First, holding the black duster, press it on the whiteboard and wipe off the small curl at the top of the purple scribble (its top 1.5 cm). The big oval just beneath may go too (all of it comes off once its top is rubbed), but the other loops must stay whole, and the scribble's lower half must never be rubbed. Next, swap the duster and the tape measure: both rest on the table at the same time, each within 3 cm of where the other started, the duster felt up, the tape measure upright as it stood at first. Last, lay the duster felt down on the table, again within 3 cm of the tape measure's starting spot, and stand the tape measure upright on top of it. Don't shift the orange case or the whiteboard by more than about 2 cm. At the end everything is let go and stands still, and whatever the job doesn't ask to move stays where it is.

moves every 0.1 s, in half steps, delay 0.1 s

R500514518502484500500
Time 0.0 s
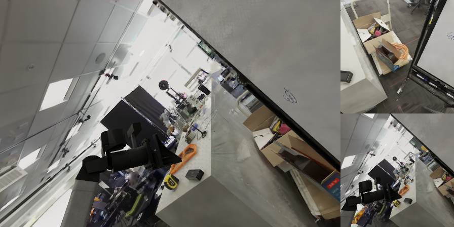C505 R457545386560564548563498423074

R497526537502468500500
R496542552502454500500
R495554560500446502500
R496554564502444502500
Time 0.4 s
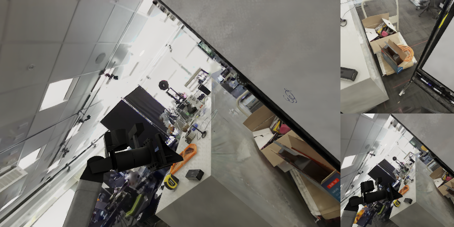C505 R457547390554563556573499431074

R496552566504442499500
R497558570502440502500
R499566569500440502500
R499568569500440502500
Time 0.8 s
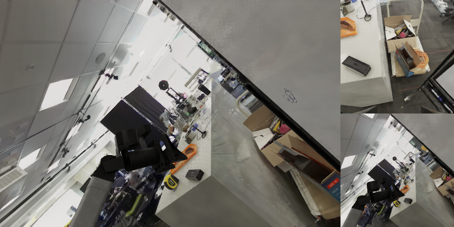C505 R456552399538561570588499453074

R496568566500440502500
R494566564503440504500
R492566565503440504500
R490564563503440504500
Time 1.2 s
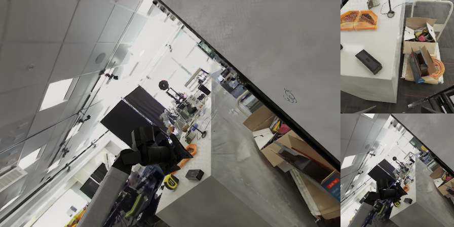C505 R456560408518560578598500478074

R490560563502440502500
R488550563506438499500
R483548560506438501500
R477538541503454504500
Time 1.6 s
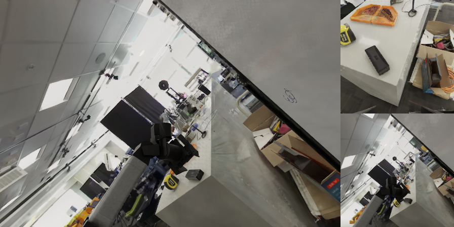C505 R458568417497559581600499504074

R473540538501456504500
R472540532499460506500
R478538535501460506500
R478538525500470508500
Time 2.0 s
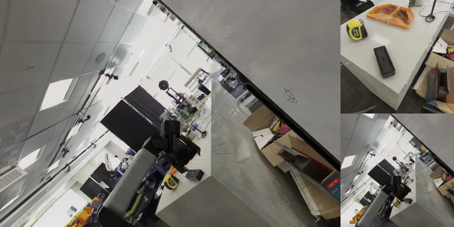C505 R457571423483557580597497523074

R477538517498474509500
R476534515496476509500
R479528518497476507500
R479532518498478509500
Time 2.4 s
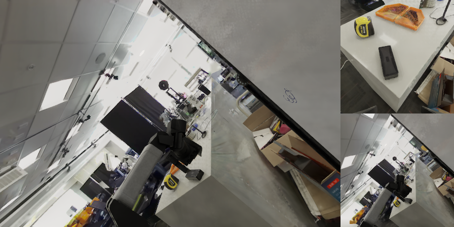C505 R457574426474557578594496534074

R476536515496478509500
R478536514496480511500
R481534516496480509500
R480530510496486509500
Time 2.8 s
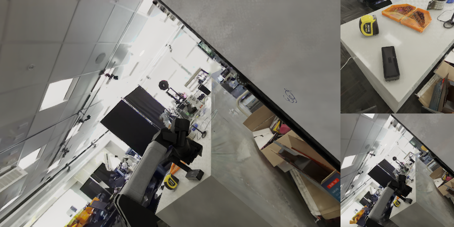C505 R457576429468557576591496542074

R481526506496490509500
R480522502496492511500
R482520501496494511500
R484520503496494511500
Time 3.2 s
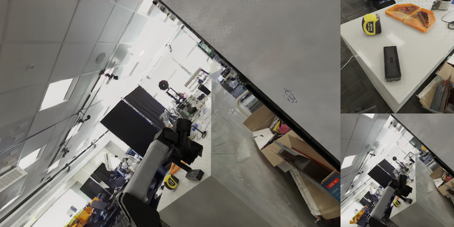C505 R456577429465557575589496545074

R486520503496496509500
R489520504498496509500
R490514502497498507500
R494510501
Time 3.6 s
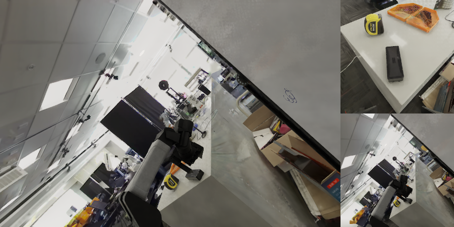C505 R455578430463557574589499546074

R498508498
R500508498
R500504498
R500504498
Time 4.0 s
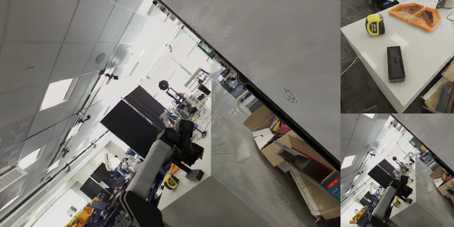C505 R454579430461556573588500547074

hold
hold
hold
hold
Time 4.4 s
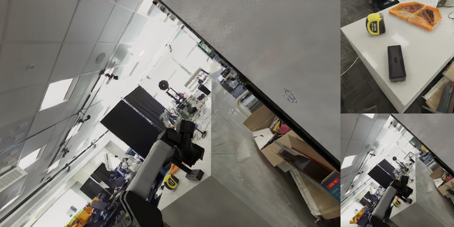C505 R454580430461557573588501547074

hold
R492516520506494501500
R481536540509490502500
R472550556513486504500
R468550567515486503500
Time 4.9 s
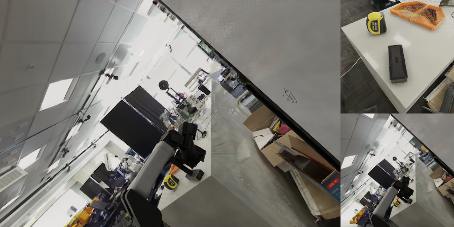C505 R452584432458555572587503549074

R473546570517488503500
R483538560515492503500
R490530551513496502500
R492522544510498500500
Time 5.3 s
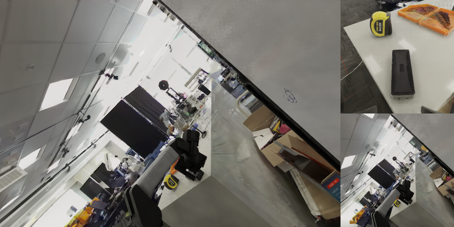C505 R446592440451550571583502555074

R491518538508500500500
R494512532
R495512525
R496510523
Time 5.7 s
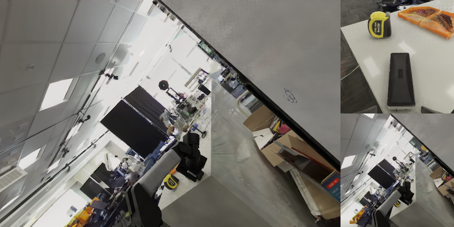C505 R444595445451548573583500556074

R496514519
R494516520
R493516518
R493516518
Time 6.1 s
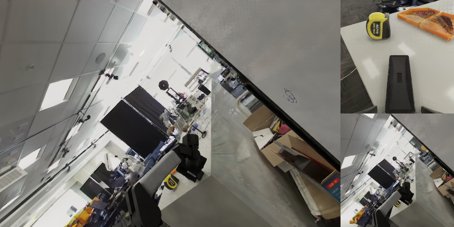C505 R443596448451547573583499556074

R497516515
R500514510
R503510507
R505510503
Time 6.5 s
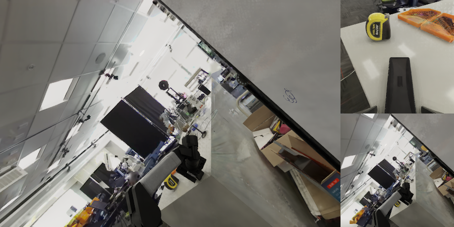C505 R442597449450547573583499556074

R505510503
R502510502
R502508502
R502504500
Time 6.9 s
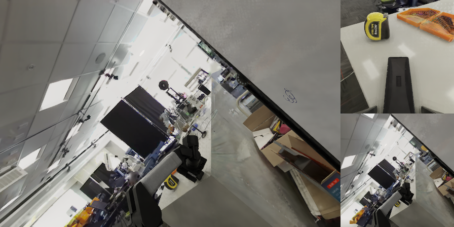C505 R442597450450546573583500556074

hold
hold
hold
R500500500500500498460
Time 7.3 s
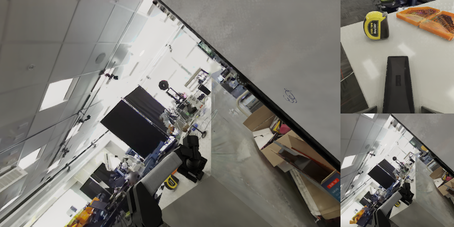C505 R442598450451547573583500556074

R500500500500500500460
R500500500500500500460
R500500500500500500460
R500498500500500500460
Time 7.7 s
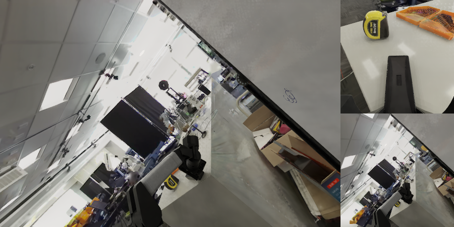C505 R442598450451547573583500555045

R500498500500500500460
R507456493505504485490
R513412483511508471490
R537390462516510458490
R558370444520512447490
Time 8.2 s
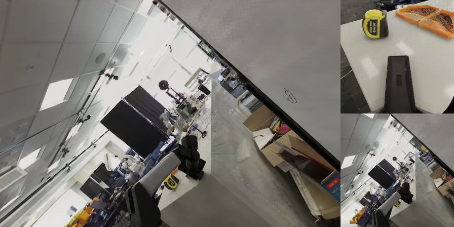C505 R443596449454550574584497554045

R571386435523510449490
R581418425518510456490
R583450425513510463490
R557472446509506474490
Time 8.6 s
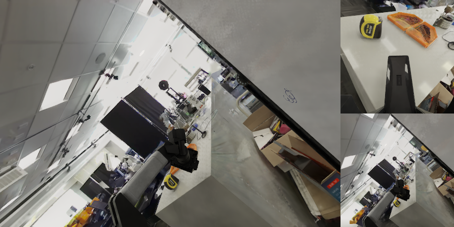C505 R452582441470551581583473548045

R549470450509504474490
R551454447514502469490
R562436441517502462490
R550434454518502466490
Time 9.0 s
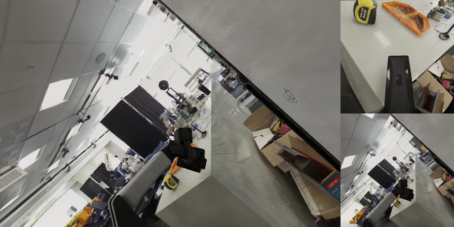C505 R460584433477553582583467545045

R556432450518502466490
R553440449517502464490
R560440442517502462490
R544446455516500468490
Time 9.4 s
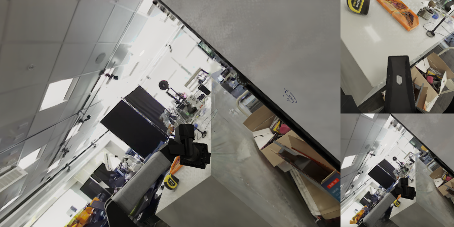C505 R470580425486552584579455541045

R550438454516500466490
R550434454518498466490
R556432444519500462490
R541434457518498468490
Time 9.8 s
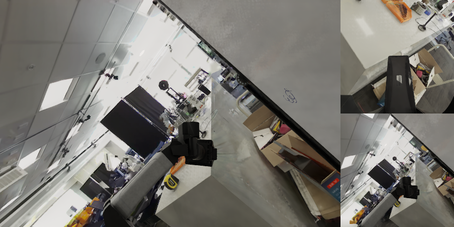C505 R479579418495551586575445537045

R542432455518498466490
R542428455519496464490
R551426447521498461490
R535432461518496468490
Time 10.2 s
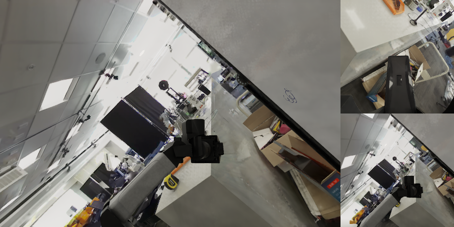C505 R488576410503547588569436533045

R540432456518498466490
R541430457517496464490
R549428450519496460490
R535434461516496466490
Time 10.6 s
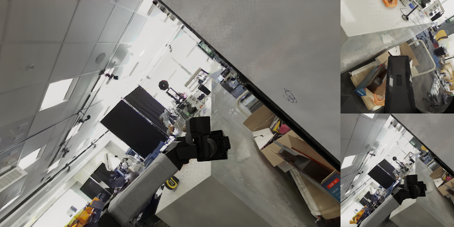C505 R496573403510543590562427528045

R543436457516498466490
R545438457515498464490
R556438450517498462490
R542446463514496469490
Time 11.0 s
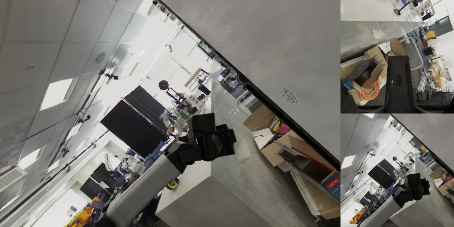C505 R504568395518537591553419523045

R549452458514498469490
R551452458514496467490
R561446449515498462490
R547448460512496467490
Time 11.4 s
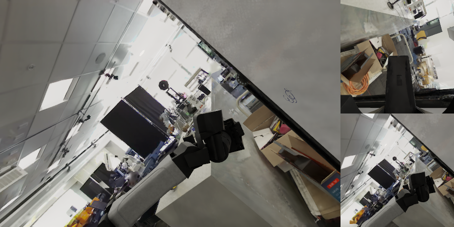C505 R512566388524531592545413518045

R551440458511498463490
R551430458513496461490
R561426449514498457490
R545434461511498463490
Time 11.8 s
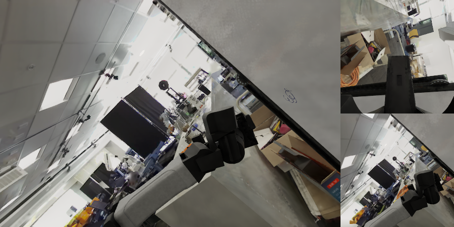C505 R520564381529524593536408513045

R548438454511498463490
R548434454511498463490
R556432450513498463490
R543440457510498468490
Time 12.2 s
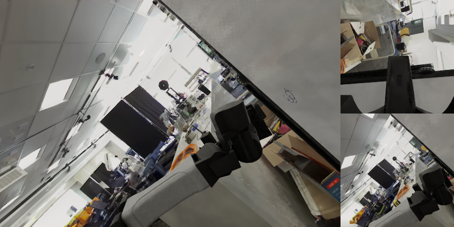C505 R529561374534516593524403508045

R535440459508498470490
R526440468509498472490
R525440473507496472490
R521444473508498476490
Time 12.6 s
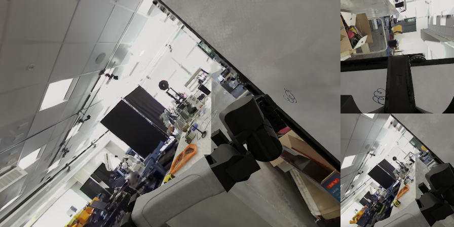C505 R536559368537510592515401504045

R519450472506498478490
R513454475504498481490
R510454478502496481490
R508456480503496483490
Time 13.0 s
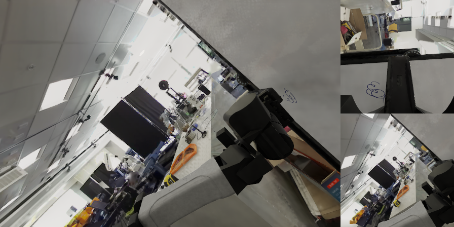C505 R540557365539505592509400502045

R508458480503496483490
R508460480503498485490
R505464483502498487490
R499466486502498487490
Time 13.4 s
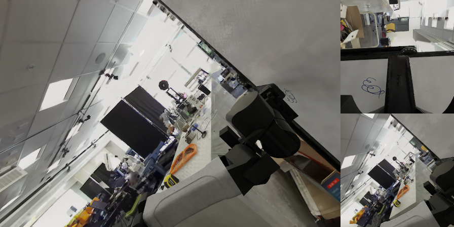C505 R542556363539503592506400500045

R496466489500496488490
R496468489500496490490
R496470489500496492490
R496472489500498492490
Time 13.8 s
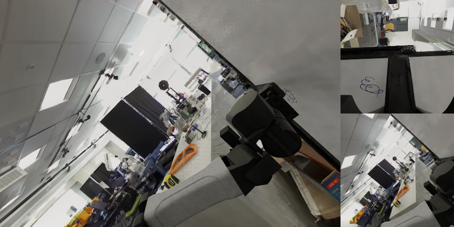C505 R542555363539502592504400500045

R496474491500498492490
R497482494
R496488501
R498492502
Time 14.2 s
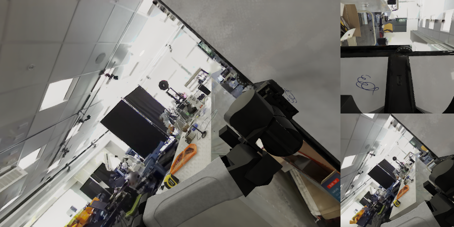C505 R542552361539500592501400500045

hold
hold
hold
hold
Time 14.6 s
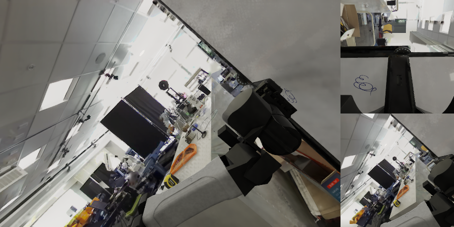C505 R542551362538500593500400500045

hold
R516526511500504500490
R530544521500508498490
R532548520500510498490
R537554523502510498490
R531546524502510498490
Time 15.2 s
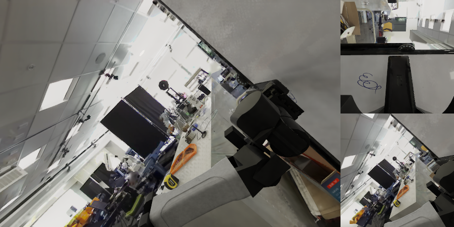C505 R545556362540500592500400500045

R529538523501510496490
R526534517501510496490
R525528512500510498490
R524522510500508498490
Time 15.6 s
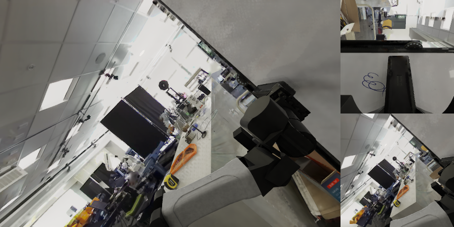C505 R549561365542499591498400499045

R524518508500506498490
R520510508
R518504509
R520502510
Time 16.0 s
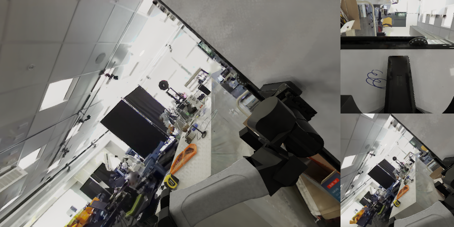C505 R551563365544499590498400499045

R520502510
R516508511
R512514508501506504490
R511514506501506504490
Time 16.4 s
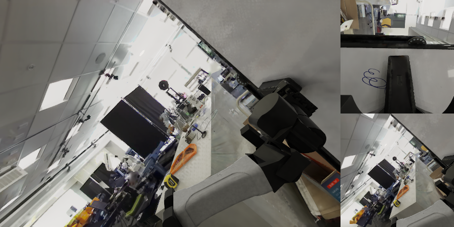C505 R553562366542498591495400499045

R511514506501506504490
R511514506501506504490
R511514506501506504490
R511514504501506504490
R510510500500506502490
R507506495500506502490
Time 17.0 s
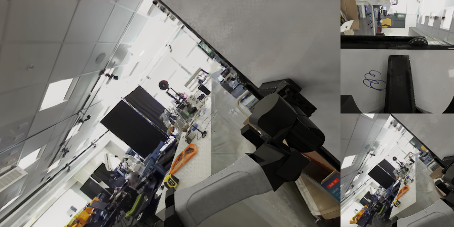C505 R553563367542498591496400499045

R507506495500506502490
R507506495500506502490
R510508478500506502490
R512512459498506502490
R513514442499508504490
R514516434499506504490
R515516418499508504490
R515516401499508504490
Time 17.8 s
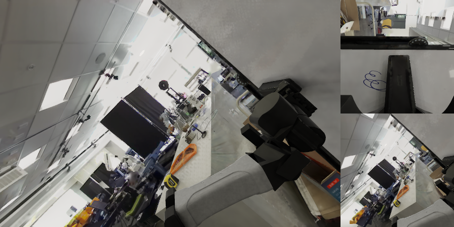C505 R553563367542498591497400499045

R516512391498510502490
R516508391500510502490
R494484405500510500490
R472460420500510500490
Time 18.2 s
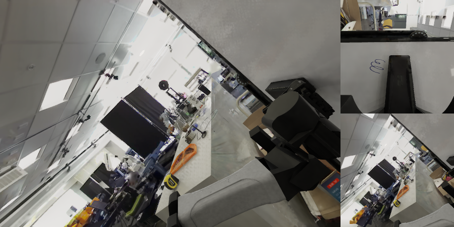C505 R554565357542499591499400499045

R451438434500510500490
R429410451500506498490
R434402474498500492490
R444408495497492486490
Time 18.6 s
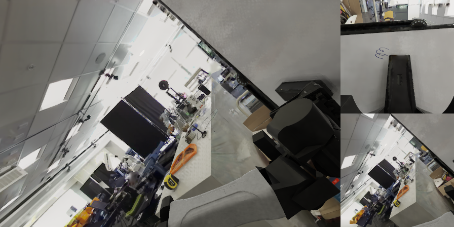C505 R552564347550501587504400498045

R456434504498490488490
R464466505499488494490
R469476506499488496490
R469474506499488496490
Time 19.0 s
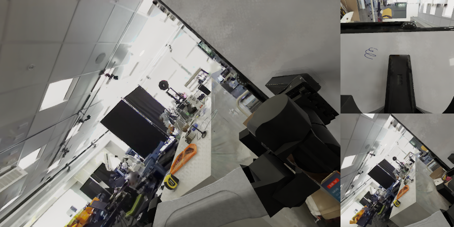C505 R550558346551500586501400499045

R469470508499490494490
R473466505499490494490
R478468504498492492490
R488478500499494494490
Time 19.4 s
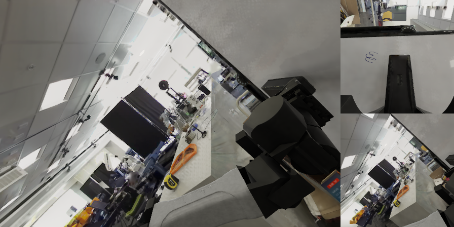C505 R547556346548499588501400499045

R498494498
R502506500
R506508499
R506508499
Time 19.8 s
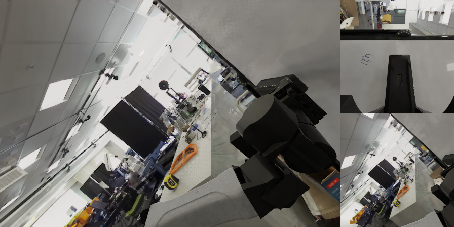C505 R545553346546499589498400499045

R506508499
R506506499
R506506499
R506506499
R506506499
R506510499
R504512499
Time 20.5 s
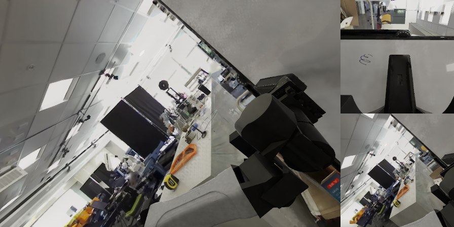C505 R545552346546498589497400499045

R504514499
R504514499
R504514501
R502510502
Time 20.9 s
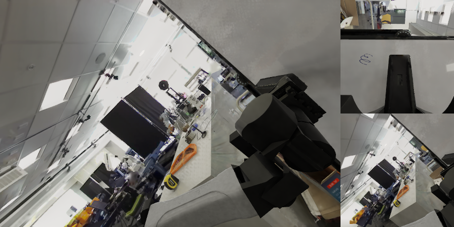C505 R545553346546498589498400499045

R500506502
hold
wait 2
R478506521500504500490
R455512539500506500490
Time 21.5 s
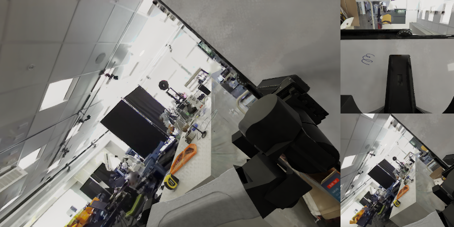C505 R546554346546499589499400499045

R435514551500510500490
R442478550498508490490
R441448554496510478490
R439440551495512474490
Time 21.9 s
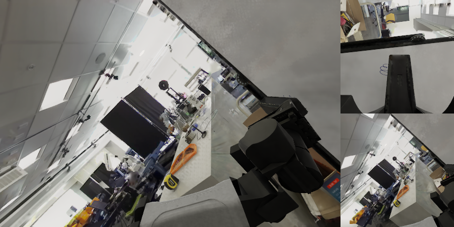C505 R539565353548503587510401498045

R428458551496514478490
R444464539496512480490
R447470541497512482490
R445474541499514482490
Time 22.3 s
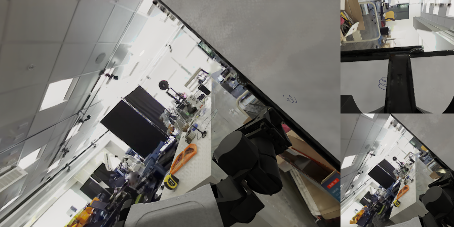C505 R529564361551503586507400499045

R432480548499516484490
R445470541499512482490
R447466541499514482490
R446466535499516482490
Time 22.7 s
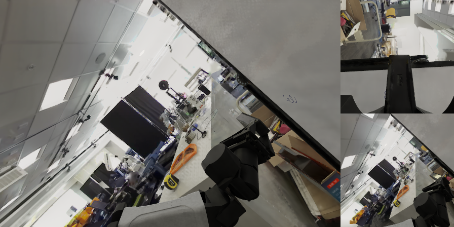C505 R520567370554503584507400499045

R432478540499518484490
R444474535499514484490
R446474537501514484490
R447476533501516484490
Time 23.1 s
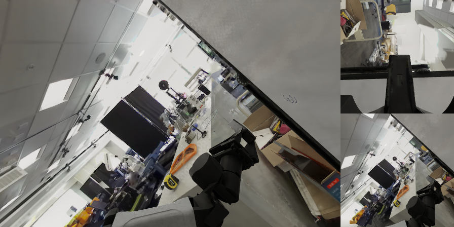C505 R511569378558504582507400500045

R436484539501518485490
R447478533501514485490
R447476531501516485490
R446476527501518485490
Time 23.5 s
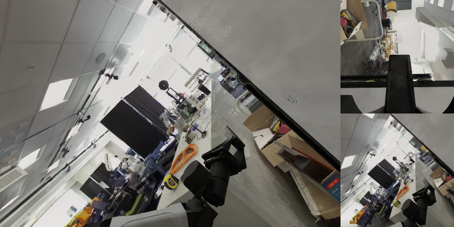C505 R503571386560504580506400501045

R437482533502520487490
R446480529502514487490
R450480526504516487490
R449484522504520487490
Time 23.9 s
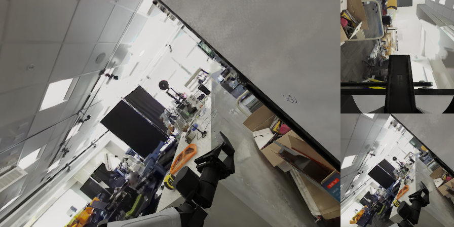C505 R494573394563505577506400501045

R438488528504522487490
R448482524504516487490
R449478520504518487490
R450478518506520487490
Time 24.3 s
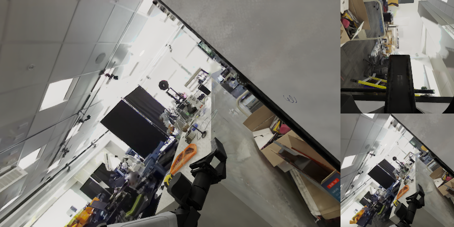C505 R485577403566506575506400503045

R441482524506522489490
R449484520506516489490
R452486517504518491490
R454492515504522491490
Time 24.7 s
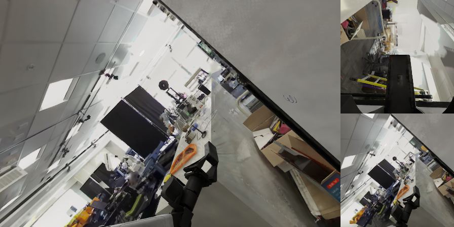C505 R475577410569504572504400502045

R446502525503522493490
R453506521503516493490
R457510519501518496490
R457506519503522495490
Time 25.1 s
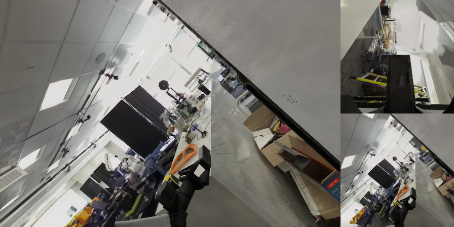C505 R466578417572503569503400502045

R448506526503524495490
R454496527505516495490
R458486526509518492490
R460480526511520492490
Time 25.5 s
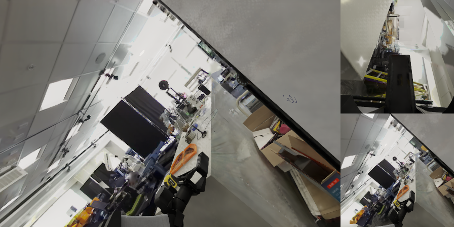C505 R457584424575506566503400505045

R454486533511522494490
R457488529509516494490
R470502514507516497490
R488510500507516497490
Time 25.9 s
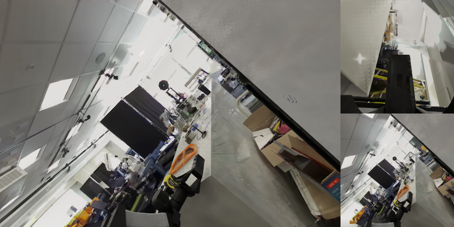C505 R449585431578504562502400504045

R492516500507516497490
R492516502507512497490
R488502502509508496490
R492494502511506496490
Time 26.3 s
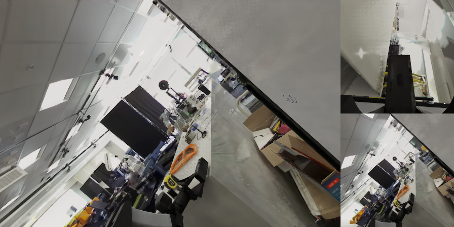C505 R449592431582505557502400506045

R496490499511504496490
R498492498511504496490
R496498499509502496490
R496500499507502497490
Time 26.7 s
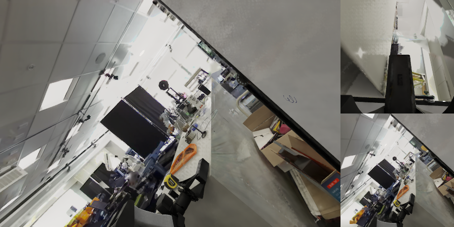C505 R448594432583503556502400503045

R496504499506502497490
R495500497506502497490
R495498497
R495496497
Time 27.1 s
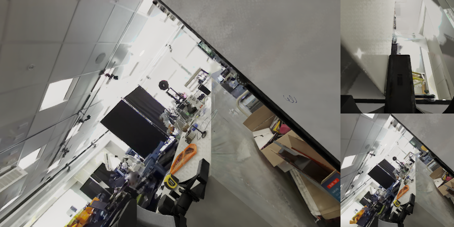C505 R448595432583502556501400501045

R495496497
R495496497
R495496497
R497496496
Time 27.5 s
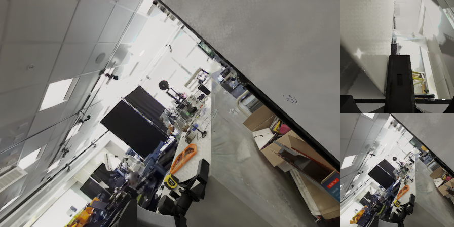C505 R448595432583501556501400500045

R499498496
hold
hold
hold
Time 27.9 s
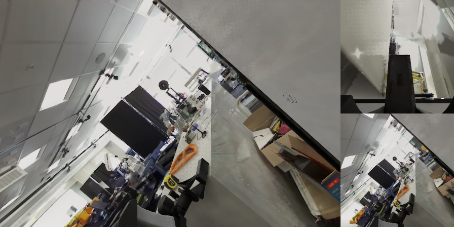C505 R448594432583500555500400500045

hold
hold
hold
hold
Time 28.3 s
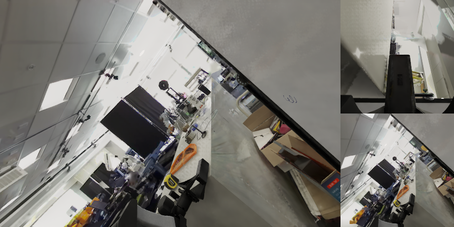C505 R448594431583500555500400500045

hold
R500500500500500500531
R500500500500500500531
R500500500500500500529
R500500500500500500510
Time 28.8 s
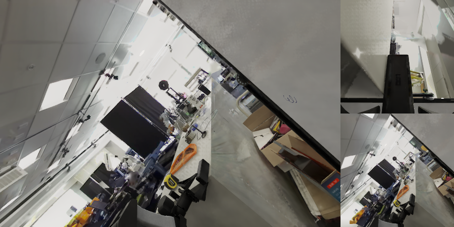C505 R448594431583500555500400500070

hold
hold
hold
R479498506498498500500
R458496512498496500500
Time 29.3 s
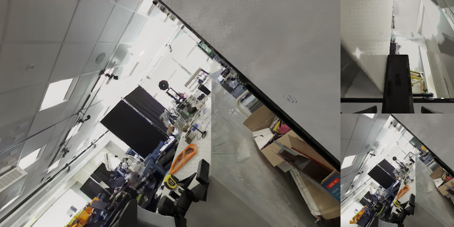C505 R448594431583500555500400500075

R438492516500494502500
R432488517503494504500
R445474500513500516500
R460460485524508528500
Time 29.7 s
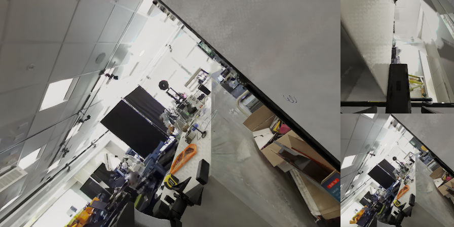C505 R438594435580501559501400501075

R468448482534514538500
R468450484539516541500
R460466506539514543500
R453484519535512544500
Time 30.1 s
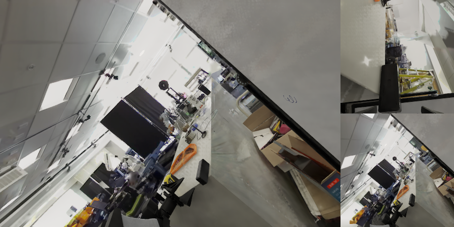C505 R432587433582504557516403484075

R446494535535510546500
R443496544535510546500
R442496550537510546500
R441504552535510546500
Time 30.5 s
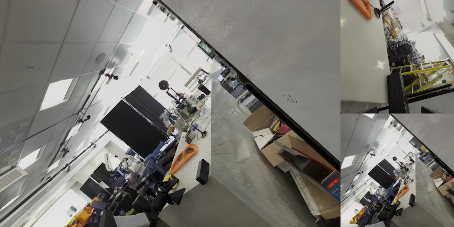C505 R423583440582510556534413465075

R439518555531508545500
R439524553529508545500
R439522553531508543500
R439514553533508545500
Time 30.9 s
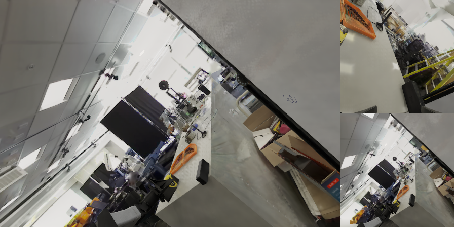C505 R413582450581517557550430449075

R437510555535508544500
R437508555535508544500
R435510555535506544500
R435512555533506545500
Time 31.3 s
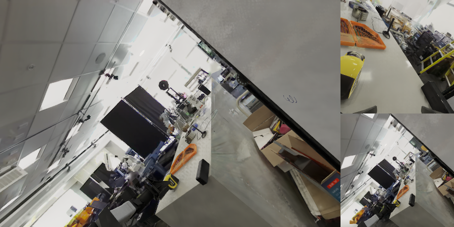C505 R404581460578522558561453436075

R437512555531504543500
R442512550528502539500
R451512540523502534500
R464512525515500526500
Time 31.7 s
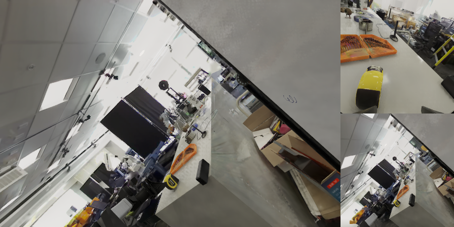C505 R395581468576526560565476428075

R470510524512500522500
R472510522510500518500
R472506526510498518500
R472506522509498517500
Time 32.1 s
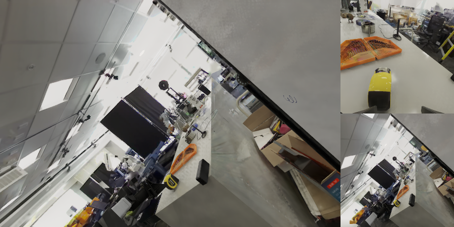C505 R392581472574528561566487426075

R473506519509498515500
R473506519509498515500
R473506519507498515500
R475504519507498513500
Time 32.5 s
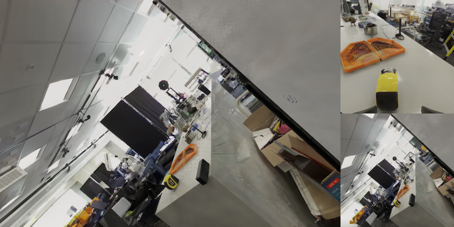C505 R389582474573529562566494425075

R480504514504496511500
R485506509502496508500
R487506507501496506500
R489506506
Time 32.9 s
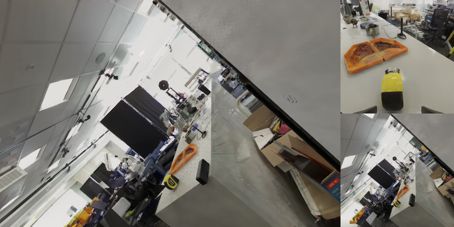C505 R388581475572529562566498425075

R489506506
R489506506
R491506506
R493504503
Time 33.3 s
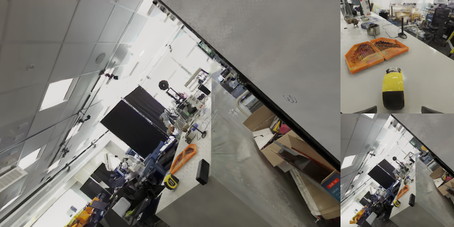C505 R387582476572530563566499425075

R496502503
hold
hold
hold
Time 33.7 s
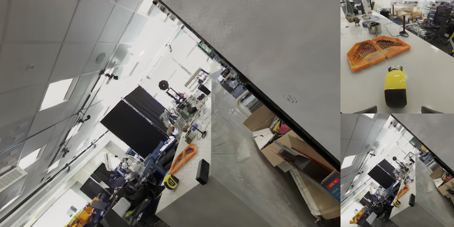C505 R386582476571531564567500426075

hold
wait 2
R512508518
R521518537
R521518535
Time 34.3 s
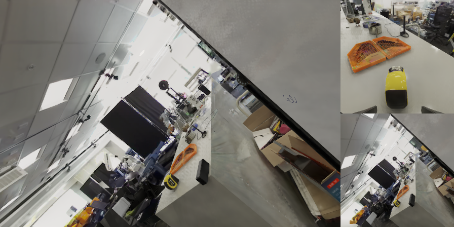C505 R386582477570531564567500426075

R529522533
R540514529
R543506530
R535498524
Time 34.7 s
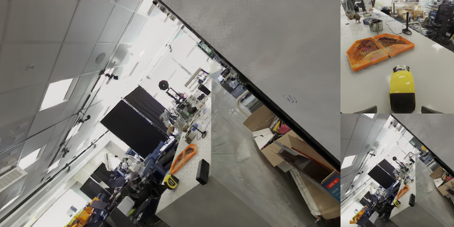C505 R388587482570532564567499426075

R529498521
R522500520
R522500520
R526502519
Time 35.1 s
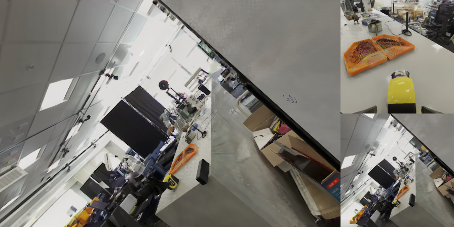C505 R391588484570532564567500426075

R528502517
R528502519
R526502517
R521500514
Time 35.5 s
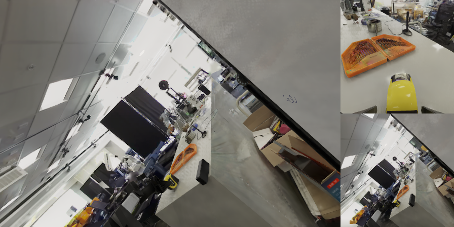C505 R394589486570532564567500426075

R516498509
R513496506
R513492506
R513494506
R513494506
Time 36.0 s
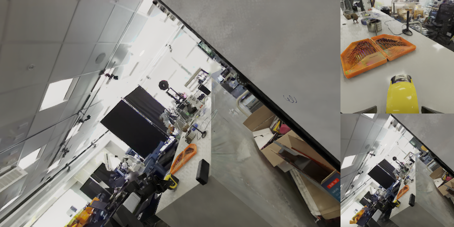C505 R394590487570532564568499426075

R511494504
R509496504
R504498501
hold
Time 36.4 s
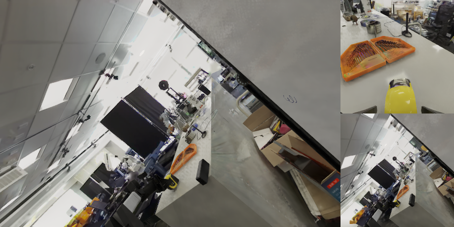C505 R396589488570531564567500426075

hold
hold
R498502500498500500460
R500502500500500500460
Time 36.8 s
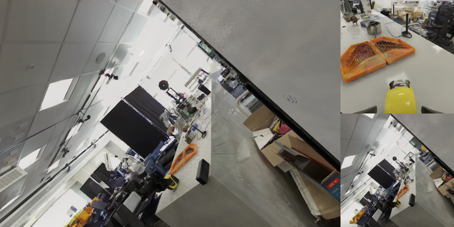C505 R396588488570531564567500426068

R498502498498500500460
R500504498498500500460
R500504498498500500460
R500504498498500500460
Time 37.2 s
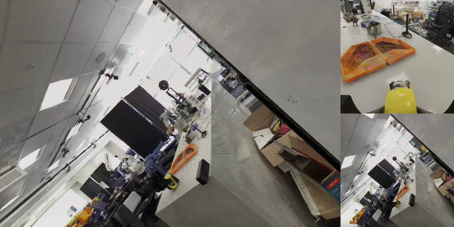C505 R396588488570531564567500426047

R519462484
R539420470498496500490
R550376462
R560334454500496498490
R553338459507502495490
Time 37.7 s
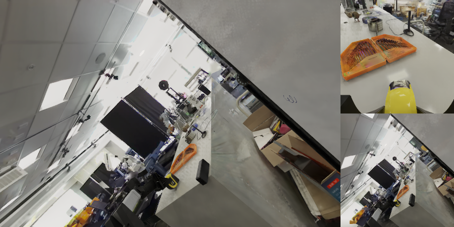C505 R398587487567536565570497429047

R537350470517504495490
R540370464522500496490
R554380455522498496490
R568376450524496495490
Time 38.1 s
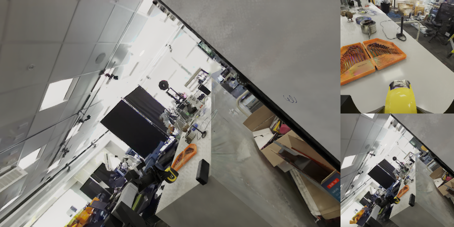C505 R405580483568538563570492429047

R559370466530498496490
R570376472536500495490
R568392471538498495490
R572412462535494493490
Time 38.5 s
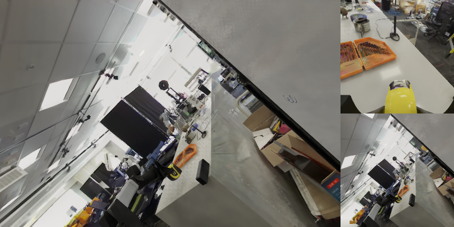C505 R415577476567540563571491430047

R554412473535494493490
R563400476539494492490
R569386476541494492490
R574380469543492490490
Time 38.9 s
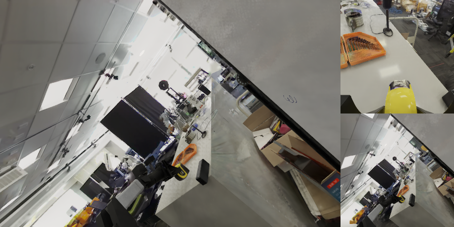C505 R425583469565541564573490432047

R563376476543494490490
R561382478542494488490
R555394481540492488490
R537416489537494489490
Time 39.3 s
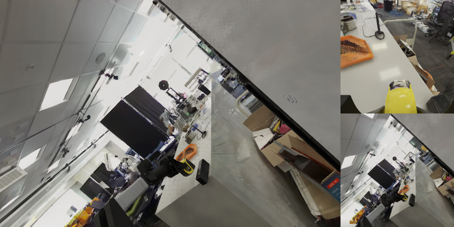C505 R436582463564539566574493433047

R516432499535494489490
R505440507535496489490
R504442509535498489490
R502444510535500489490
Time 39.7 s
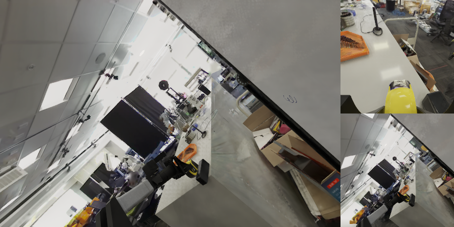C505 R439587461562539568575493435047

R499452506529500492490
R500462502526500495490
R500470500520500496490
R498478500516500499490
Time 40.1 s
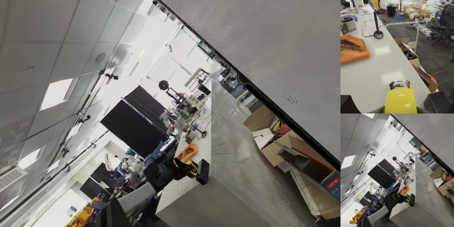C505 R439588461563534570575496434047

R496482499514500499490
R495488497512500500490
R495494497510500500490
R497498494508500500490
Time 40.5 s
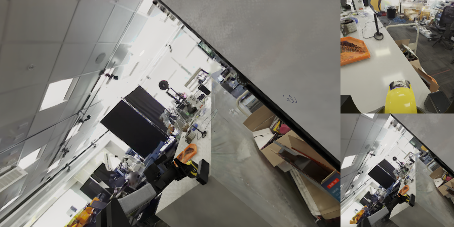C505 R439588461563532571575497434047

R497504494507502503490
R497506494505502503490
R495504495
R497504494
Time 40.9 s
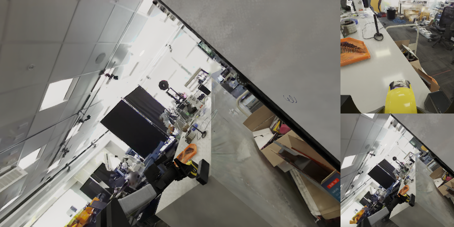C505 R439588461563532571575497434047

R497504494
R497504494
R495504495
R497504494
R497504494
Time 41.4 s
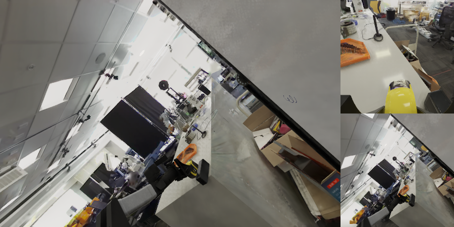C505 R439588461564531571575498433047

R497504494
R497504494
R499504494500500500529
R499504494500498500529
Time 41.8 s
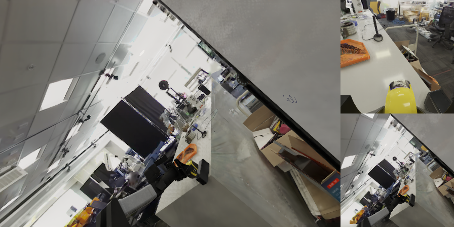C505 R439588461564531571574499433047

R497504496500498500528
R497498496500500500508
R498492500
R502490500
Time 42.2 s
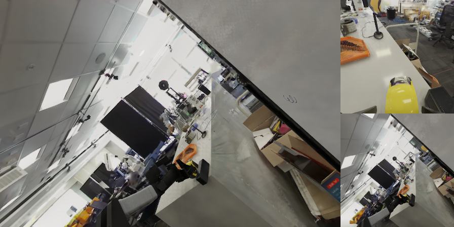C505 R439590460563532571575499434075

R502490500
R500490500
R500490500
R484476481
R466462462
R468464461
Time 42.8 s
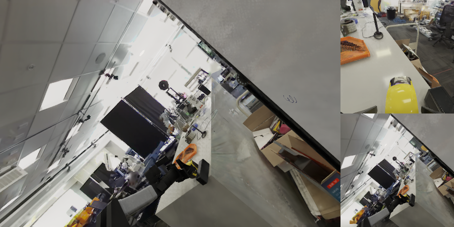C505 R438589459563532571575499434074

R461452455502500502500
R459454447501502504500
R468438439503500516500
R479414443510498529500
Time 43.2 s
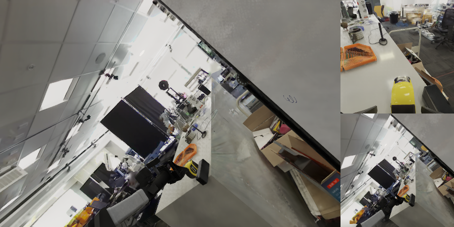C505 R432579454561529574576503436074

R491406453515496538500
R495406462521492545500
R497440466524490548500
R493476465522488551500
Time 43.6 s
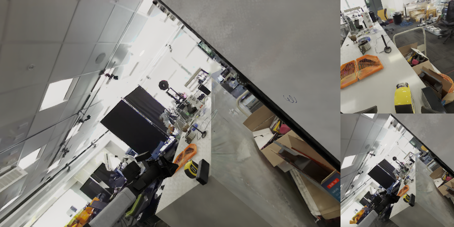C505 R431563447556528578575523438074

R486512470520486553500
R483534473520484553500
R483550473521484555500
R483546477526484552500
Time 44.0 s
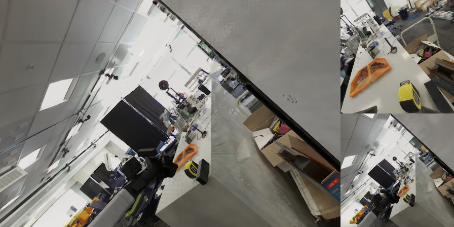C505 R432562441546530583569547445074

R486536480532484551500
R486528482536484550500
R487524484540484547500
R487526484540484547500
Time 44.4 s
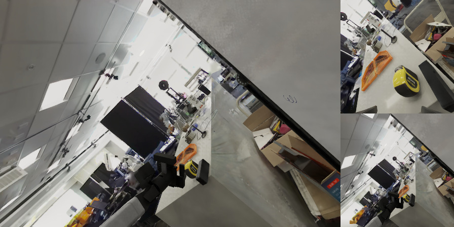C505 R432573436535531588555570454074

R487526484541484545500
R489522484541486545500
R493522485541486545500
R495528487539486545500
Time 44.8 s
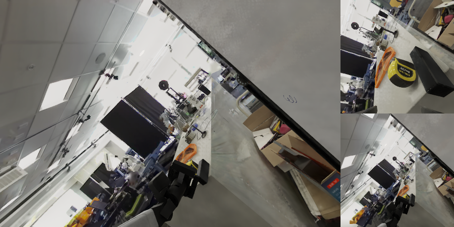C505 R432581431525523594537587469074

R497538493539486545500
R496538499539486545500
R495522517535488536500
R497500529529490525500
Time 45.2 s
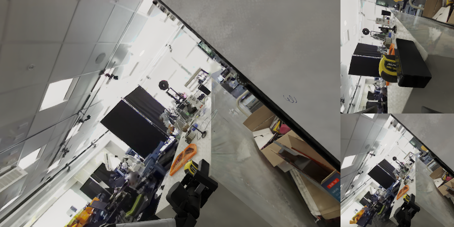C505 R432592430517515597514598483074

R500482533527494513500
R504480532522496508500
R504484532518496507500
R502488530513496506500
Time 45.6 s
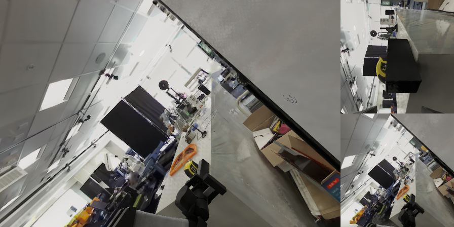C505 R433594433514506599504600493074

R501494528511496504500
R501498526509496504500
R503504526507498507500
R503504524507498505500
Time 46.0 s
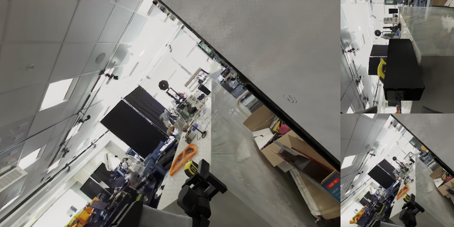C505 R433594436513502599501600498074

R501500518
R503498514
R504496511
R504498511
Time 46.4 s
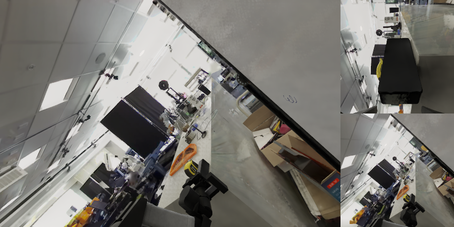C505 R433594437512501599499600500074

R502500512
R502502510
R501504506
R502504502
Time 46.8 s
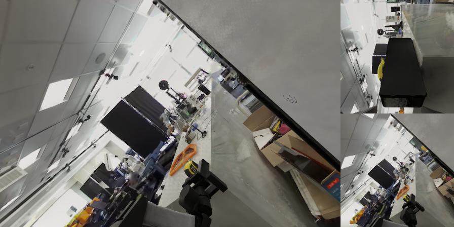C505 R433594438511499599500600501074

hold
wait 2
R521500494500506500500
R540500486500514500500
R553500481500518500500
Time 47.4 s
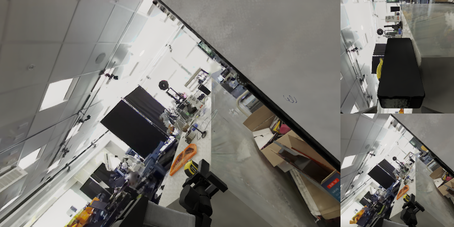C505 R433594438511500599500600500074

R559500478498520500500
R555500479500518500500
R536500485500514500500
R530500488498510500500
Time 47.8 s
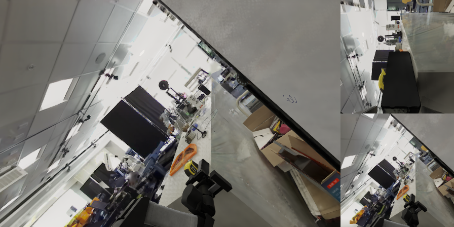C505 R440594436519500598500600500074

R526500489498510500500
R530500486500510500500
R530500486498512500500
R530500486498510500500
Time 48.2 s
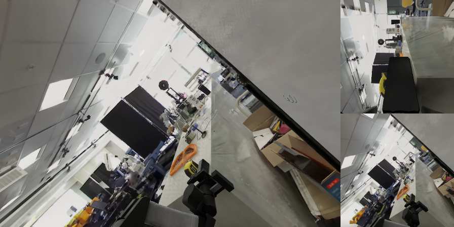C505 R443594435522500598500600500074

R530502486498510500500
R526502489498510500500
R520500490498508500500
R513500493
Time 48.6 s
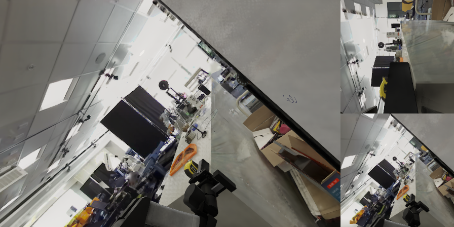C505 R445594434525500597500600501074

R511502494
R511502494
R511500494
R509502494
R507500497
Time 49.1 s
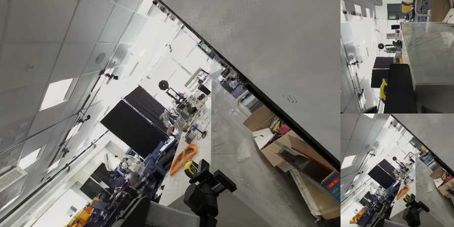C505 R446594433526500596500600500074

hold
hold
R500496498
R500494498
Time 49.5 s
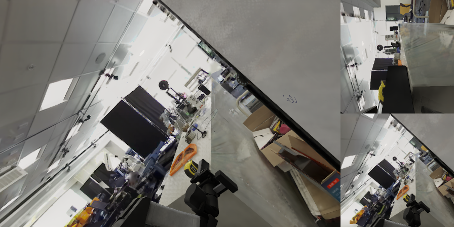C505 R447595433527501596498600499074

R498494498
R498494500
R498496500
hold
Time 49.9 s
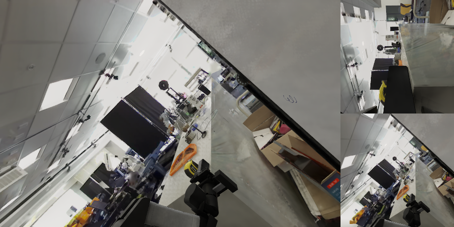C505 R447594433528501596499600499074

hold
hold
R498500500502500500460
R498500500502500500460
R498500500502500500460
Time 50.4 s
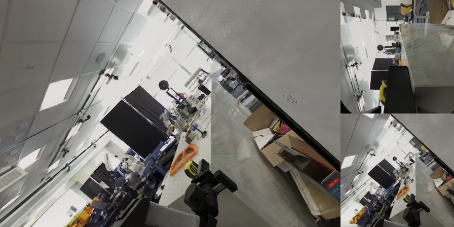C505 R447594433528501596499600500053

R498500500500500500460
R498502500500500500460
R500502500500500500460
R500486500495498485490
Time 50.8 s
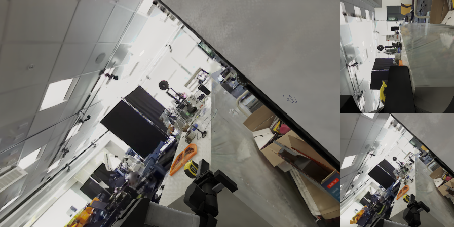C505 R447594433528500596499600500045

R500470500490496469490
R496454501485494456490
R498442500484492448490
R485428497481490447490
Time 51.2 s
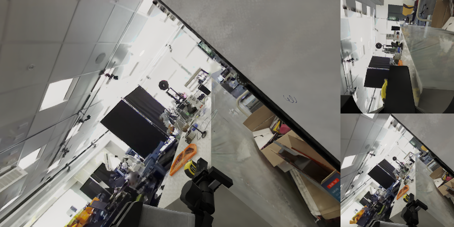C505 R447589433527500596513599496045

R470426494478490449490
R444416486478492461490
R428406484480492471490
R407422502478492472490
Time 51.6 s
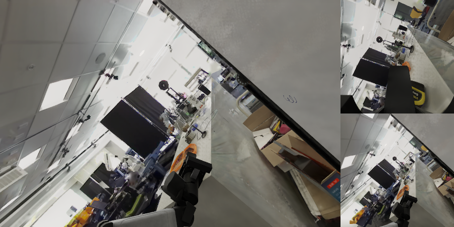C505 R443573430525498597538592492045

R400440519475494468490
R412486540473496467490
R430524550471500465490
R462542544472504471490
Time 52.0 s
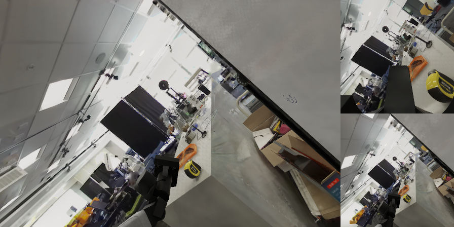C505 R425559434517498598556582491045

R471548548475506468490
R473544558479506463490
R472536556483504465490
R469536561483502463490
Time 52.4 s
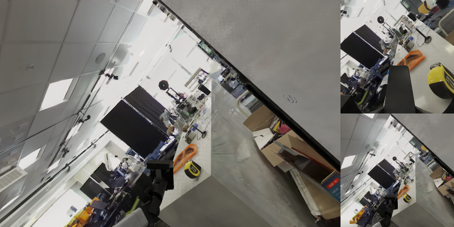C505 R417565442517506598568571484045

R473534562484502460490
R475532560486502462490
R471538563486500462490
R472538565488500460490
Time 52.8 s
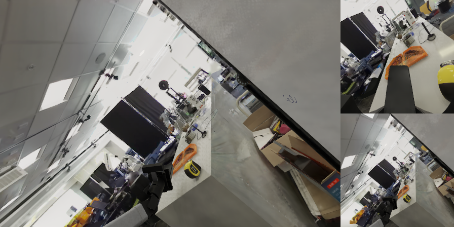C505 R410571450517511598580557480045

R474530564490500461490
R468526567492500459490
R467524570494498458490
R471520569494498460490
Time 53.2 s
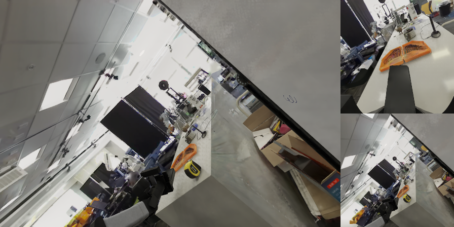C505 R404578459517516597589540478045

R469524569494498460490
R469528569492498459490
R468526565492498461490
R474536554493498465490
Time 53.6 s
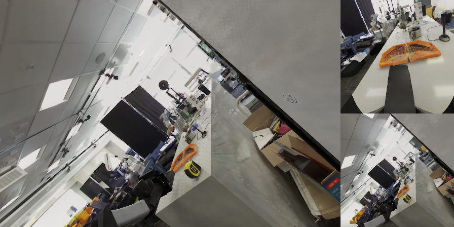C505 R398584470517518597595521479045

R483542538494500471490
R492542530495500474490
R495536525498500478490
R494520524501500484490
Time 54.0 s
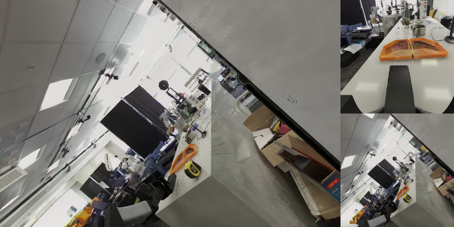C505 R395591474518521596598507480045

R494510520504500489490
R493508518505498493490
R493510516503498495490
R492518514
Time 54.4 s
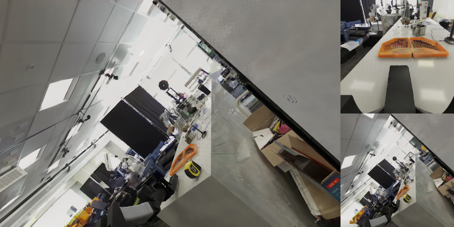C505 R395594475520520596598502480045

R492526512
R492528510
R491526508
R491524506
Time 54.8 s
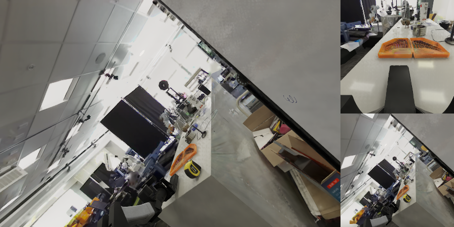C505 R395595476520519596598501480045

R493522503
R493524503
R492526502
R492526502
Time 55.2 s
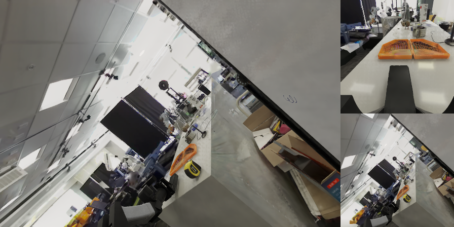C505 R395594477520518596598502480045

R492524502
R494518499
R498508498
R500504498
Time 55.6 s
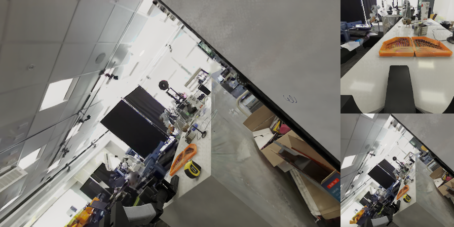C505 R394597477519519596598501480045

R500504498
R500504498
R500504498
R500504498
R500504498
R500504498
R500504498
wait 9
R500502500
R500500500
R500500500500500500531
R500500500500500500531
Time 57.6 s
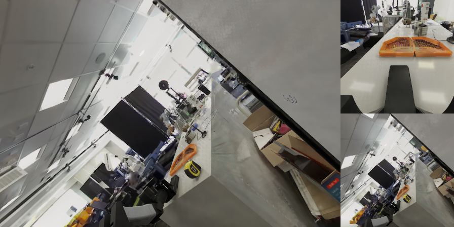C505 R394597477519518596598501480045

R500500500500500500530
R500496502500500500510
R498490502
R499490504
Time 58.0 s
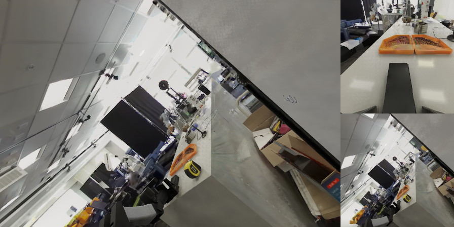C505 R394599477519520596598500480075

R499488504
R499488504
R501488504
R501488504
R501488504
R501488504
R501488504
R501488504
R501490504
R500492502
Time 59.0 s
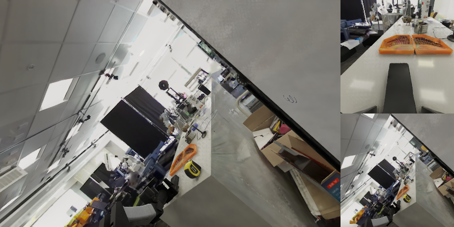C505 R394598477519520596598500480075

hold
hold
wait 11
R500498500502500500460
R500498500502500500460
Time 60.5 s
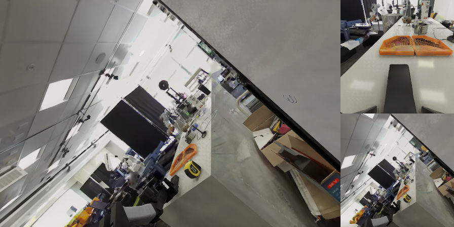C505 R394598477519520596598500480068

R500498500502500500460
R500500500500500500460
R500500500500500500460
R500500500500500500460
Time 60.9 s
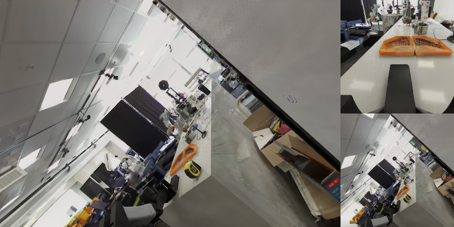C505 R394598477519520596598500480045

R499484496497502484490
R498468490494502469490
R497456486489504455490
R497444484488504447490
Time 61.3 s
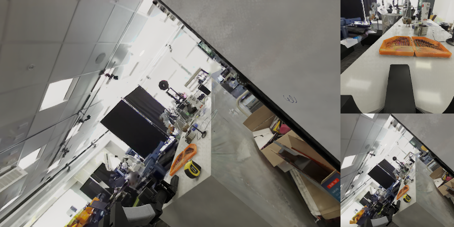C505 R393597476521520596598493481045

R500442482487506443490
R506450476484508440490
R508466470482510440490
R508476466482510438490
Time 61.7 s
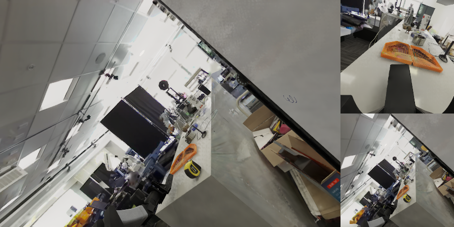C505 R391589475526518595593467481045

R507482464482510438490
R505484462482510438490
R506490458482510438490
R506494456482510440490
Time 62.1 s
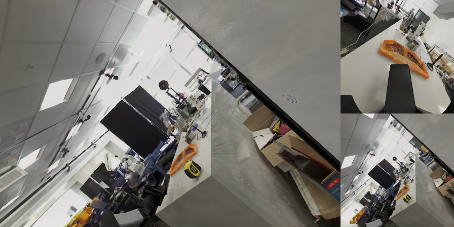C505 R389586471532516593579441483045

R506494456482510440490
R504490456484508440490
R502484457486508440490
R502482457486508440490
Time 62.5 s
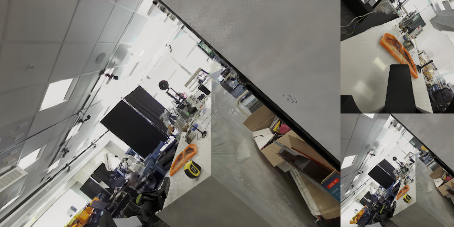C505 R387587466538515591559420488045

R500480459488508439490
R501480461489510441490
R501486461489510441490
R501494461486510440490
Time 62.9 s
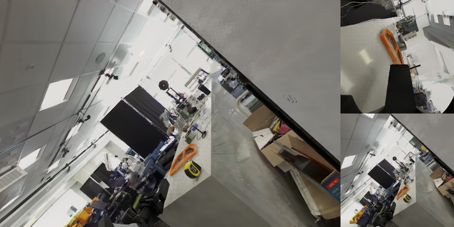C505 R386584461542508590534406493045

R502518467485508446490
R503538475487508454490
R503552483487506464490
R502550489488504472490
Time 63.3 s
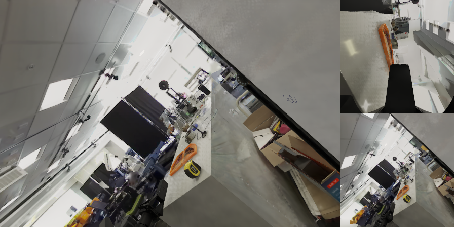C505 R385584457546501589511401495045

R502542491490504482490
R501534496496502489490
R501536496495502493490
R501544496493502495490
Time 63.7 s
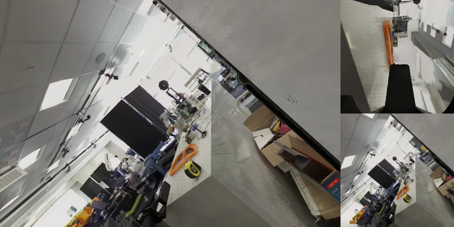C505 R385587456547499588503400497045

R501550494491502496490
R501552494491500494490
R501548494491500494490
R501542496491500496490
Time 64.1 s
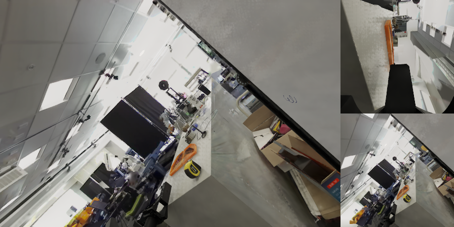C505 R385589456547498588503400496045

R499534496493500495490
R499530496493500495490
R499532496493500495490
R500534498491500496490
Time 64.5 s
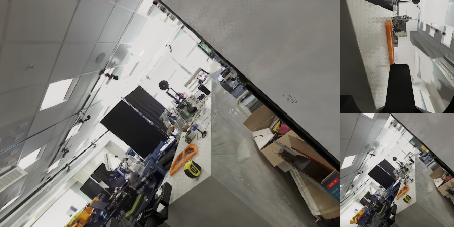C505 R385590456547498588502400496045

R500532498491500496490
R500520498493500497490
R500506498
hold
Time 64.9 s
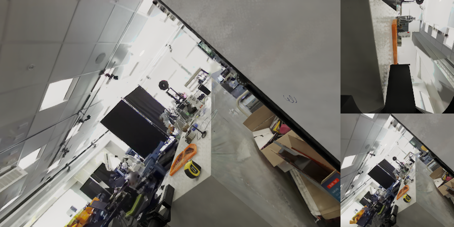C505 R385594455547500588501400499045

hold
hold
R502500500500500500531
R502500500500500500531
R502500500500500500529
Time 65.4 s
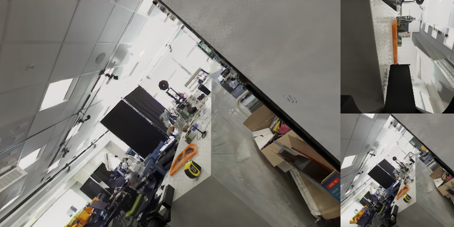C505 R385594455547500588501400500055

R502500500500500500510
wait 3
R482496501500494500500
R464494503500488500500
R446492504500484500500
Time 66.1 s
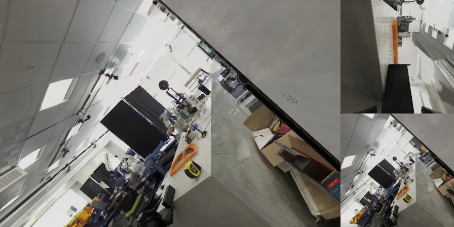C505 R385594455547500589501400500075

R436490504500480500500
R433490503500472500500
R433490501500466500500
R453488501502472500500
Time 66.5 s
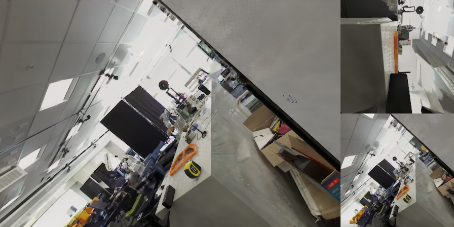C505 R376595455538501592500400501075

R453484501504470501500
R455478501507468503500
R453476497507468505500
R461470499509474504500
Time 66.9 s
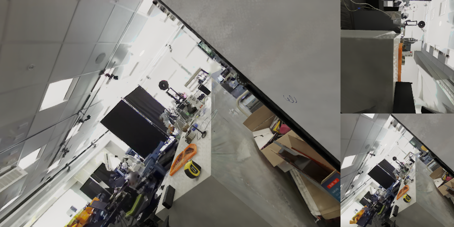C505 R371598454526504596498400505075

R462468501509476506500
R465470501509478506500
R467472498509478506500
R467474498509478506500
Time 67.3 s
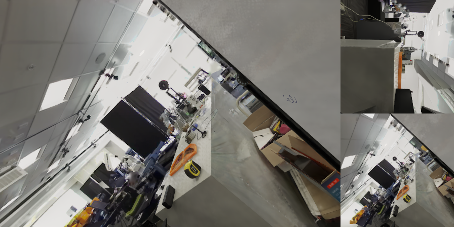C505 R367598453517504598498400505075

R467472498509478506500
R467472498509480506500
R474470501509484506500
R478468502512488551500
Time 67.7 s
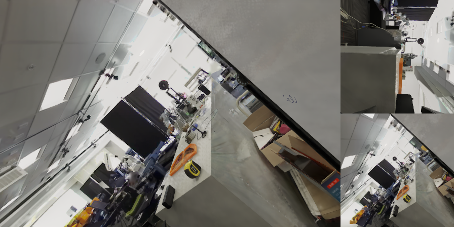C505 R364598453510504599498400505075

R484470501514492595500
R488470500516494633500
R488478502513494652500
R491492504511492661500
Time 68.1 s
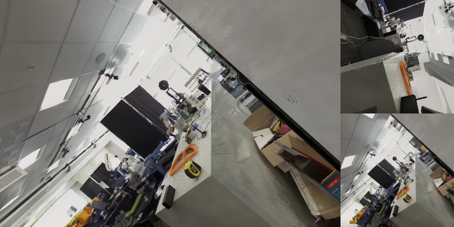C505 R362595453507501600536407498075

R493504503507492664500
R494510503504492666500
R490506502504492666500
R484500501506490668500
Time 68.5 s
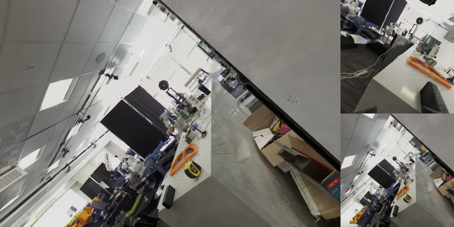C505 R363595453507500600590458494075

R482494500508490669500
R482492500508492669500
R480484500510492669500
R480472502515492670500
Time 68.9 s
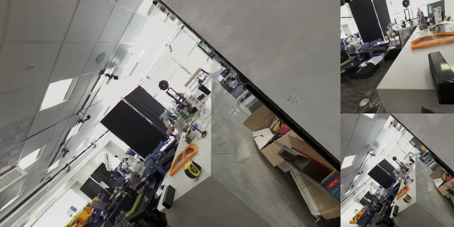C505 R363598452507503600594533492075

R480468504517494672500
R484472503515494672500
R486482503513492673500
R490482502510494626500
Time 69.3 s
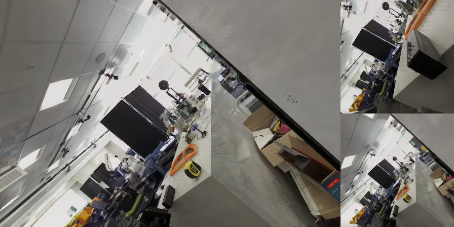C505 R362597453507503600543590495075

R494476503510496582500
R496468503511496545500
R498470502511496526500
R498480502507496515500
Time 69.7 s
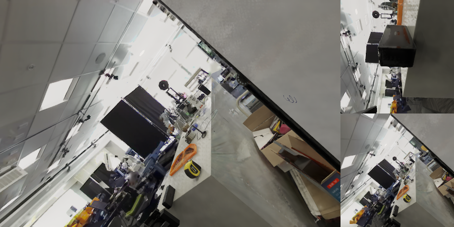C505 R361596453506503600505600497075

R500486502504496511500
R500492502503498506500
R500496502
hold
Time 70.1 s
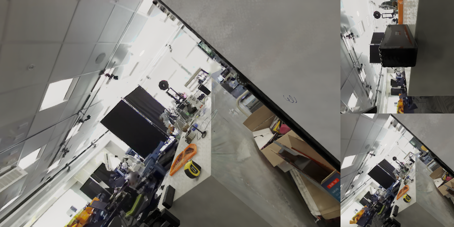C505 R361594453505501600499600499075

hold
hold
hold
hold
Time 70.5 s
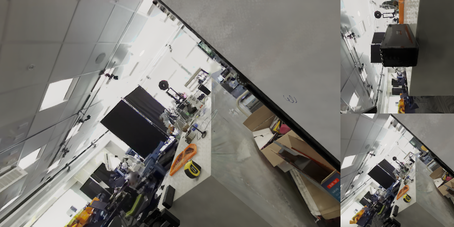C505 R361594453504500600499600500075

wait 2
R500466467499496486500
R499430433499492472500
R511424431496488458500
R521430451498486449500
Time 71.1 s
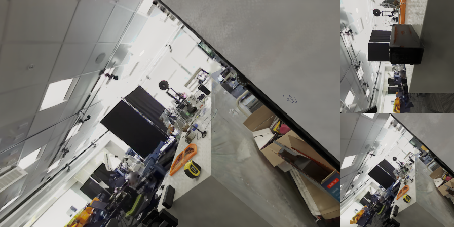C505 R361589448502500600505600499075

R534486487491486441500
R542544508479486435500
R533550514479482435500
R525530513486478438500
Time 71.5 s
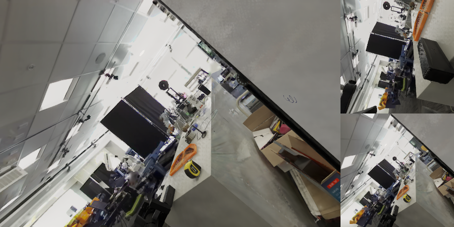C505 R369582445498500600530595500075

R514516509488476439500
R512512508490478439500
R511512506490478437500
R513512504490478437500
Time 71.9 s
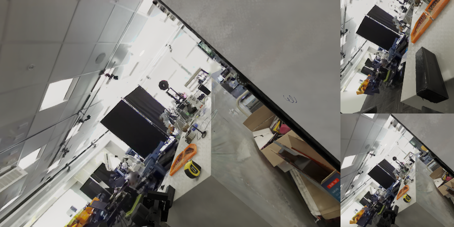C505 R373585448491507599555583499075

R515508503492480438500
R515506501492480438500
R514506499492480438500
R516506499492480438500
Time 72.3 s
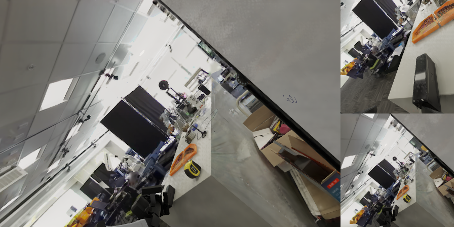C505 R376586450485514598576565503075

R518504499492482438500
R518504500492482438500
R518504500492482438500
R520506500492482440500
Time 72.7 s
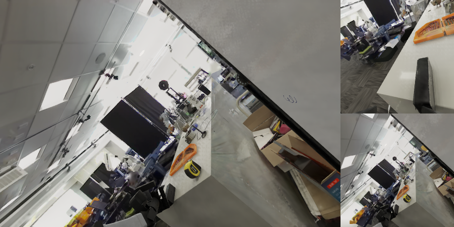C505 R378586451481521596591541509075

R521512504492484440500
R522520508490484439500
R515530524490486449500
R506534533490490461500
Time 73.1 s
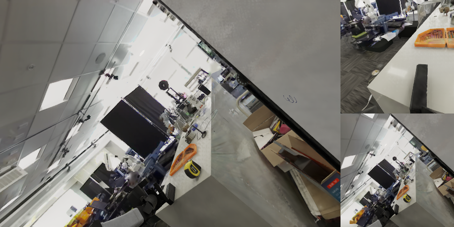C505 R381586454480528594598515516075

R502536532492494471500
R501536524492496481500
R495538517489498488500
R492538514489500494500
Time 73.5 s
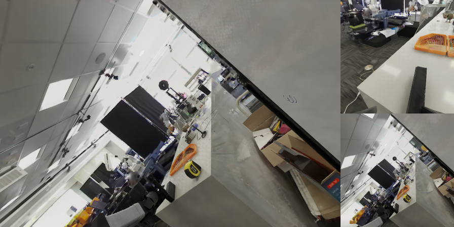C505 R382587460480529594598502520075

R492540512489500496500
R491542508487500496500
R489544506485502499500
R489546506485502499500
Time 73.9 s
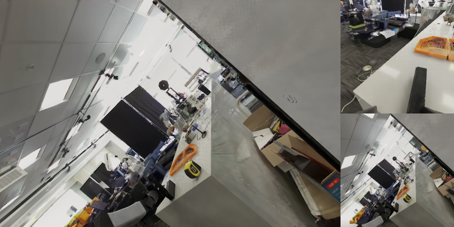C505 R382587464480528594598500521075

R488548502484502499500
R491548496484502499500
R492548491482502501500
R491548487482502501500
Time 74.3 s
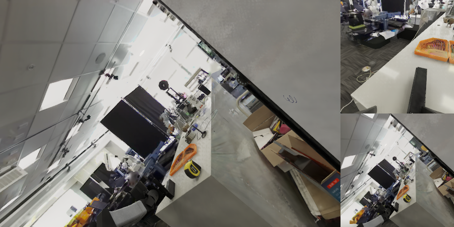C505 R382587466481527594598499521075

R491548487482502501500
R491548487482502501500
R491548487482502501500
R493546487482500501500
R493546487482500501500
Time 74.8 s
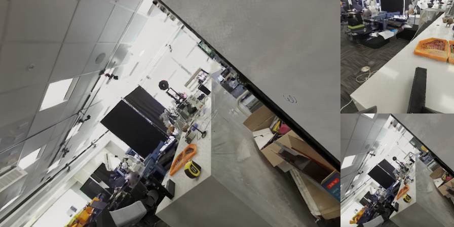C505 R381587466482527595598498520075

R495544485484500501500
R495544485482500501500
R497544484482500501500
R497544484484500501500
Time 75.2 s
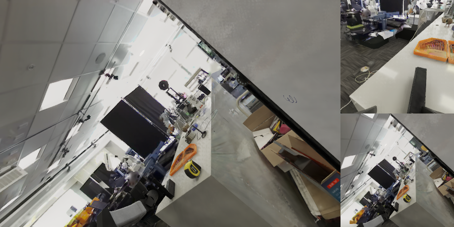C505 R381587466482527595598498519075

R497544484484500501500
R497544484484498501500
R497544484484498501460
R497544484484498501460
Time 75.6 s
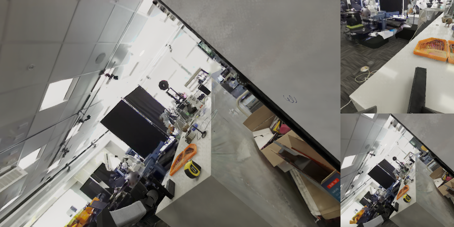C505 R382587466483527595598498519068

R495544483484498503460
R492544481482496503461
R492544481482496503482
R494544481484496501500
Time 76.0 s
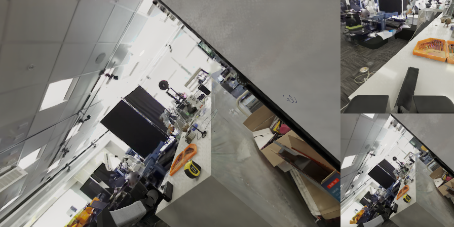C505 R381587467483527595598499518002

R497544482484498499500
R497544482484498499500
R499544482484498499500
R496524480484512501500
R494508481484528501500
R487512476486540503500
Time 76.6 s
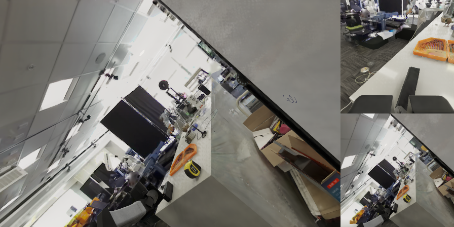C505 R381587467485527595599499516000

R482518471486548503500
R481512467489552504500
R487502466489554504500
R500510469490554502500
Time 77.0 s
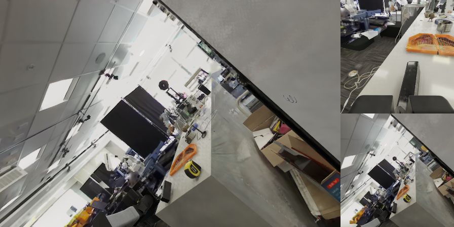C505 R375588465503531595600501497000

R518504478496556501500
R529462503514546499500
R526434519527532501500
R520418531535520503500
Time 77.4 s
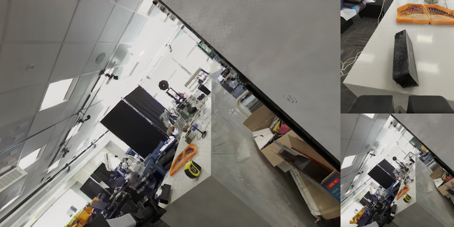C505 R374602457522548585597495478000

R513416536538514505500
R507424537536508507500
R505430538536506507500
R503432536536506505500
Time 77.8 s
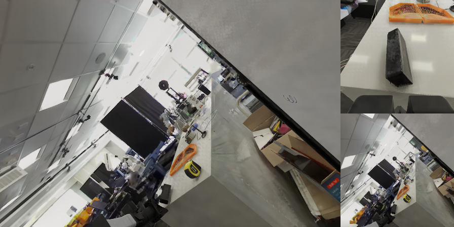C505 R376602456526547584596494473000

R505428536536506505500
R503422536536504505500
R503416536536504507500
R503416536536504507500
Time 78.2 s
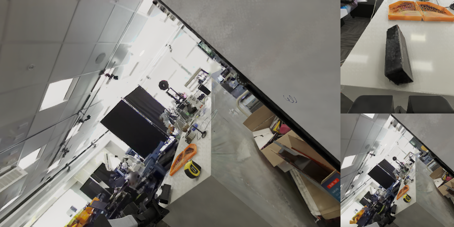C505 R376604456527547584596494473000

R503416534536504505500
R503416534536504505500
R502420532534504506500
R501426528529502504500
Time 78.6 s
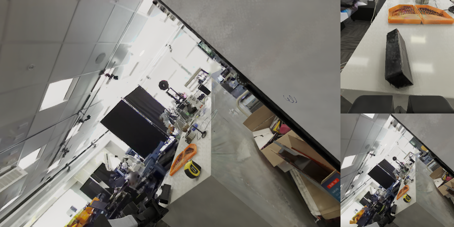C505 R376603458527544585596495472000

R500434522525502505500
R500444518521500504500
R499460515515500503500
R498480509508500500500
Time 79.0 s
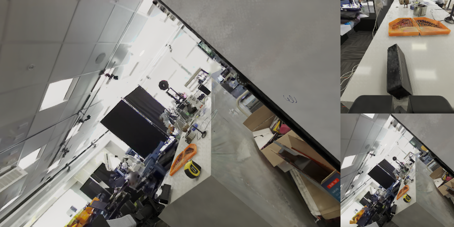C505 R376596460527536589596500471000

R499498504
hold
R500504500
R500506500
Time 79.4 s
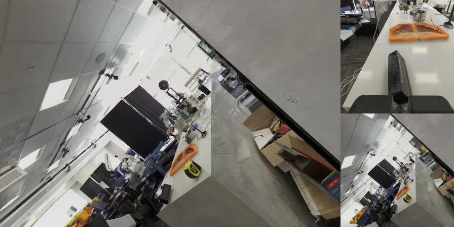C505 R376593461527533590596501471000

R500506500
R500506500
R500506500
R500506500
R500506500
R500506500
R500504500
R500504500
R498504500
R500504500498500500540
R500504500498500500540
R500502500498500500540
R498502502498500500540
R498500502500500500528
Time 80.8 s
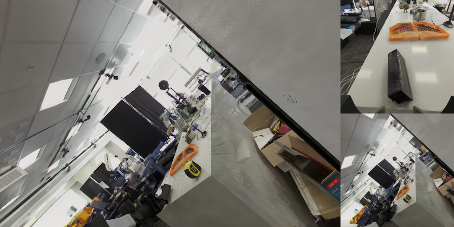C505 R376594461527534590596500471052

R498502502500500500518
hold
hold
hold
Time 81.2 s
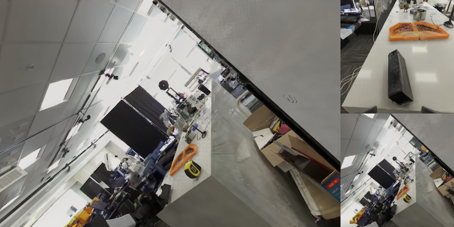C505 R376594461527534590596500471075

R504490511500494500500
R507478523500488500500
R506474531500486500500
R506478531500486500500
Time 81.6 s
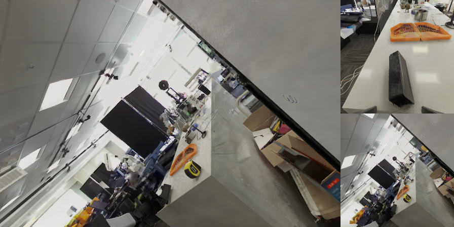C505 R376592463526534590596500472075

R503488526500486500500
R497502515496488499500
R496508513496490499500
R497506515496492499500
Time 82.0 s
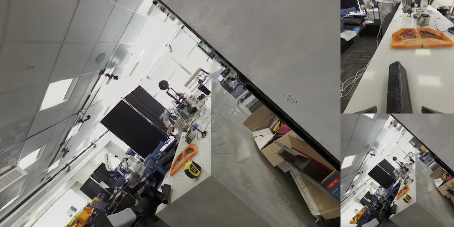C505 R378590467523533591597501475075

R499502516498494500500
R503502518
R503500516
R502502512
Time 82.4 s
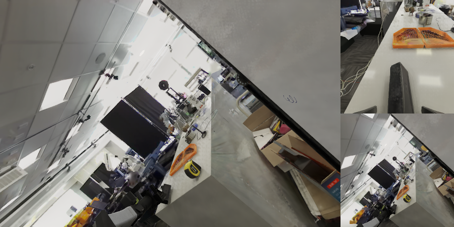C505 R378590469522534591597501476075

R499502506
hold
hold
hold
R487496505
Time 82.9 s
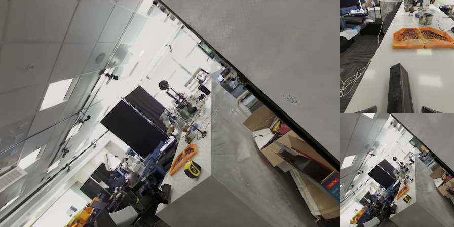C505 R378590470522534591597501476075

R475492507
R469490508
R469492506
R466496503
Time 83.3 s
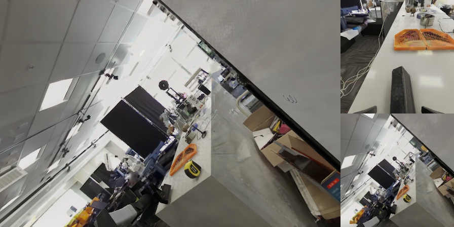C505 R377589472521534592597501477075

R473500499
R479502498
R484500499
R480498502
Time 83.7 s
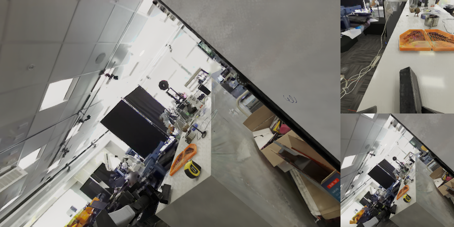C505 R373588472519534592598500479075

R476494501
R480496500
R485498497
R491502498
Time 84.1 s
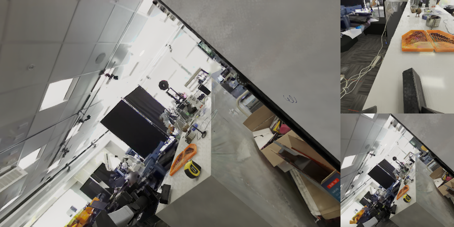C505 R371587473519534592598500480075

R495502497
R493502497
R493500497
R494500499
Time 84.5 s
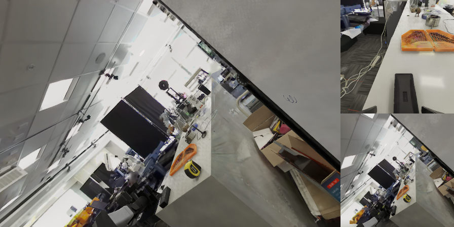C505 R370588473520535592598500479075

R496500499
hold
hold
hold
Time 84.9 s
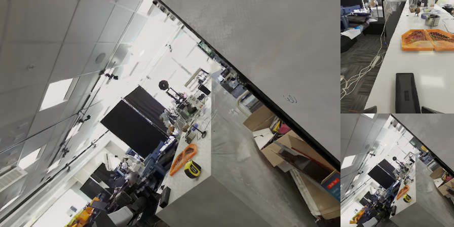C505 R370588473521534592598500478075

R511500494
R520500490
R526508487500498500500
R525518483
R522522486
R517512491504496501500
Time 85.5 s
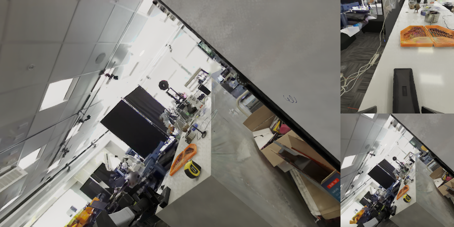C505 R371592471521537590597499478075

R507498497508494500500
R504490499509494502500
R506494499508496500500
R506498499506496501500
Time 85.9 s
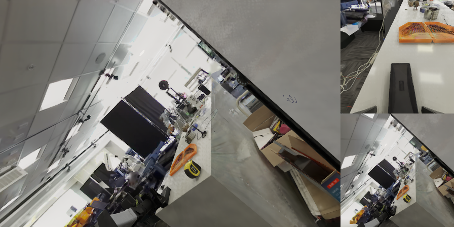C505 R372595471521537591597500478075

R507506497504496499500
R507512497
R507514497
R507512497
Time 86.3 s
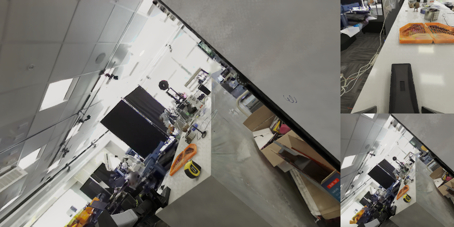C505 R372595471520535591598501478075

R507510497
R507508497
R507510497
R507508497
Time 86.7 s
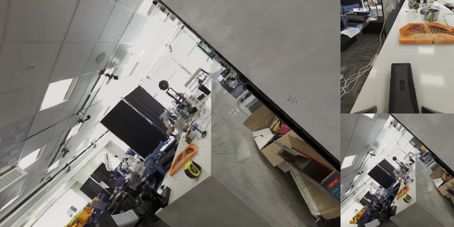C505 R372596471520535591598501478075

R504500499
R500494502
R498492500
R500494500
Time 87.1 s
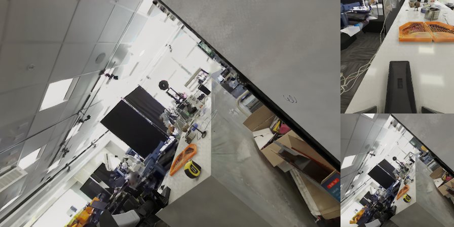C505 R373597471520535592598500479075

R500496498
R500496498
hold
R500496498
hold
R500496498
hold
hold
R500496500
hold
R500496500
R500496500
R500496500
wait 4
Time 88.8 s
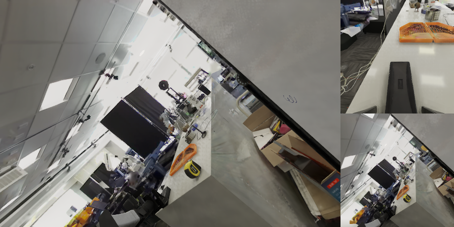C505 R373597471519535592598500479075

hold
R500500500500500500460
R500500500500500500460
R500500500500500500460
R500500500500500500460
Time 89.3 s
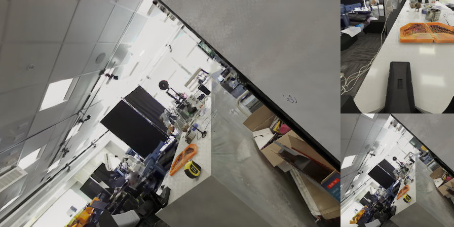C505 R373597471519535592598500480045

R500500500500500500460
R500500500500500500460
R515472505500512500490
R532446510500524502490
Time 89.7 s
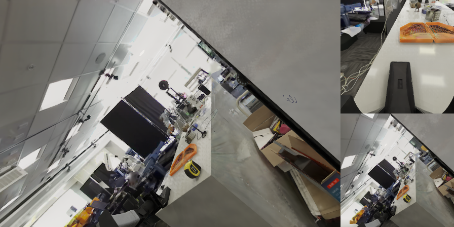C505 R373597471519535592598500480045

R559450521500536502490
R579460529504540501490
R587490528502540500490
R569520517496530499490
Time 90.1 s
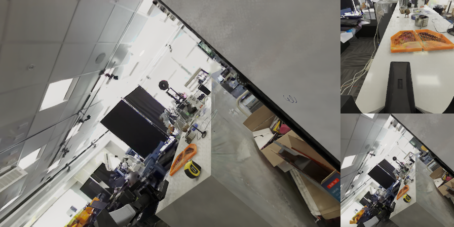C505 R379587473529533590595502468045

R552546516492528500490
R540550515492526500490
R538542519496528501490
R528528517498522500490
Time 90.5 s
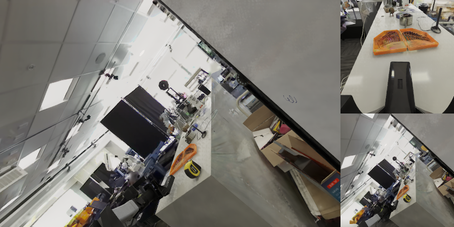C505 R387590475540535585590501457045

R523524514500516500490
R516524511502512500490
R512530512502510500490
R511536512502508500490
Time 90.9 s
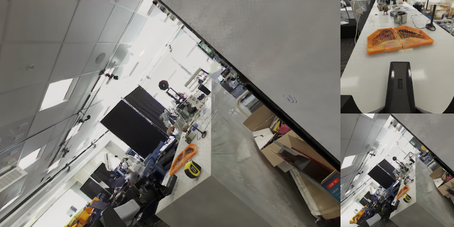C505 R389592475544535582588500453045

R508542511502508500490
R510546510500508500490
R510544508500508500490
R510540508500506498490
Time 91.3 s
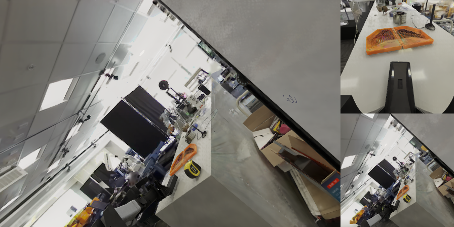C505 R389593476545535582588501452045

R509536506500506498490
R509532506500506498490
R509532506500506498490
R509530506500506498490
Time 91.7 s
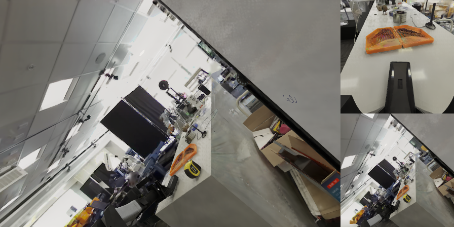C505 R389594476545535582588501452045

R507530505498506498490
R506520501
R504508501
R502508500
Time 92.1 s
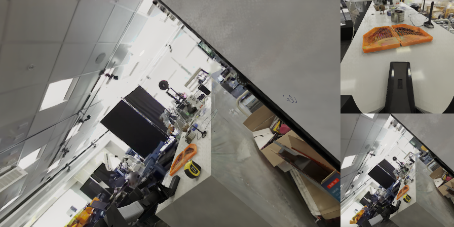C505 R390597477547534581586501450045

R500508500
R500508498
R500508498
R500508498
R500508498
R500508498
R500506498
R500506498
R500506498
R500506498
R500506498
R500506498
R500506498
R500506498
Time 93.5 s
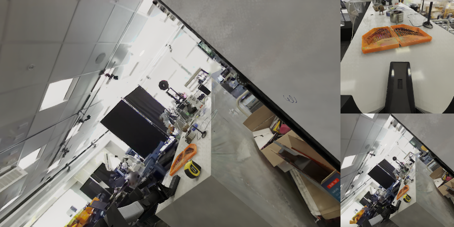C505 R390597477548534581586501449045

R500506498
R500506498
R500506498498498500530
R500506498498498500530
R500506498498498500529
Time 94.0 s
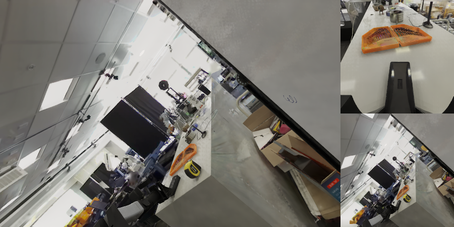C505 R390597477548535581586500449055

R496492503502498502510
R500500500500500500500
hold
hold
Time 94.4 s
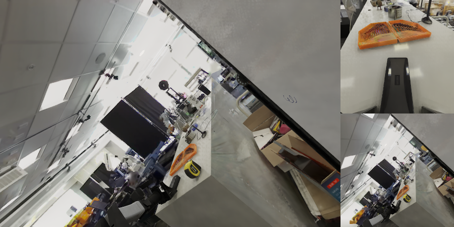C505 R391599476548536580586500448075

hold
R497452496500500500500
R495404493
R501362485502502500500
R507322482510504500500
R507340484516504499500
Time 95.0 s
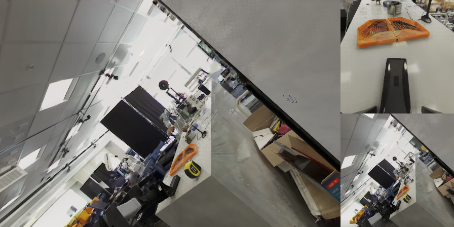C505 R391595475549542576585495448075

R520324476520504500500
R520358478518504500500
R532342474518506499500
R544350463520508498500
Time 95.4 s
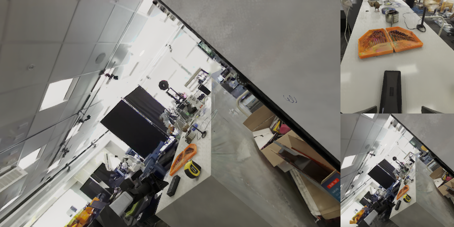C505 R393582473550543575585495447075

R556354452522508498500
R562362443524508497500
R564398443524508497500
R562442443522506496500
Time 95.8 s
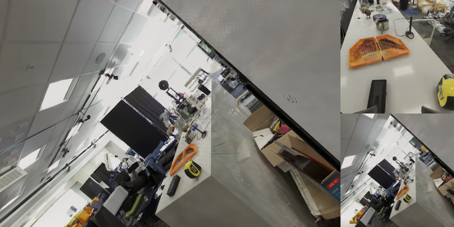C505 R402570467554541573581496442075

R557476446519504494500
R537472470522500496500
R535464481526500495500
R535452483534500495500
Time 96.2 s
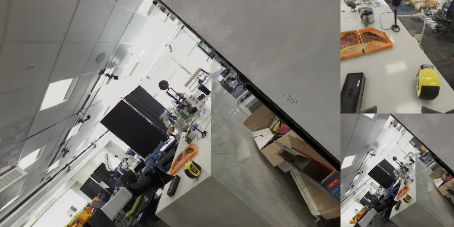C505 R412577457558544568578493438075

R542454476536500495500
R537446483533500494500
R531440492533500494500
R522436500533498494500
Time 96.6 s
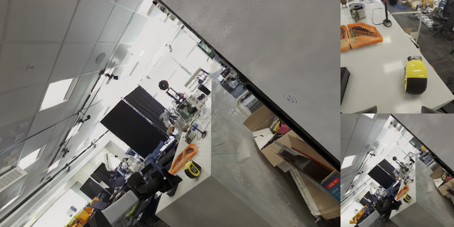C505 R420584451560544567576493436075

R520440496533498494500
R520440496531498492500
R516436499531498492500
R511430504529498492500
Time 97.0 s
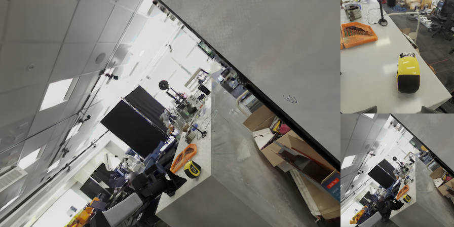C505 R423588448561542567575494435075

R509428504529498492500
R511428504529498492500
R511432502527498493500
R510436500527498493500
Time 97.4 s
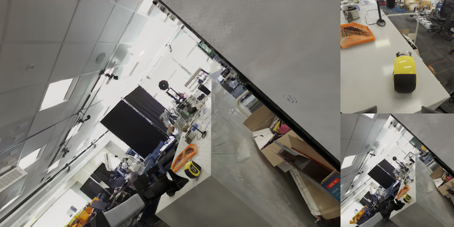C505 R425589447562541567575495434075

R507432503527498493500
R501428506527498491500
R500422510527496491500
R498422511527496491500
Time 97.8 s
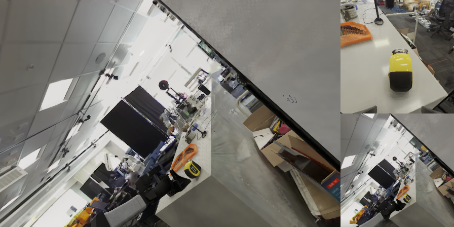C505 R426590446562541567575496434075

R498424509525496493500
R500426508525498493500
R500430508523498493500
R500448510517498495500
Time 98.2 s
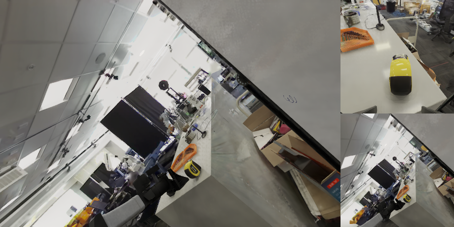C505 R426585446562536569575498434075

R500474508509498496500
R499496504
R498506502
R498508500
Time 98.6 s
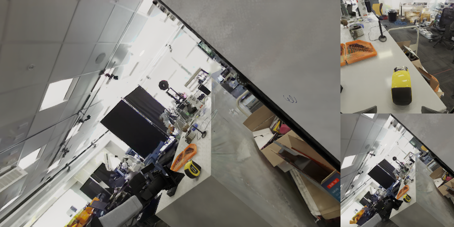C505 R427579447562530572576501434075

R498510500
R500510500
R500510500
R500510500
R498508500
R500506500
R500506500
R500506500
R500506500
R500506500
R500506500
R500506500
hold
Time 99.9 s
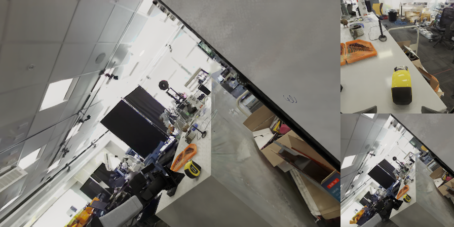C505 R427580447562530572576500435075

hold
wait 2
R521514514
R540528529
R538524529
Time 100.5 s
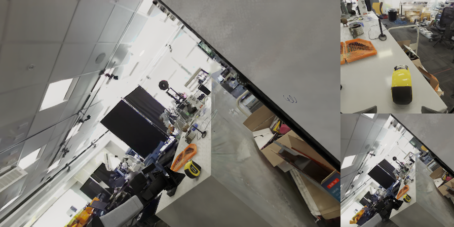C505 R427582448562532572576500435075

R542508537
R533480545512498498500
R533466553515498495500
R527462544515500495500
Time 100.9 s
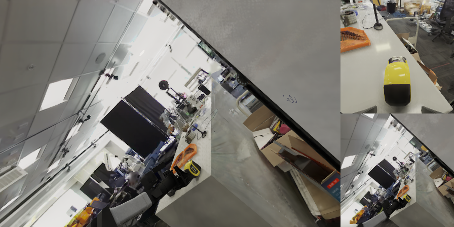C505 R433591451562537569575498434075

R524464538513500495500
R521466535513500495500
R523466534513500495500
R525468532511500496500
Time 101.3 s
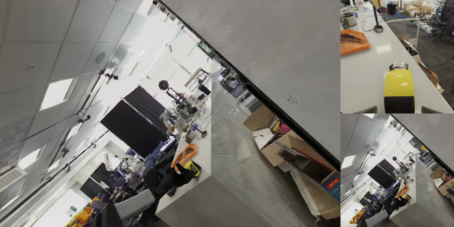C505 R435592455562536570575498434075

R522468530511500496500
R522466530511500496500
R520466529511500496500
R519466527511500496500
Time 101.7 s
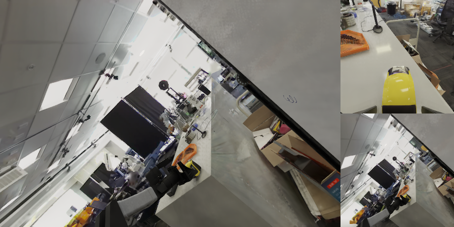C505 R438593457562536570575499434075

R517464523511500496500
R514464520511500496500
R511462516511500496500
R511462516511500496500
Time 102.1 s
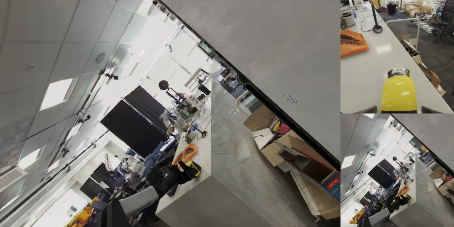C505 R438594458562536570576499434075

R511462516511500496500
R511462516511500496500
R509466515509500496500
R506478509507500497500
R503492504
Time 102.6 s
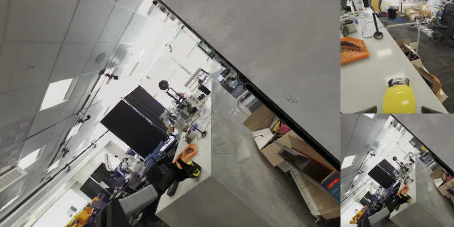C505 R440589460562532572575501434075

hold
R500506498
R499506496
R499506496
R499506496
R500506498
R500506498
R499506496
R500506498
R500506498
R500506498
R500506498
R500506498
R500506498
R498506498
R500506498
R500506498498500500460
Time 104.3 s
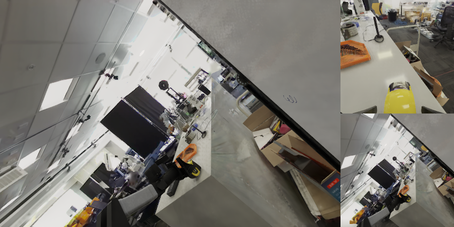C505 R440588461562530572576501434075

R498504498498500500460
R500502498498500500460
R500502498498500500460
R500502498498502500460
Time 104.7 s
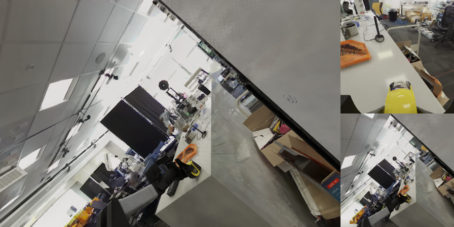C505 R440588461562530572576501435047

R502502498498502500460
R498458498498500500490
R496412499
R492370502500498500490
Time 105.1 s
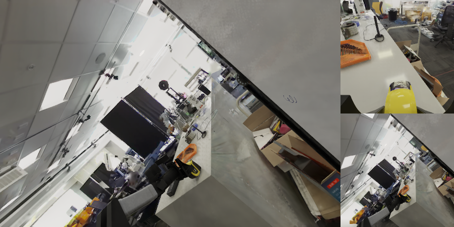C505 R440588461562532572576500435047

R491328506506496499490
R492336514517496495490
R472348532525494493490
R449378542525492493490
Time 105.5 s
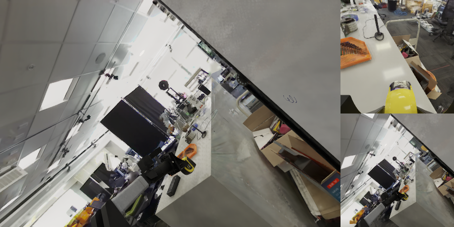C505 R439578460561540569576496435047

R436390547523492493490
R423390564527492493490
R422392568529494492490
R427392567531496492490
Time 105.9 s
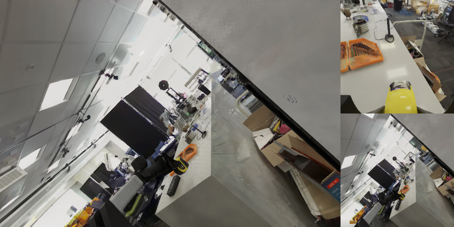C505 R430574466556541572580495441047

R431392564533498494490
R433392564534500495490
R433388564536502495490
R429386565536502497490
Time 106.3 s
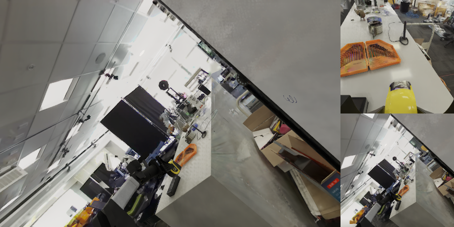C505 R418572475553539575583493445047

R426388561536500497490
R428388559534500497490
R431400554532500498490
R435412551533500500490
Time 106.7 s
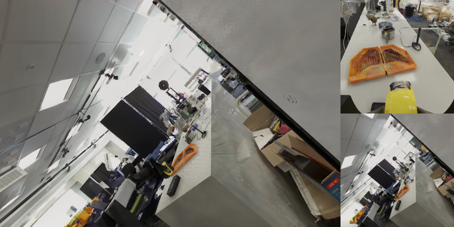C505 R406570485550536579585493449047

R457434533531504500490
R479450518529506503490
R496456509531508502490
R504458509533508502490
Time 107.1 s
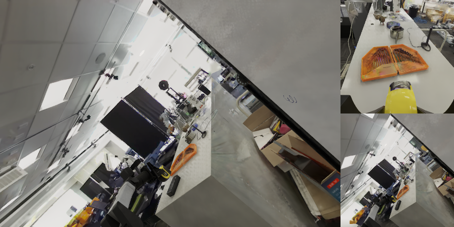C505 R398574489548537579587492451047

R504448509537508503490
R503422514544506504490
R497436505536504505490
R494450501528504507490
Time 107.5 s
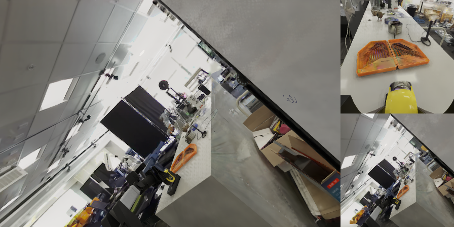C505 R399581489550535579586492449047

R493462497522504508490
R494460499520502506490
R493468497516502507490
R493476495513502506490
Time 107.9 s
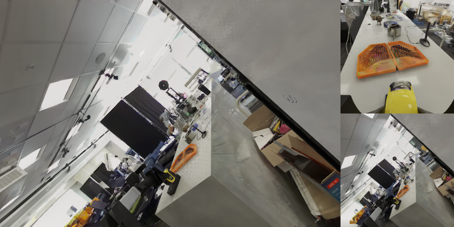C505 R399581489551532580585495448047

R493482493511502506490
R493486493509500506490
R491492494505500507490
R490498492503500507490
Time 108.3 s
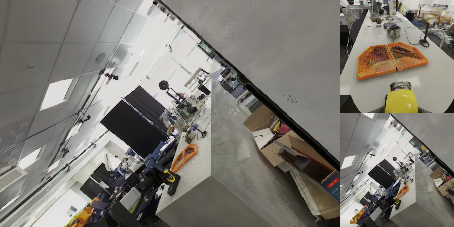C505 R399581488551530580585497447047

R490504490502500508490
R490502490502500508490
R490502492501500506490
R488502492499500506490
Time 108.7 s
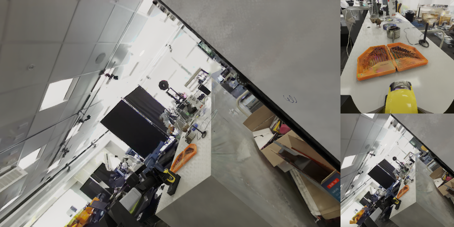C505 R399581488551530581585498447047

R488502492499498506490
R488502492499498506490
R488502492499498506490
R490502492
R490502492
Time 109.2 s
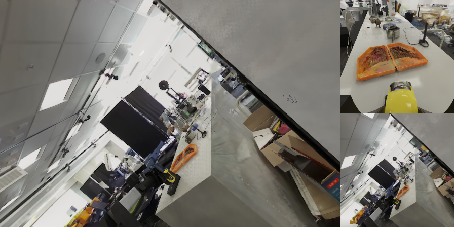C505 R399581488551530580584499446047

R491502494
R493502495
R493502497
R493502497
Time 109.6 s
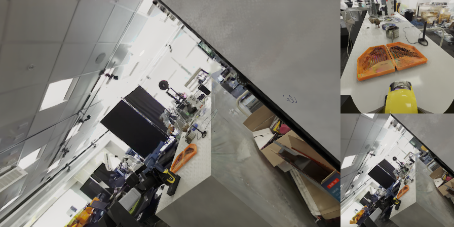C505 R399581487551530580584501446047

R494502499
R494502499
R496502499
R496502499
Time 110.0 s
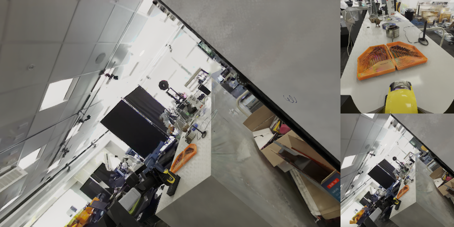C505 R399581487551531580584501446047

R496480499
R496458501
R498458500
R501458506
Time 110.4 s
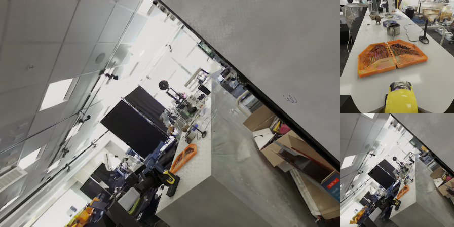C505 R398581486550534580585498448047

R507458513512504500490
R509456515514504499490
R509456517516504499490
R509456517516504499490
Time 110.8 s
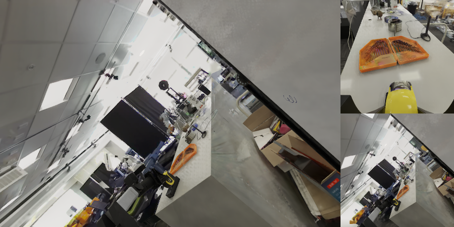C505 R397581485549537579586497449047

R509456517516504499490
R509458517516504499490
R508458519518504499490
R507460517516504499490
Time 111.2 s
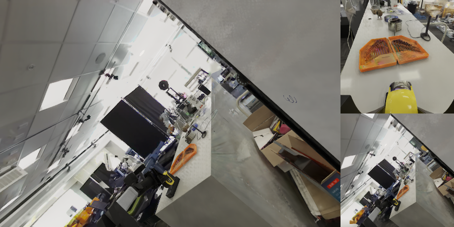C505 R397581485549537579586497449047

R509462515516504499490
R509466513516504499490
R508474511512504500490
R507482505508504500490
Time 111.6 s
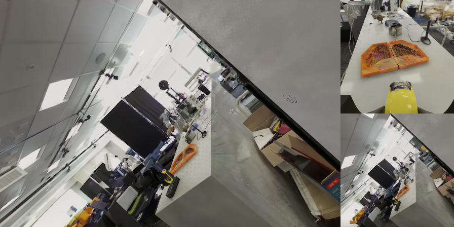C505 R397578487549534580586499448047

R506490501
R504494499
R504498499
hold
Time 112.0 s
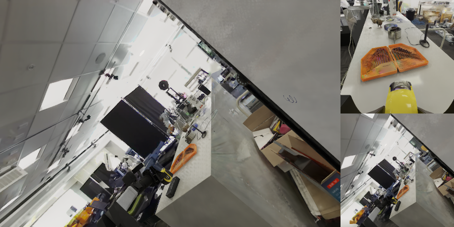C505 R397577487550532581585500447047

hold
R491500504
R483502509
R485510509
R487524505
R488538500
R488546500494498501490
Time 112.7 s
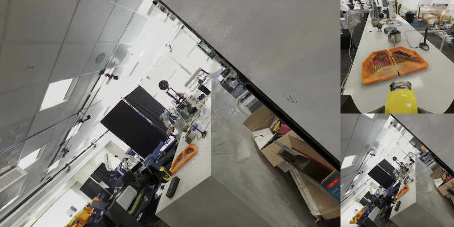C505 R397574488551529581584501447047

R488552500494498501490
R490558500492498500490
R489556498492498500490
R489548498492498500490
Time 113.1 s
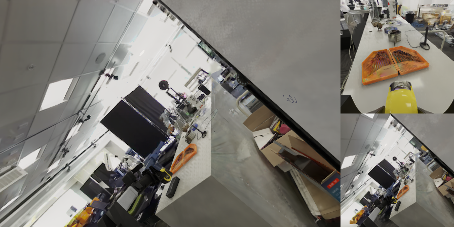C505 R397576489551529581585501447046

R489544498494498499490
R489540498494498499490
R489540496492498502490
R489538496492498500490
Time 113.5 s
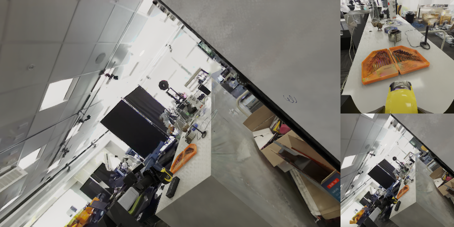C505 R397577489551528581584502447047

R489538496492498500490
R491536496492498500490
R493528497494498501490
R496514499
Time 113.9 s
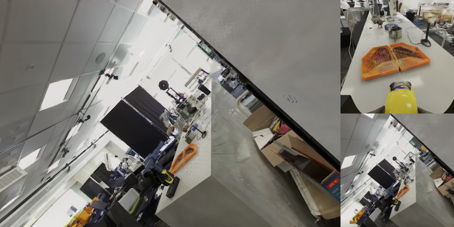C505 R396580488550530581585500447046

R500506500
R500506500
R500506500
R500506500
R500506500
R500506500
R500506500
R500506500
R500506498
R500506498
R500506498
R500506498
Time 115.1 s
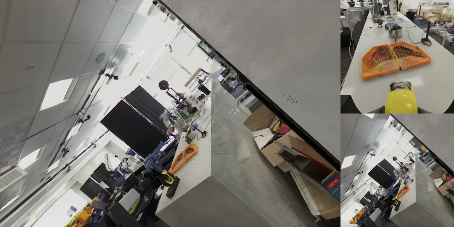C505 R396581489550530581585501447046

R500506498
R500504498
R500504498
R500504498
R500504498496500499529
R500504498496500499529
R500504498498500498528
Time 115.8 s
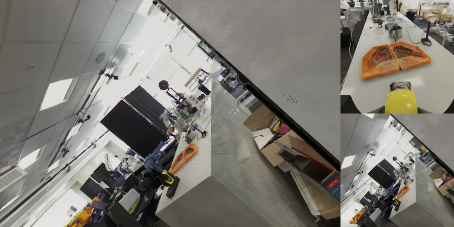C505 R396581489550530581585501447056

R502504498498500498509
R502504498
R502504498
R502504498
R492492479
R480480461
R471470445
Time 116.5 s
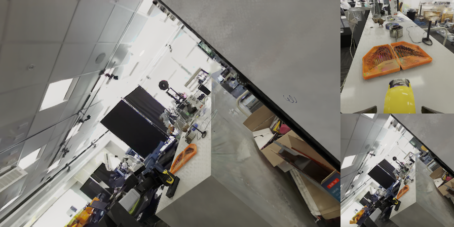C505 R395582488550531581585501448075

R461446436
R458426433
R465424434506504501500
R476442441504506499500
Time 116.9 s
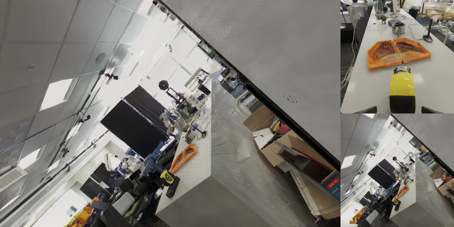C505 R389578480548532582586500450075

R485460446502508500500
R489478451500508498500
R491486455498506498500
R490482459
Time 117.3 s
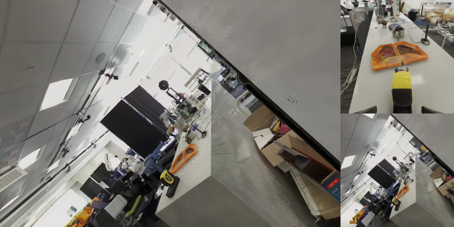C505 R385572474548531582586500449075

R493476465
R494470467
R494470469
R494474469
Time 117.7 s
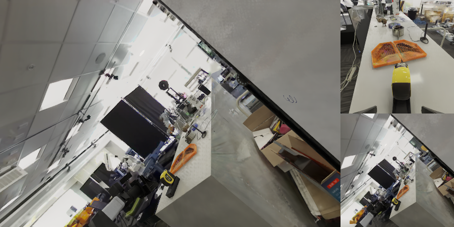C505 R384571471549532581586500449075

R494478469
R497480474
R500482480
R501484484
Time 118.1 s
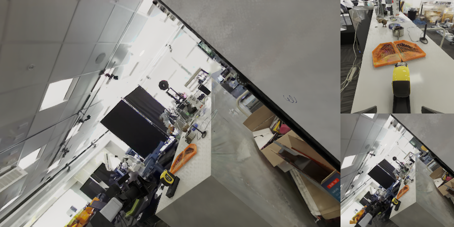C505 R382570469549532581586500449075

R501484484
R501484484
R501484485
R500488492
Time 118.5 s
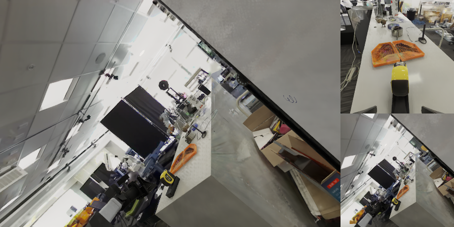C505 R382569468550532581585500448075

R502496498
hold
R500506502
R500506502
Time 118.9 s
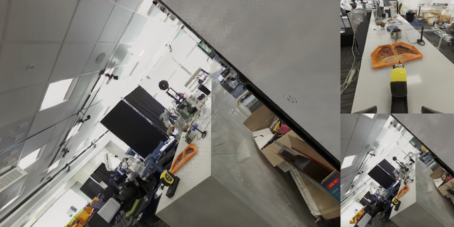C505 R383567467550531581585500447075

R498506502
R498504502
R498504502
R498504502
R500504502
R500504502
R498504502
R498504502
R498504502
R498504500
R498504500
hold
R500504502
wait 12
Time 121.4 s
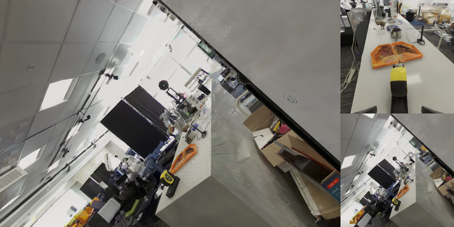C505 R383567467550531581585500447075

done
